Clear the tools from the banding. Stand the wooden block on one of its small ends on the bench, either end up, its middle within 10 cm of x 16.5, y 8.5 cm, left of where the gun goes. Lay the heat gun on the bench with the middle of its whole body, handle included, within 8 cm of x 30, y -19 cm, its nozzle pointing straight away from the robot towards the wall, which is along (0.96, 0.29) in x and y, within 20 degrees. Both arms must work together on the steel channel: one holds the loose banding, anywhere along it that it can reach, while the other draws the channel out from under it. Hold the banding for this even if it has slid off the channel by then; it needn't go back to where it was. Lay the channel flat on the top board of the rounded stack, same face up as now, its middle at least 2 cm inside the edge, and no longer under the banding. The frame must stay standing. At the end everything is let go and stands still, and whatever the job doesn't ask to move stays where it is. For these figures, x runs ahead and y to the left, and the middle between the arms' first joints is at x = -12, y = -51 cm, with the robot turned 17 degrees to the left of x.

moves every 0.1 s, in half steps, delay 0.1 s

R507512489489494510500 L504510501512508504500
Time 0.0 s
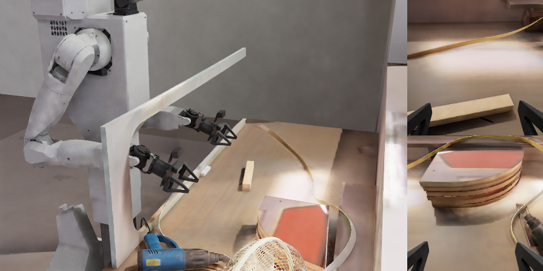C520 R491686630588537469466502406089e343676685 L532687744587537469466500406090e382675793

R511524479480488522500 L506524500525518510500
R514528469473486527500 L511524500533524509500
R516524467473486525500 L513522502532522507500
R516526473475484526500 L510524498531522510500
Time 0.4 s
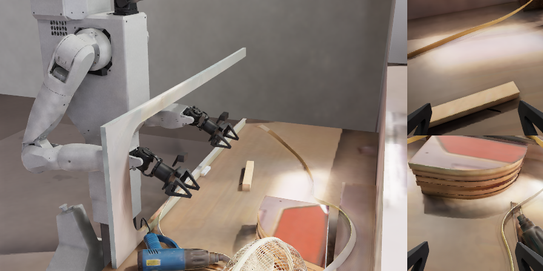C520 R493691624583546469474483405089e345677673 L534691745580549466454516413090e390676803

R516528473475484526500 L510526498531524510500
R512524464473488527500 L513522502531524508500
R508526463476490528500 L515524505533522509500
R503524461479492529500 L514524503533522509495
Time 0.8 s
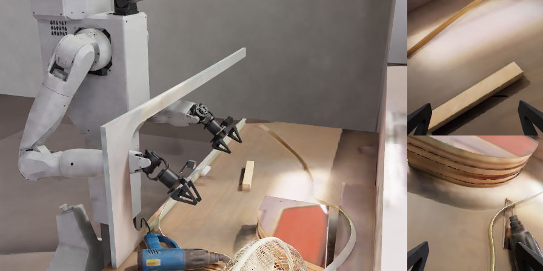C520 R496698618576557468488464407089e348677656 L536696745570563467439529426090e405674817

R498524458481494530500 L515524499531524510495
R492524454482498532500 L517522507532522507500
R489524451484500533500 L518522508532522507500
R486522450487502534500 L515522507531522508500
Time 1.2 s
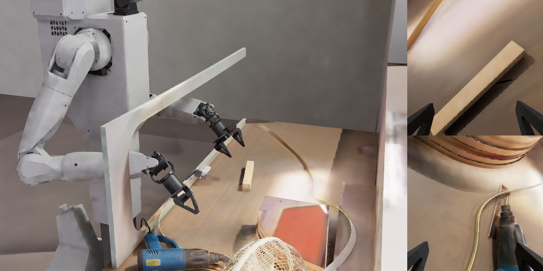C520 R494704609561570463502452412089e354677647 L537701744560574471426538445084e421671828

R483522453489506534500e575548624 L518522508532522507500e554500497
R477530459491510539500e588548638 L520520508532522507500e526524454
R468536454491514546500e599540628 L514524497531520510500e530526453
R462530442490520548500e607532614 L503534486531522514495e552508475
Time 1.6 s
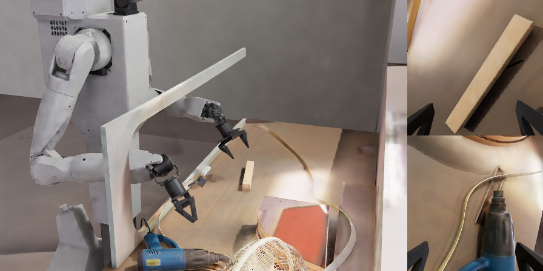C520 R492707602548576457508447415089e363681657 L540705745551584480416543466084e433668830

R458524437491524550500e611526594 L515524495531522510495
R453518440492528550500e614518584 L526516508531520508500
R450512444494532549500e611512571 L526514512532520507500e574480505
R452504449495532544500e603508556 L522514509530518506500e557490492
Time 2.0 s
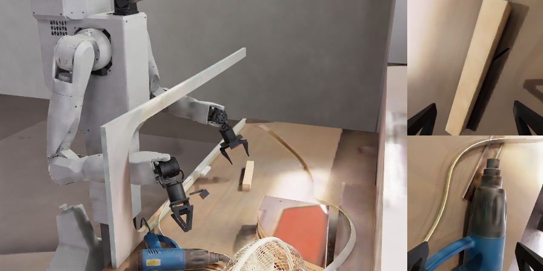C520 R485710592524582448511445418089e377684668 L542710746541591493409541489079e445667829

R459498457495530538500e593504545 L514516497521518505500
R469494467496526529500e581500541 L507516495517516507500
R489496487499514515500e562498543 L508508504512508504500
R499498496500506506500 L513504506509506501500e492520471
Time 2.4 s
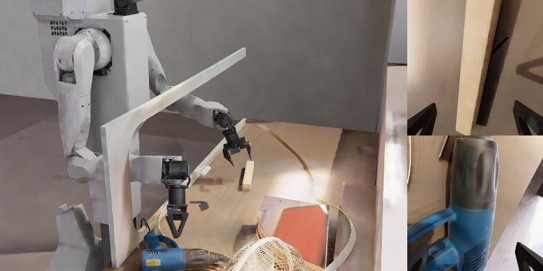C520 R478710584499583444509444417089e390685675 L543713745537593501407537503079e453666827

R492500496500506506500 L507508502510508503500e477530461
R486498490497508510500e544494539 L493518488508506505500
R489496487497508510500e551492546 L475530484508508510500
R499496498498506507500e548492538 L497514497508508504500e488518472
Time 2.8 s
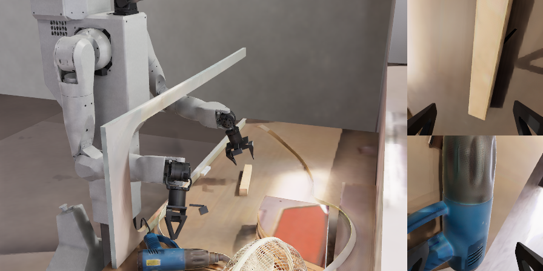C520 R474709580490581442508443418089e397684679 L543715744535594505406534509079e453668823

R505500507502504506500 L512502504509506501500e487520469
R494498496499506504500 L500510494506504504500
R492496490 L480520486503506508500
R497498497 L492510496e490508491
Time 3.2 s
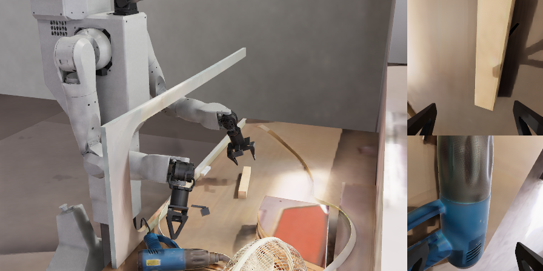C520 R476710582487582444508444417089e403683683 L546714745535593508407534514079e453670820

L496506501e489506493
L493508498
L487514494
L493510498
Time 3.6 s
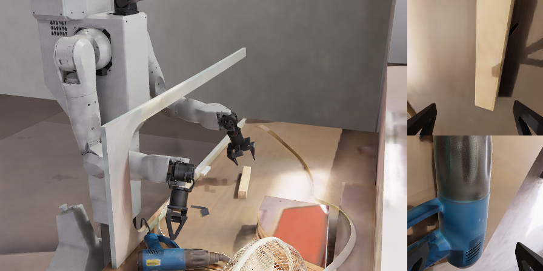C520 R475710581487582444508444417089e403683682 L546714745536593509407534514079e452670819

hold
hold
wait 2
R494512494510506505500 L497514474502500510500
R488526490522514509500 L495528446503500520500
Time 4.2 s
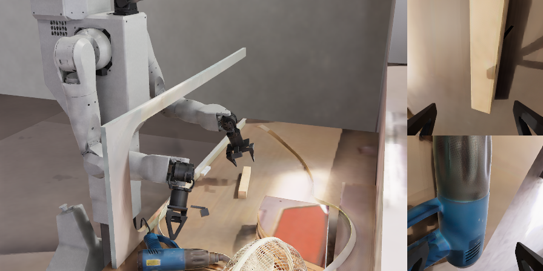C520 R474711582485583446507446416089e404683682 L544716745532594510406530514079e453671816

R496518489517512505500e554488502 L503518450501502515500
R504514488510508503500e550488508 L516506450500500511500e522516437
R504526499511506502500 L510514458502500516500e524514436
R503528503513504502500 L503520456501500515500
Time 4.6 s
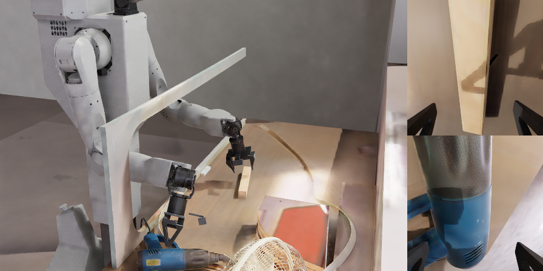C520 R473715579477587456502455411089e411681681 L545722737519597512403517515079e457673807

R497526491505502502500 L498520460500500513492
R492528484e508498497 L502522476500500511492
R493528486e506498500 L508522487502500510500
R498516494 L505510492
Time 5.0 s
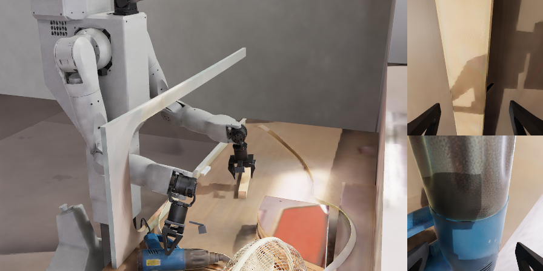C520 R470721576475587458500457410089e413681680 L543727731511599512402509515071e459675800

R504512501 L506506494501500502495
R501514497 L501510496499500503495
R500514494 L502512495
R499514496 L502514499501500504500
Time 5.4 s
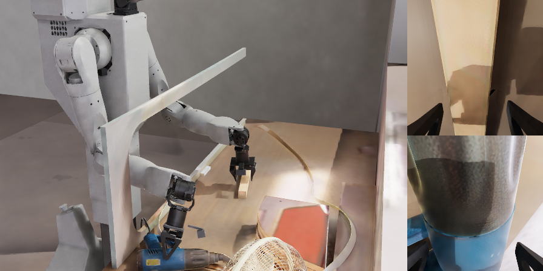C520 R471723576476588459501458409089e413681680 L543729730508599512401506515066e460675798

R497514492 L502512499
R497514492 L505510496499500503500
R498512494 L505506496
R499506496500500500460 L503502497500500500460
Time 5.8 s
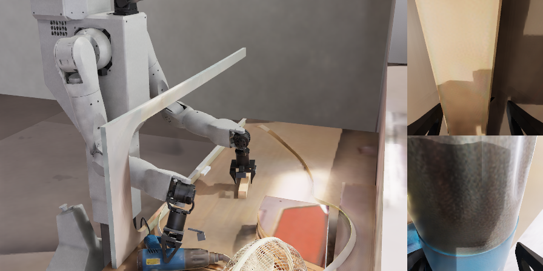C520 R471725575476588459502458409089e413681679 L543732730506599513401504516066e460675797

R499506498500500500460 L506496498500500500460
R500502500502500499460 L506496498500500500460
R499502498500500500460 L504496499499500498467
R500502500500500500460 L504496499499500498467
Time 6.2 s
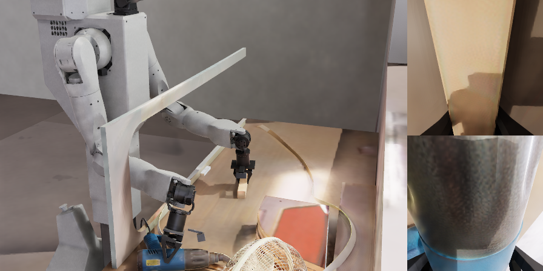C520 R471725575476588459502458409072e413681679 L543732730506599513401504515034e460675797

R498502501500500500460 L502498499500500500467
hold
L504498499
L504496499
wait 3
R503482503 L503466509494498489490
R506464504502500499490 L506430517489494481490
R507450508 L511430543478488480490
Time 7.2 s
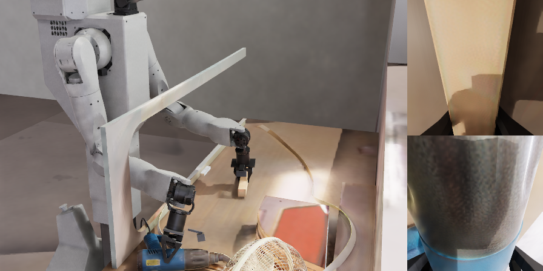C520 R470725576475589462501461408072e413681679 L545724730512599508402511514034e458675800

R513436500497498499490 L512456564472486487490
R520426497497498497490 L502476571469484492490
R519426495 L496480565469486492490
R519426495 L495476557467486491490
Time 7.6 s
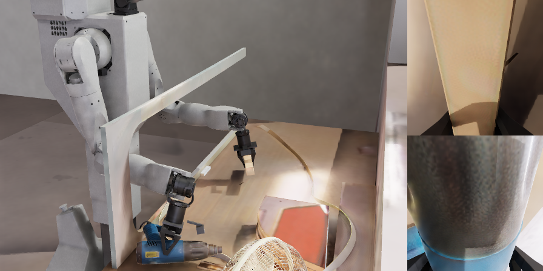C520 R470717578475590464501463407072e415680680 L550715744522597489402522498034e449675809

R518428498497498497490 L497472556465486491490
R514448497 L499474556465486491490
R512466493e522492507 L503474554467486491490
R505478492e518494508 L501476551467484491490
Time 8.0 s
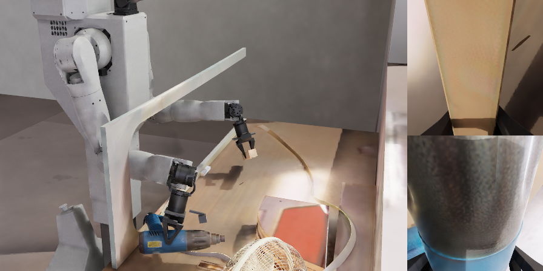C520 R472710579477590464501464407072e417680680 L552708756532589468406527481034e435677812

R507480495 L501478549465484491490
R509480497 L503480548465486491490
R508478493 L503482548467486491490
R505482492 L504484547467484491490
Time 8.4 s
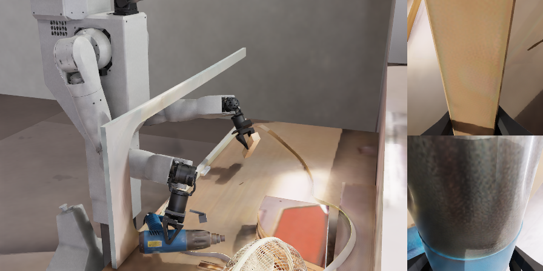C520 R472710579477590464501463407072e418679681 L555701767543577452411527465034e426679808

R502488493 L506486547465484491490
R501494496 L506488547464484490490
L508490546464484490490
L507492544465484491490
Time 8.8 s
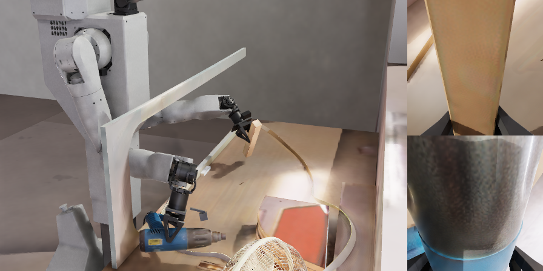C520 R473708578477590463501462407072e419679681 L557697778554559440418523448034e421681801

L507494544465484491490
L510492545466484489490
L514490544466482487490
L514488544464484488490e503504473
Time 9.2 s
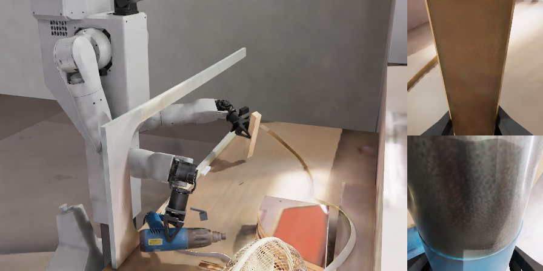C520 R473708578477590463501462407072e419679681 L559696788565540435426515434034e419683795

L512488540466486489490e505504479
L508494527481490494490
L509492524483490493490
L509490520480492492490
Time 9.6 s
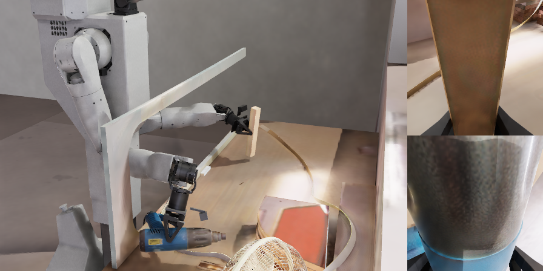C520 R473708578477590463501462407072e419679681 L561694795572525435432506427034e420684791

L508492523481492494490
L504496518488494496490
L501504508492498496490
L501506502
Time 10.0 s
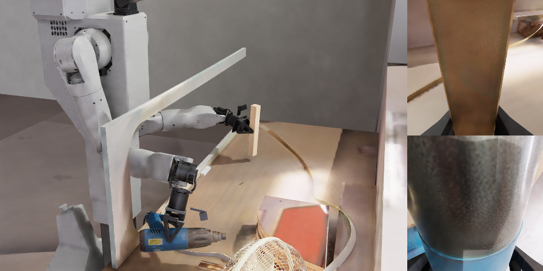C520 R473708578477590463501462407072e419679681 L562694799576517437436501423034e422684788

L500512500
L501510502497498497490
L501510502
L501506502e498500507
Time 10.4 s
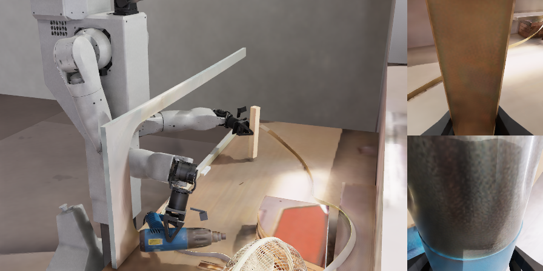C520 R473708578477590463501462407072e419679681 L562698799576515437436500423034e422684788

Le497498510
hold
L499496504
L499498503
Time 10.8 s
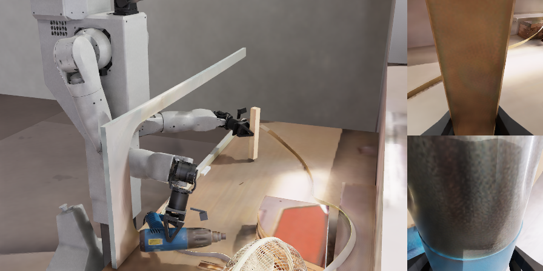C520 R473708578477590463501462407072e419679681 L562698799576515437436500423034e422684788

hold
hold
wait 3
L500504500
L500508500
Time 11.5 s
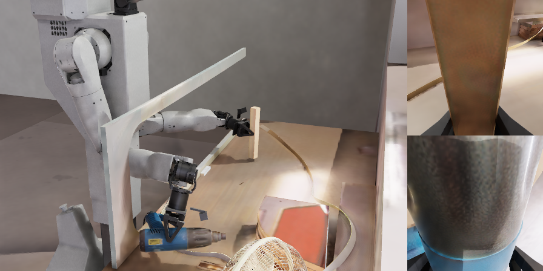C520 R473708578477590463501462407072e419679681 L562697799576514437436500423034e422684788

L500514500
L500516500
L500516500
L500516500
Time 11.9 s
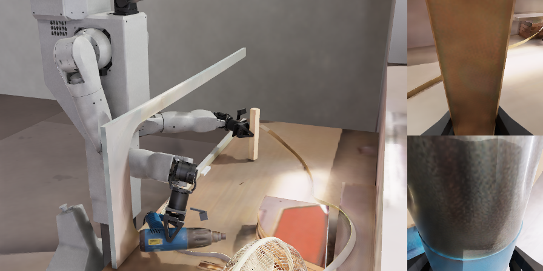C520 R473708578477590463501462407072e419679681 L562700799576514437436500423034e422684788

L500516500
L500516500
L500516500
L499518498
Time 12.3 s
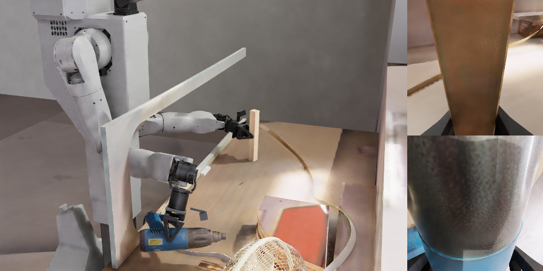C520 R473708578477590463501462407072e419679681 L562701799576513437436501423034e422684788

L499520498
L500500500500500500490
hold
hold
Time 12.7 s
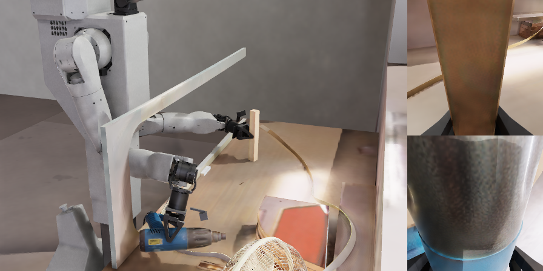C520 R473708578477590463501462407072e418679681 L562701799577512437436501423034e422684788

L499506498
Re487506488 L499506498500500500514e500500500
R519502523500488500490 L499506498500500500509
R535508545500476500490 L500506500501500502509
R535512551500476500490
R541516560502476499490 L500502500500500500519
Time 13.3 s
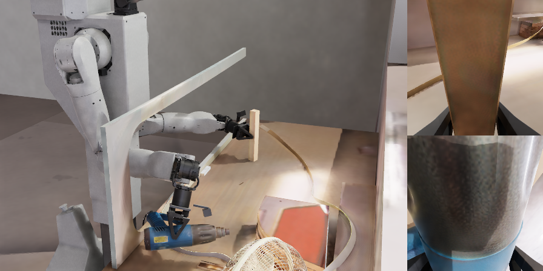C520 R478708583482589459513461409072e415680682 L562701799577512437436501423042e422684788

R541512560500474500490 L500500500500500500518
R535508549500476500490e461512493 L500500500500500500510
R535510551502476499490e455512482 L480498516500500500513
R534512547501474502490 L461496533500500500512
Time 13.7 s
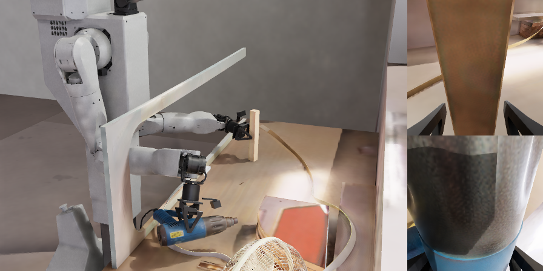C520 R488709596491590457529461413072e411681685 L562701800577512437436502423064e421684789

R526508535496480501490 L456498537500500500507
R533508545500478500490e473506489 L450504539501500502513
R543510559502472499490e470508481 L450500533500502500512
R534510547500476500490 L458498530500502500507
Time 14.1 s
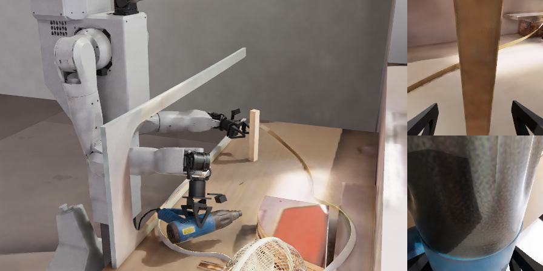C520 R496710605499589455544460420072e406682683 L553700807577512437436501423081e416683791

R530510540498478501490 L460502519503502501509
R537510548498474501490e481504483 L460500500506504500509
R538510552500476500490e483504476 L464498494506504498505
R532512548501478502490 L473504465511506500500
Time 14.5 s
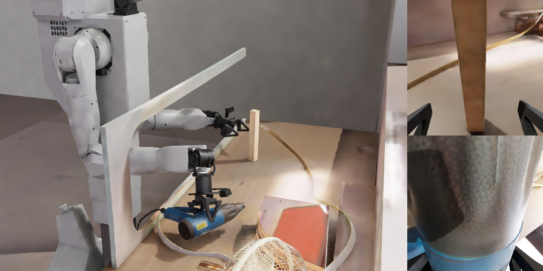C520 R504712615508589455558459429072e402683681 L547699810576513436435505424090e410683792

R527510533499480503490 L479510437517510500500
R533508539498478501490 L481506419517512500500
R525506534500486500490e494502477 L487504452510506498500e473496501
R525506534502486499490e494502472 L486504456513506500500e471494508
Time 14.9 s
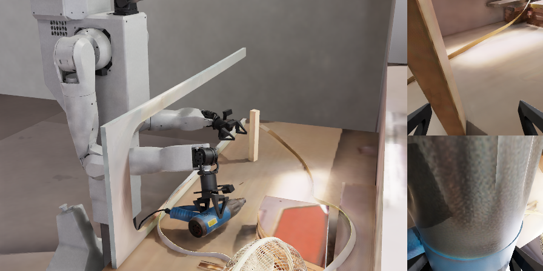C520 R510713622513588455567459438072e401683678 L544700796572520433430512429090e405682791

R525508529500484500490 L483508449517508500500
R529510526497482499490 L482504438519510500500
R524508525500486500490 L489500451511506500500
R515512524503492501490e500500483 L488502462508504499500
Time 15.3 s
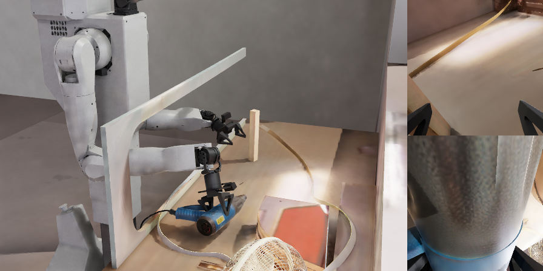C520 R514715627518588456574458447072e401684675 L542702786568528432427520435090e401681791

R509514514e498500482 L490504467511504500500e483494512
R506514504 L488506468509504501500e483494517
R503512501499500498490 L488506472509506501500
R504510505 L495502487506502500500
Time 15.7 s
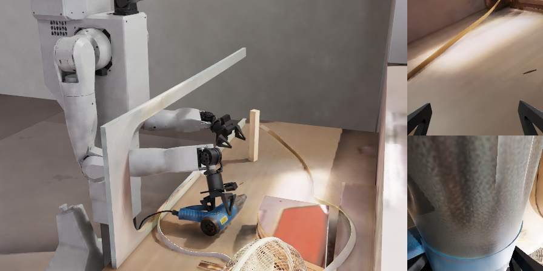C520 R516717630519588457575459448072e401684674 L540703779566532432425524438090e398681791

R503508508 L497500486504502501500
R501510508501500502490e498500484 L496502482504502501500
R503510508e497500480 L495502485
R502510506502498499490 L493502488504502501500e491496516
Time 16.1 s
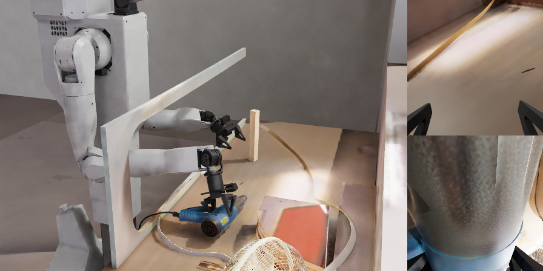C520 R517719632520588457576459450072e400684673 L540703776565533432424526440090e398681792

R502506499 L493502488e492494518
R503504501 L494504494
R501504504
R499502504
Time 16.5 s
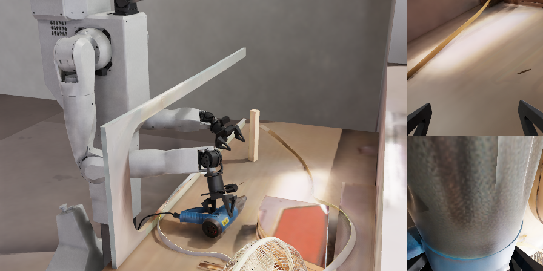C520 R517719631520588457576458450072e400684671 L539703774564534432424527441090e396680793

R499502504
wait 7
R501516504 L495502470508506499500
R503534508 L489502440517510500500
R502546512 L486498420519512500500
R499532509501500504490 L490494450510506498500
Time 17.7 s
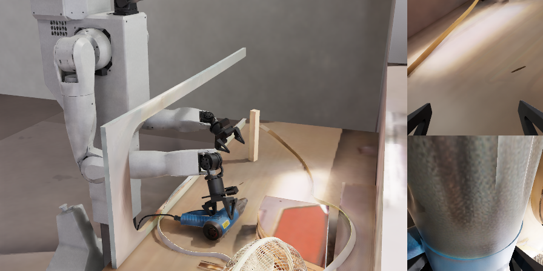C520 R517724632521588457575457450072e400684672 L537704765561542432421532448090e396680794

R498514505501500504514e502500487 L489500453510506498500
R499504504501500502514e500500483 L488504443516506498500e495498508
R498504501501500502513 L484504421517512500500e499498509
R492512501 L490496448511508500500
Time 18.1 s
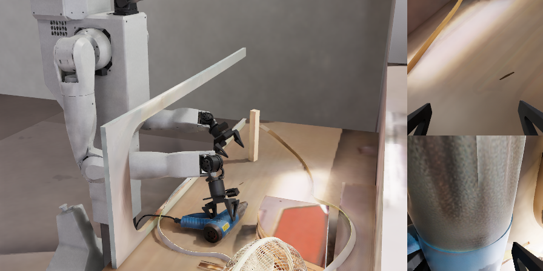C520 R519724633522587456575456450085e400684671 L534705752557548433418537456090e395680793

R488516502 L496496461513506500500
R491514503 L492498443516508498500
R494508502 L486498420518512498500
R496506499 L494494449510506498500
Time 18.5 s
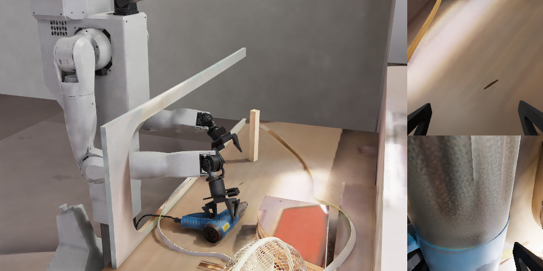C520 R519724633521587456575457450085e400684671 L531707742554556437416541465090e395680794

R493488509 L497492452510506498500
R489472517 L497496444516508498500
R490460519 L490494419516512498500
R497472516 L498490448509508497500
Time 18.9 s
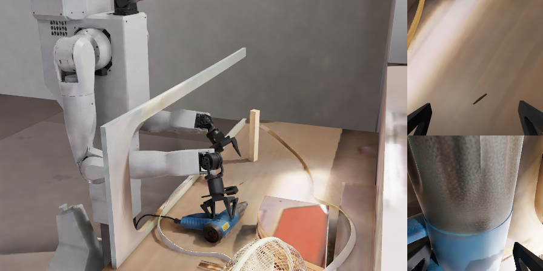C520 R517720634520588457575458449085e399684671 L529707730551563441414545474090e397680793

R495474515 L498494454510506498500e523504504
R491468516 L495500444516508498500e529506504
R490462520 L488498421518512498500
R497472514 L499492449510508498500
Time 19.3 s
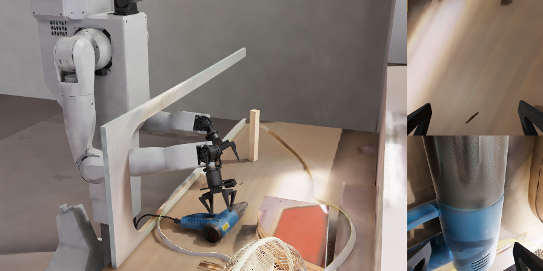C520 R515714637520588457575458449085e399684672 L527708719548568445414548484090e402681793

R497484499503506497500 L497492452511506500500
R495488487507512495500e503500520 L497498444516508498500
R493488481511514494500e504500522 L488498419517512500500
R497490492507508495500 L498492448510508498500
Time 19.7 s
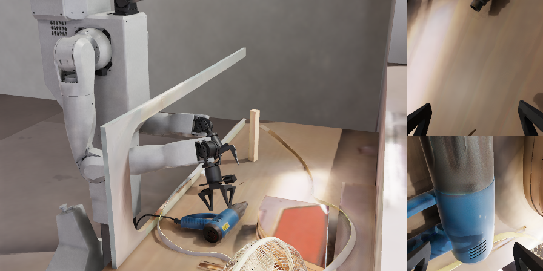C520 R514711634520589458571458443085e399684673 L525707707545574450413549495090e407683790

R498496488508510493500 L502494453512506498500
R497500475512516491500 L496500442516508498500
R495500463511520490500 L484502421518512502500
R499496475506512494500 L500492447508506499500
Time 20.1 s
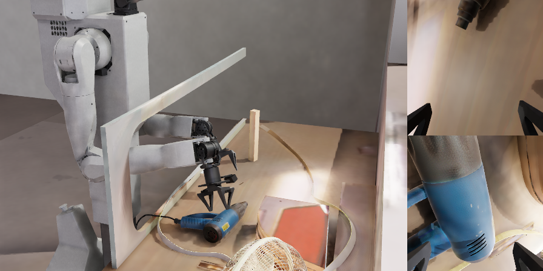C520 R513711629520590463562459434085e400684675 L522709696542579456413549505090e414684786

R499498479508512493494 L506490451509506497500
R501498474511516490494 L497498439516508498500e552504475
R498498465511520490500 L484504421520512501500e560502466
R500496477506512494500e514498514 L502490446510506498500
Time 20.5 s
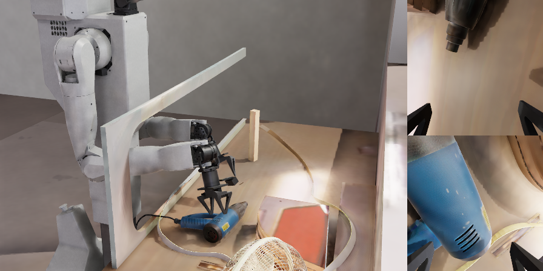C520 R512711624521592467553460425079e401684676 L519710685539584462414548516090e422685781

R503496478508512493500e516498514 L510488452509504497500
R502498476512516491500 L496498437515508499500
R502496470513518489500 L484504421520512501500
R501496474506512494500 L496490442511508500500
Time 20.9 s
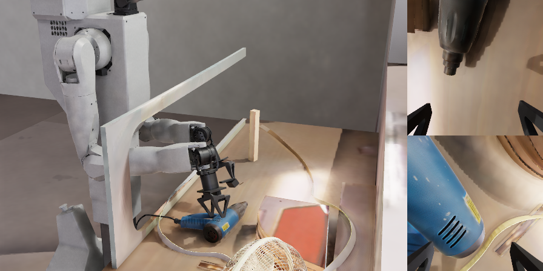C520 R512711618523593471542463417079e403683677 L518710674538587470415546525090e430684774

R502498476506512494495 L504486445510506498500
R501500474510516492495 L500496441515508499500e530492442
R500498464513520489500 L487504422519510500500e534488430
R502498476508512493500 L489490436508508499500
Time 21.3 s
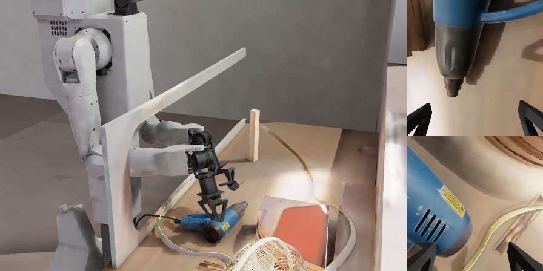C520 R511711611525593474531467411074e405683677 L517711664538590478416543534090e437683764

R503500478508512493500 L495488438508508499500
R503502473510516492500 L500496441516508498500
R500502464512520491500 L490502425522510501500
R502500476506514494500 L492486437509508501500
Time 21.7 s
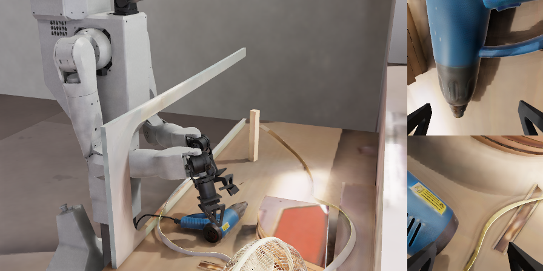C520 R510711605527594477519472406074e409682677 L515712652536592486419539543090e442681754

R503502478508512493493e523494511 L496484437508506499500
R503504473512516491493 L495496438516508498500
R504506469513518489500 L485504424520510501500e547466430
R505500479508512493500 L490488438511508500500e539472450
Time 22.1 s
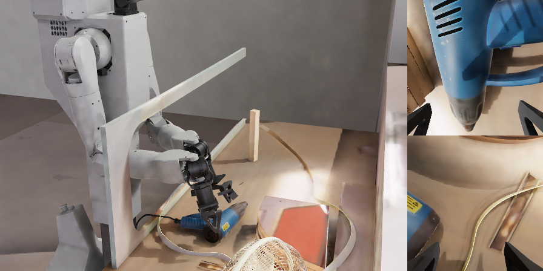C520 R510712599530593481507478403067e413681678 L512713641536593494421534551090e447677743

R501506468510518492500 L506482470
R499514451517526488500 L511490496
R499516445516528486493 L504500505
R503510454513522489493 L499504503
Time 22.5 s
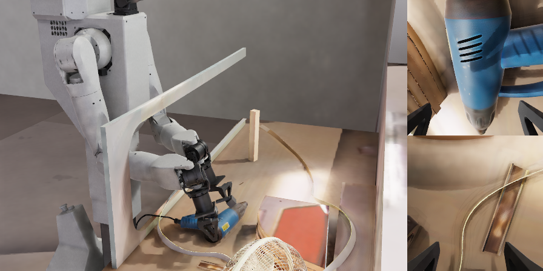C520 R508715589534593484490487401064e418680677 L514708636537593493422535552090e451674738

R506508468511518490500 L496502499
R509504488508510493500 Le513498508
R507504491507508495500 Le516498509
R503504486507508495500
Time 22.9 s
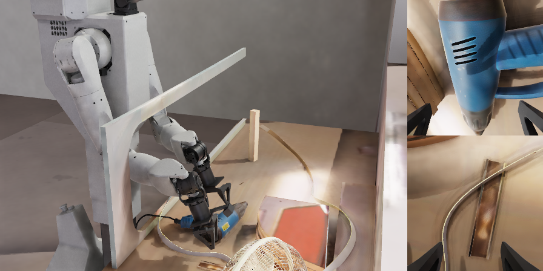C520 R509716584537592486481493402060e423678676 L511710636536593494422533553090e452674739

R503504484507508495500e527490505 L511494500
R501502485503508497500e526490508 L503496497
R508502493504506494500
R509504497504506494500
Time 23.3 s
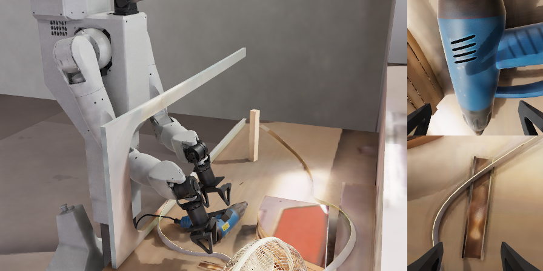C520 R508717580539591487474498403060e426677675 L513709636536593493422534553090e453674739

R505504490505506496500
R502502489504506499500
R504500494
R504498499
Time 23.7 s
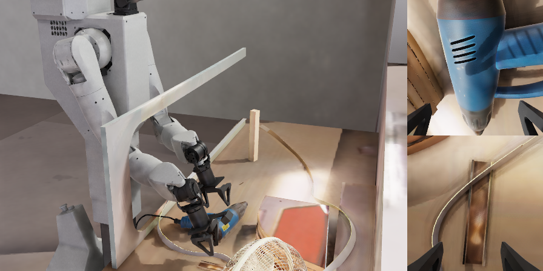C520 R509718579540591489471501404060e428676675 L513710636536593494422534553090e453674739

hold
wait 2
L510524492497500499500
L517546488
L510540492
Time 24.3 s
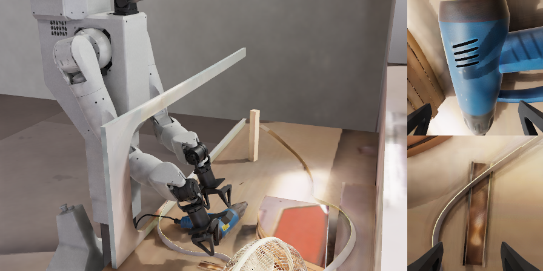C520 R509718579540591488471501404060e428676675 L515714635537592493422536552090e453674739

L507532495
L507528491
L507528491e509496497
L503520497e514496503
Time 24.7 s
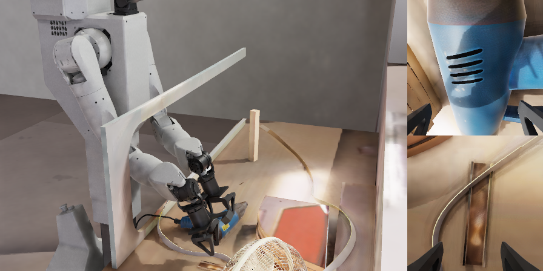C520 R509718579540591488471501404060e428676675 L516721634536593493422534552090e453673737

L508512499
L515512501
L510514498
L506516498
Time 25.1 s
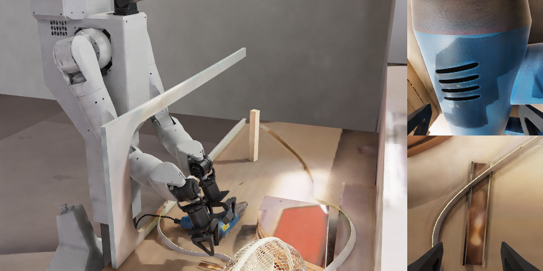C520 R509718579540591488471501404060e428676675 L518724634537593493422535552090e454673737

L503514497
L502510495
L502510495e513496500
L502506495498500501460e513496502
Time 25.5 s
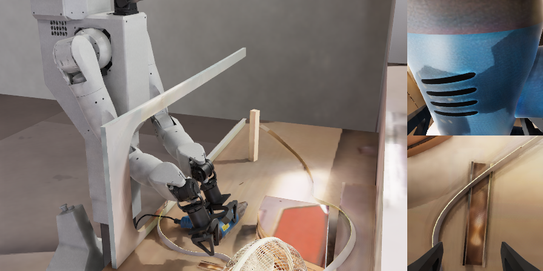C520 R509718579540591488471501404060e428676675 L519726634536593493422534552090e454672737

L503500497498500501460
L504498499500500500460
L500500500500500500460
L502498499500500500460
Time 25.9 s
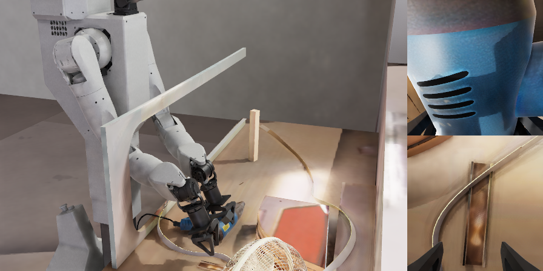C520 R509718579540591488471501404060e428676675 L519726633536593492422535552072e455672737

L500500500500500500460
hold
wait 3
L501466508500504500490
L500430519500508500490
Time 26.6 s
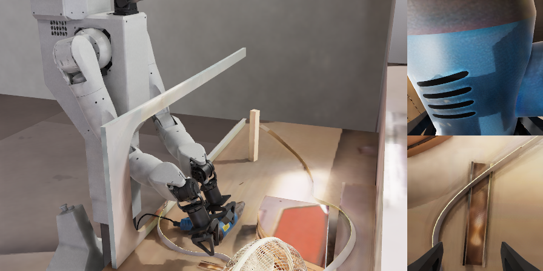C520 R509718579540591488471501404060e428676675 L518726634535594493422533553072e456673739

L511440543499522496490
L526458554495532491490
L519480546496524495490
L512494557499524496490e526508578
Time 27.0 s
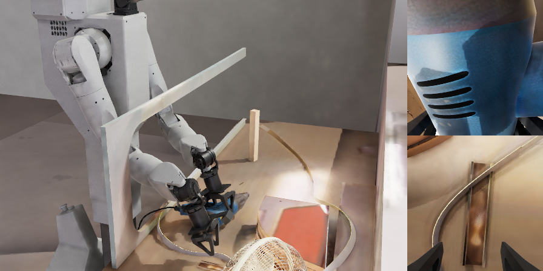C520 R509718579540591488471501404060e428676675 L519720645533594488431532565072e460675751

L508490559497532497490e528506588
L511478543496526495490
L522480554498524494490
L516482556496530495490
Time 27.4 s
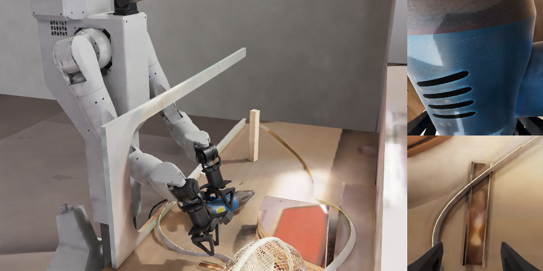C520 R509718579540591488471501404060e428676675 L520721656530594483444531577072e464676767

L509480543495524498490
L515486554499524496490
L512484557497532497490
L511480543494524496490
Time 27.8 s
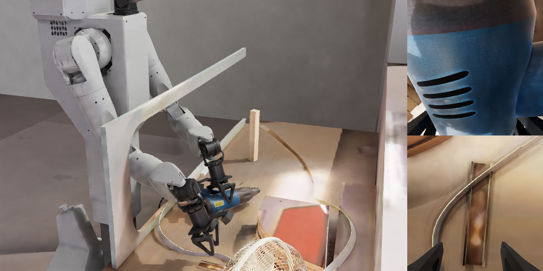C520 R509718579540591488471501404060e428676675 L520720667525594476462532586072e466675780

L515484552499524496490
L513484559497530497490
L509480543495524498490
L515484552499524496490
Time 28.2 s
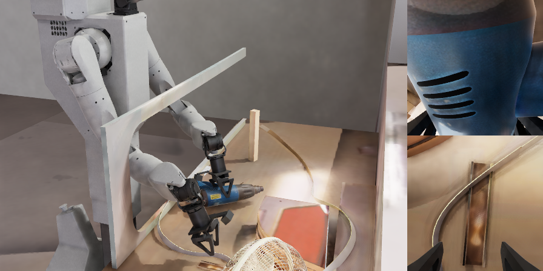C520 R509718579540591488471501404060e428676675 L521720678520594472477533592072e469672794

L514484561499532496490
L509480543495526498490
L517484553499524496490
L515484560497530497490
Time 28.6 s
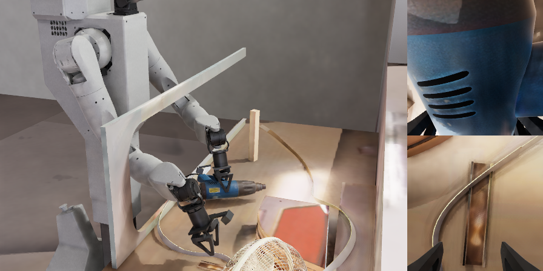C520 R509718579540591488471501404060e428676675 L522720690515594470494531595072e471667807

L509478543495524498490
L518482555499524496490
L517482560499530496490
L513478542495526498490
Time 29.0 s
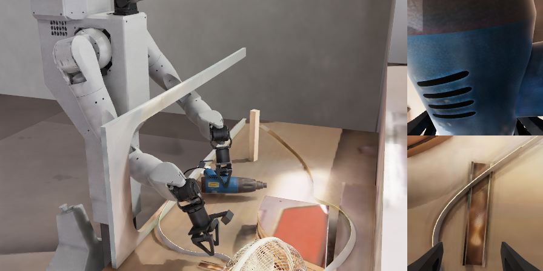C520 R509718579540591488471501404060e428676675 L521720700507594465514533593072e473661818

L520486548499522496490
L518492549497526497490
L511506530497518497490
L514520514499506496490
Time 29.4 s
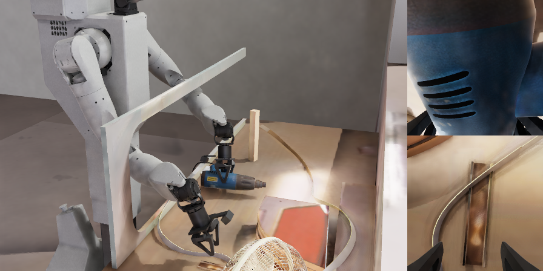C520 R509718579540591488471501404060e428676675 L523721711502594465528534590072e475656825

L513520500
L499510485
L498502484e512494498
L503502486e515490499
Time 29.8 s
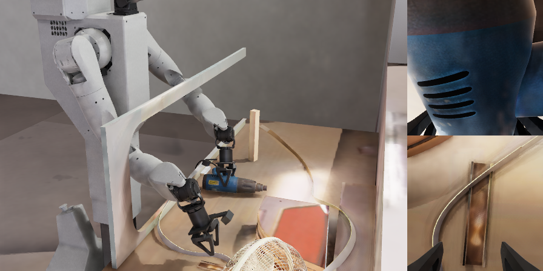C520 R509718579540591488471501404060e428676675 L523726712502594465529533590072e475655826

L509494490497500497515
L506494494497498499515
L504494494497498499514
L503496497
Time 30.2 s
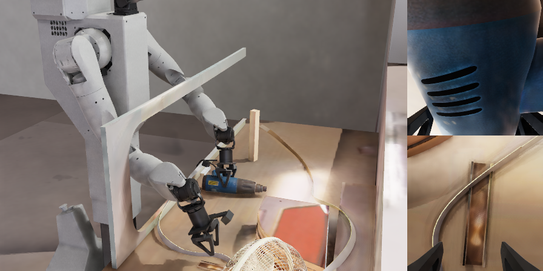C520 R509718579540591488471501404060e428676675 L524726711503593464529534590086e476654826

hold
hold
hold
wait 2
L499474509497500497500
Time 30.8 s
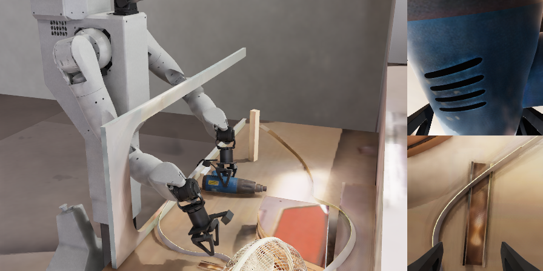C520 R509718579540591488471501404060e428676675 L524725711504593464529534590086e476653828

L499448520494498494500
L502434529486492486500
L504438535484486478500
L514468527487478488494
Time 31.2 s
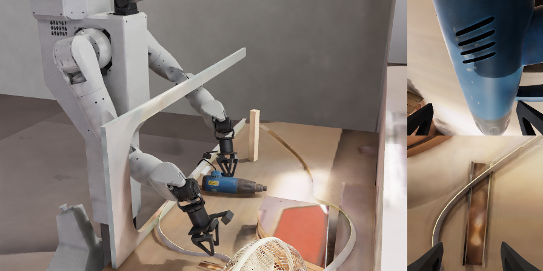C520 R509718579540591488471501404060e428676675 L528711712517587455528540587086e475650833

L522490513489472500494
L547496494488468502490
L553498489489466504493
L556500490489464506489
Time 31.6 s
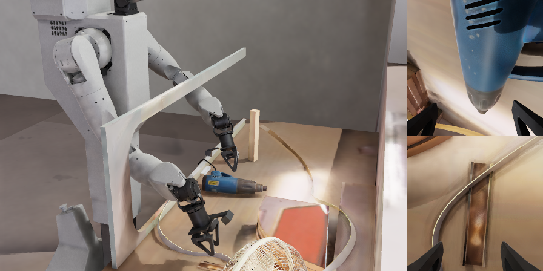C520 R509718579540591488471501404060e428676675 L535708713527583452509548587073e472650836

L555500488489464506493
L553502489489466506490
L551504488490466508494
L553504489489464506490
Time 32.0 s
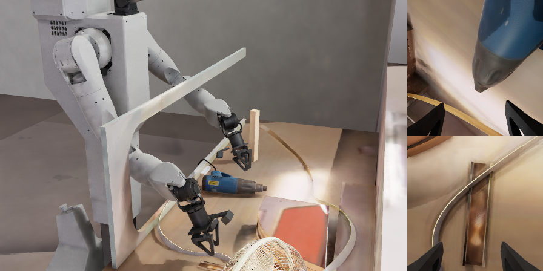C520 R509718579540591488471501404060e428676675 L548707711537580453486555583059e472655829

L555502488488464507493
L555506488488464507489
L559508492489464506493
L561510491490466508492
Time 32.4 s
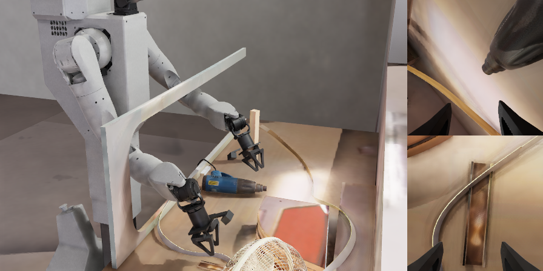C520 R509718579540591488471501404060e428676675 L561706710547577457464561571045e472660821

L562510490488466509500
L570510494488464507500
L572508493489464504500
L540508492492480503500
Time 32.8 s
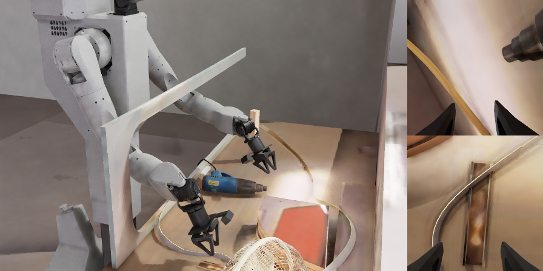C520 R509718579540591488471501404060e428676675 L575709710553577464445563554040e473664811

L540510492492482503500
L555514499491474505500
L547512502493478505500
L546506492491478503500
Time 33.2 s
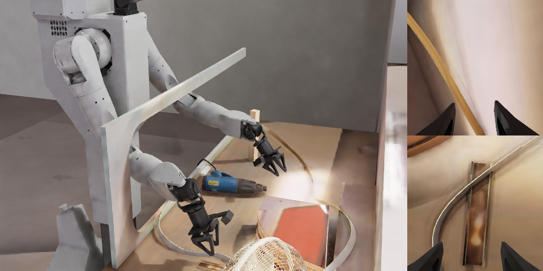C520 R509718579540591488471501404060e428676675 L585711711557576469436565542040e475666802

L556512495489472504500
L549514499493478505500
L544510493492482503500
L547510496492478503500
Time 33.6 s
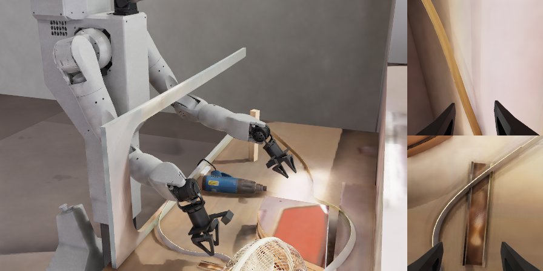C520 R509718579540591488471501404060e428676675 L594712710560575473430566528040e478667793

L549514501493476505500
L525508493495488504500
L519506493494492502500
L522508501496490501500
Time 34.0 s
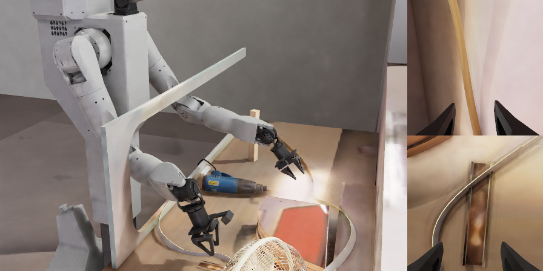C520 R509718579540591488471501404060e428676675 L601714710562575477426566517040e480667786

L523510504497488503500
L521504499496490501500
L517502494496492501500
L513506495497494503500
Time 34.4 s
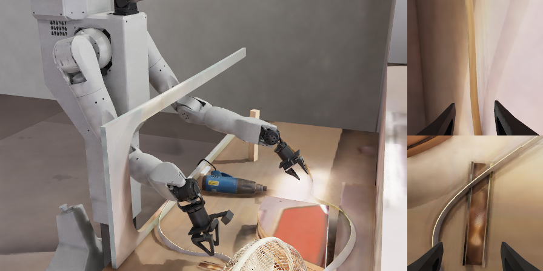C520 R509718579540591488471501404060e428676675 L606715711563575481425565510040e481666782

L512506498496494501500
L515502501498494501500
L511504500499494503500
L506504498
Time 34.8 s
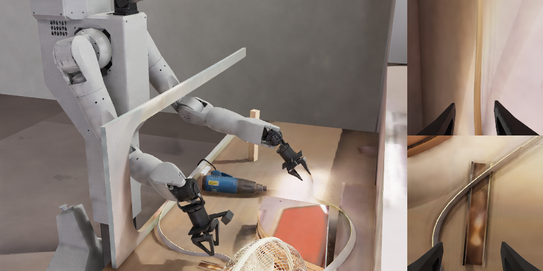C520 R509718579540591488471501404060e428676675 L609716711563576483424565506040e483666780

L501502496
L497502499
hold
L498504501
L498504501
R501518496500506500492 L509522497500504500491
R501518496500506500492e498500501 L509522497500504500491e505496490
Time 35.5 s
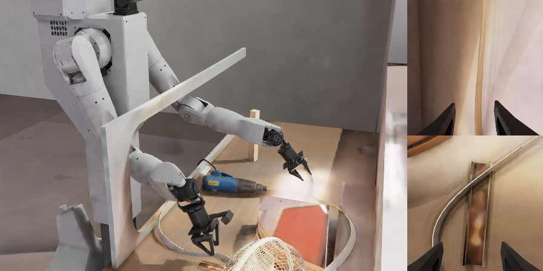C520 R509718577540591487470500405056e428676675 L610717711563576482424565506036e484665778

R500528500501508502500 L515530495500506500495
R503520503 L512518491497506499500
R498514501e496502499 L507506491e507496489
R501516502500502500500 L511512494500504500500
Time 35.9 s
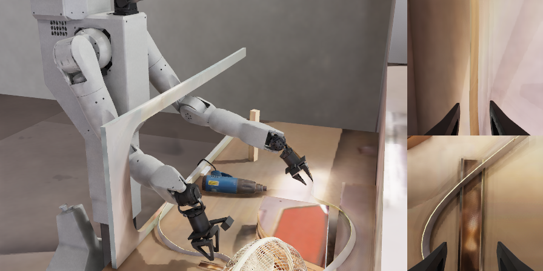C520 R509722577539591486466500406051e429675676 L611722711562576481424564507031e485664775

R499526498500504500500 L516522490
R497520499e495502498 L512514493e510492481
R501516504 L509510490
R501512502500500500500 L507508491
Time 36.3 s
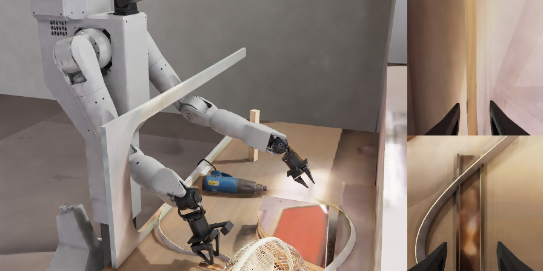C520 R509726578539591486464500407051e429675675 L614725710562576480424564508031e487663773

R497514497 L512510491
R498516501 L512510491
R501510502e497502499 L506504494e507494491
R503508503 L505502492
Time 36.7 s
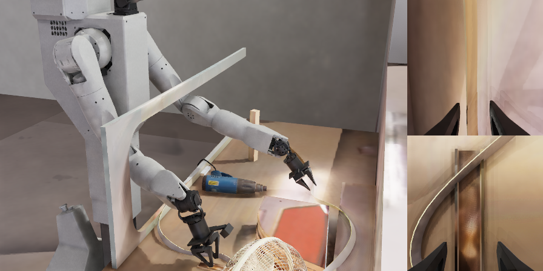C520 R509728577538591485463500407051e428676675 L615727710562576480424564508031e488662770

R500512500 L509508495
R500514500 L512508493
R501514502 L512508491
R500508500 L505502492
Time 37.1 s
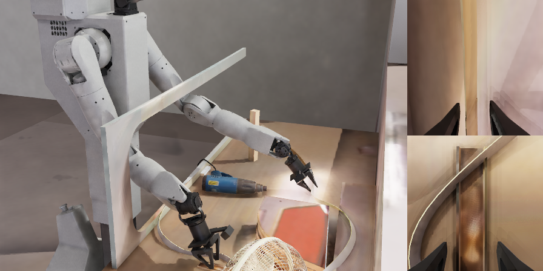C520 R509730577538591485463500407051e428676675 L617729709562576480424564508031e489661768

L502498493500502500470
L501500497500502500470
L501498497500502500485
L501496497
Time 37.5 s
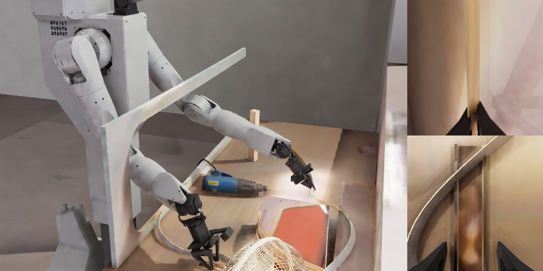C520 R509731577538591485463500407051e428675675 L617729709562576480424564509005e490660767

L501498497
hold
hold
hold
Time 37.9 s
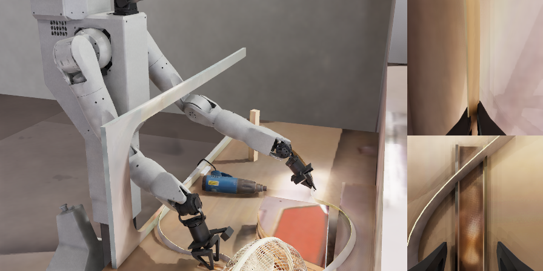C520 R509731577538591485463500407051e429675675 L618729708562576479424564509005e490660767

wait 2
R499506498
R500512500
R498516501
R501516502
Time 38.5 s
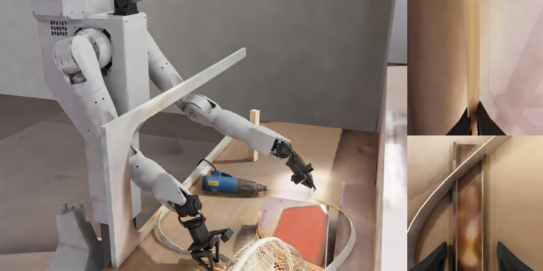C520 R509733577538591485463500407051e429675675 L618729708562576479424564509005e490660767

R501516502
R500500500
R500500500
hold
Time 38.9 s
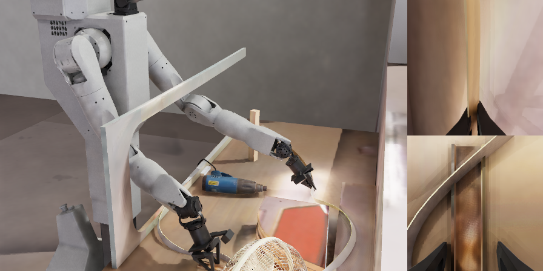C520 R509733576539591484463500407051e429675675 L618729708562576479424564509005e490660767

hold
R498502501500500500460
R498502501500500500460
R497502499500500500464
R497500499500500500467
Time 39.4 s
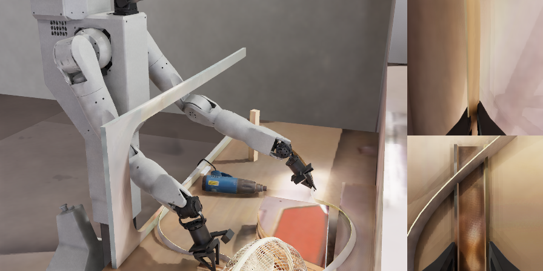C520 R510733577540591485463500407034e429675675 L618729708562576479424564509005e490660767

R497500499500500500467
R498502501500500500467
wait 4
R482486498495498510490
R466472495490496520490
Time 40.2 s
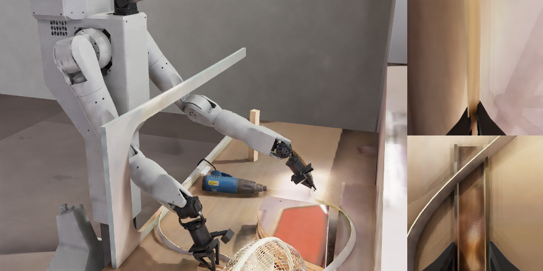C520 R509733577538591484464499407034e428676675 L618729708562576479424564509005e490660767

R447468489487496528490
R439464479483496530490
R436460476481496530490e484506502
R443460482483494530490e496502512
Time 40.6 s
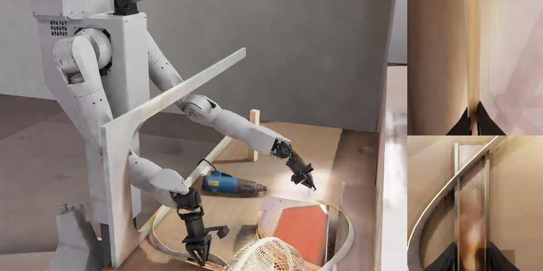C520 R496727574516595475470481407034e422678674 L618729708562576479424564509005e490660767

R460458495488492526490
R470456505490490520490
R494442519500486500490e499500515
R512430528509482484490e511496526
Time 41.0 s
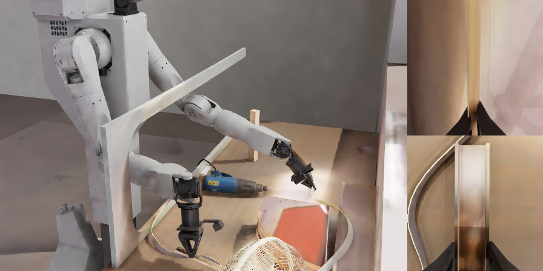C520 R489719576506596471481473406034e420679675 L618729708562576479424564509005e490660767

R533424543516480475490
R553418557520476472490
R551424547515478476490
R552432543511478479490
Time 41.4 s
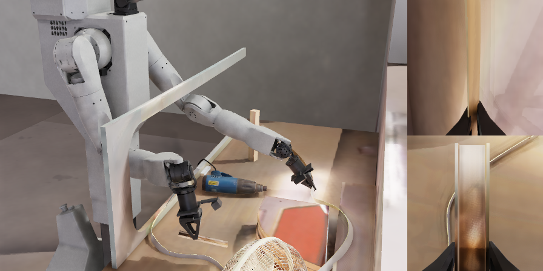C520 R496705585525596486492487401034e421678678 L618729708562576479424564509005e490660767

R563454539510480486490
R572470534507482491490e517494477
R567478527506486494490e514496474
R561488522505488496490
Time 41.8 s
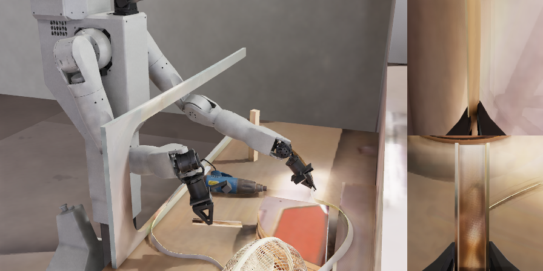C520 R509699595534594496506494400034e424677676 L618729708562576479424564509005e490660767

R562492514501490497490
R574490522502486495490
R581486530504484494490e526488471
R578488527502486495490e524488468
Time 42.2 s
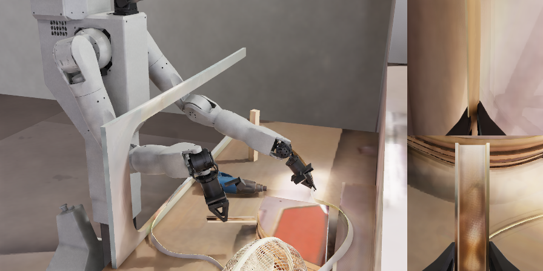C520 R521699599536593501514496401034e429675673 L618729708562576479424564509005e490660767

R571490519501486497490
R569490513501488497490
R573488520501486497490
R579486529503484497490e534480471
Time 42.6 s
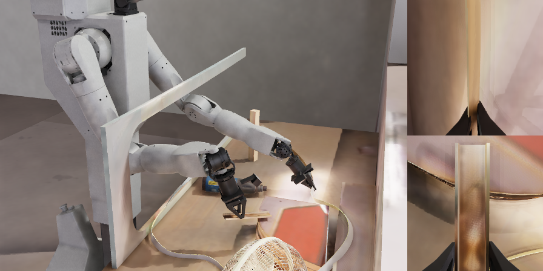C520 R534699603536593505523497403034e435672669 L618729708562576479424564509005e490660767

R579486531503486497490e533480467
R573488520503486497490
R567490510501488496490
R548486508501492496490
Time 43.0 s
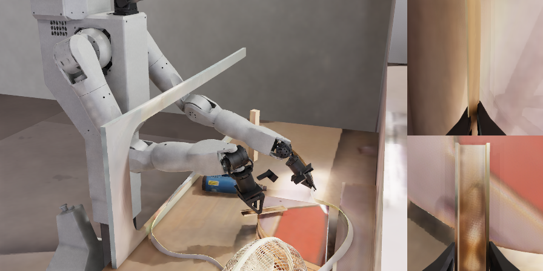C520 R548699609536592511533499406034e441668665 L618729708562576479424564509005e490660767

R543486512501494497490e519484476
R545490518503492497490e518484472
R541496513502492499490
R534490500499496498490
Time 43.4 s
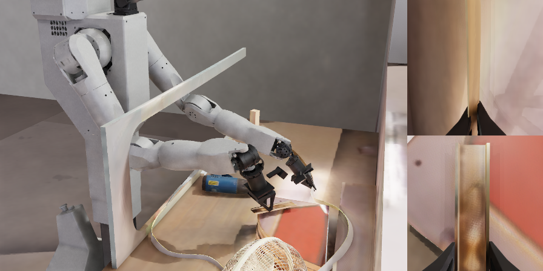C520 R556700614536592515538501407034e445665662 L618729708562576479424564509005e490660767

R530486502499494498490
R527486505
R518488504e504494482
R514496503e500498481
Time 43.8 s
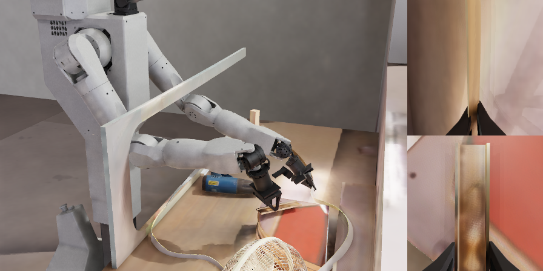C520 R560698614537592516540500408034e448663660 L618729708562576479424564509005e490660767

R508504497502498499490
R505510492
R509506497
R513502502
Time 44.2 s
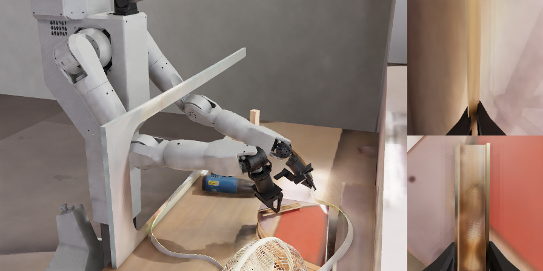C520 R561702614536592517541501409034e448663658 L618729708562576479424564509005e490660767

R511494500
R509490501e499498492
R507488502e499500492
R504490499
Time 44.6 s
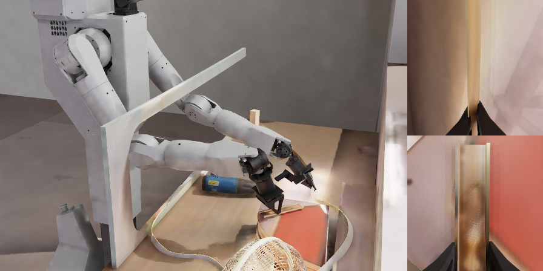C520 R562702615536592517542501409034e448663658 L618729708562576479424564509005e490660767

R503492497
R503492497
R503492497
R503494497
R502496499
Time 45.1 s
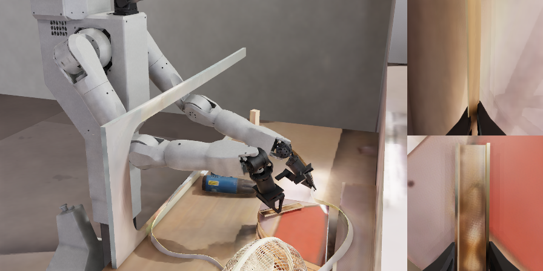C520 R562701615537591517541500409034e448663658 L618729708562576479424564509005e490660767

hold
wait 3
R500506500
R500512500
R500514500
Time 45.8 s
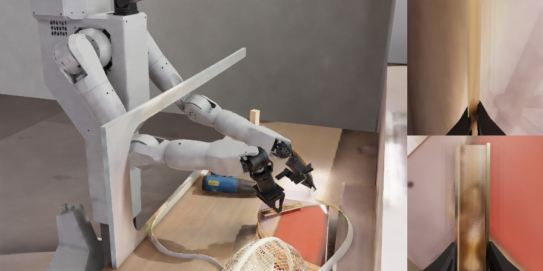C520 R562701614537591516541500409034e448662657 L618729708562576479424564509005e490660767

R499516503
R499516503
R501516502
R501514504e493504492
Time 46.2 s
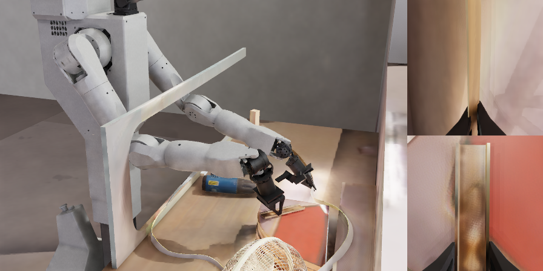C520 R562703614537591516541500409034e448662657 L618729708562576479424564509005e490660767

R499514504e493504492
R497516499
R500500500
R500500500
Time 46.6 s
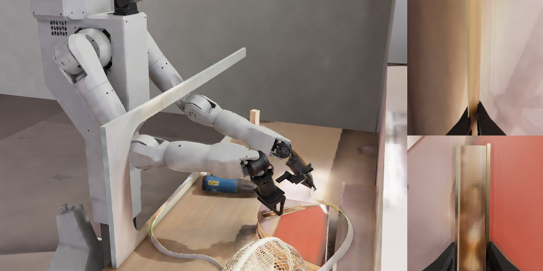C520 R563704615538591518541500409034e448663657 L618729708562576479424564509005e490660767

hold
R497504499
R497504499500500500522 L500500500500500500522
R497504499500500500522 L500500500500500500522
R500502500500500500520 L500500500500500500517
hold
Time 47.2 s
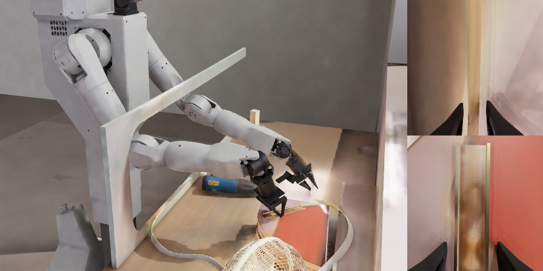C520 R563704615538591517541500409054e448663657 L618729708562576479424564509026e490660767

hold
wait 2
R490476497 L479472507500500500508
R480450497 L456446514500500500508
R473434491 L449432523499500498511
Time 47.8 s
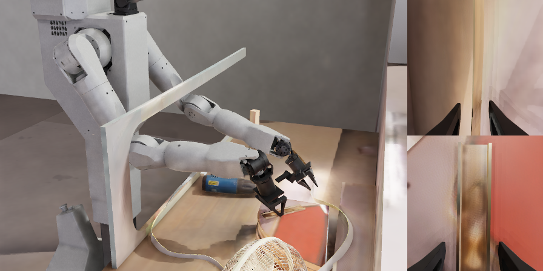C520 R561700615537591518541501409054e447663656 L615721706562575478425565509033e488662772

R475432484 L443446536502500499508
R485460488 L463476528502500499505
R495488493 L486498516
R498504501 L495508504
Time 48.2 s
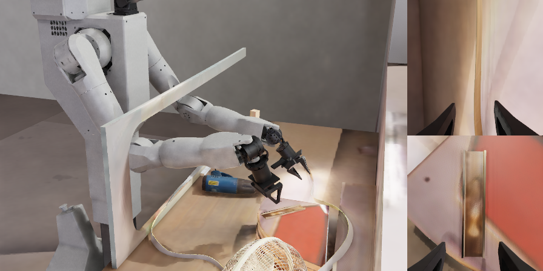C520 R558690613538591517541500409054e445664654 L607716713562576479424564509040e482666783

R499504503
hold
hold
hold
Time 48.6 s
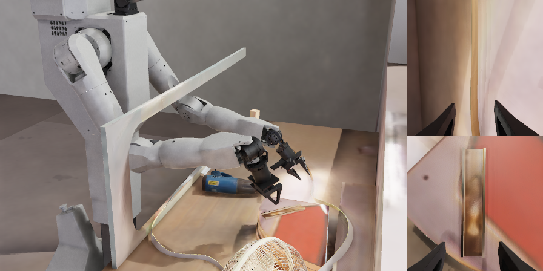C520 R558691613538591517541500409054e445664653 L607716712562576479424564509040e482666783

hold
hold
hold
hold
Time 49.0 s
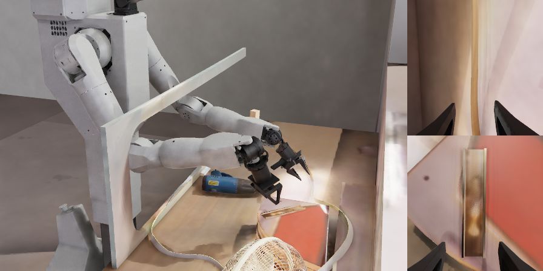C520 R558691613538591517541500409054e445664654 L607716712562576479424565509040e482666783

hold
hold
hold
hold
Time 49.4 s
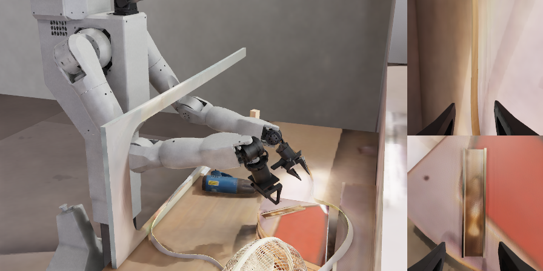C520 R558691613538591517541500409054e445664654 L607716712562576479424565509040e482666783

hold
hold
hold
hold
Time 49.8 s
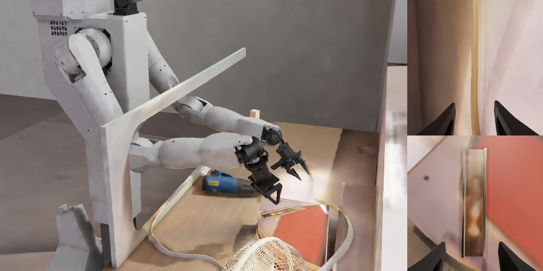C520 R558691613538591517541500409054e445664654 L607716712562576479424565509040e482666783

done
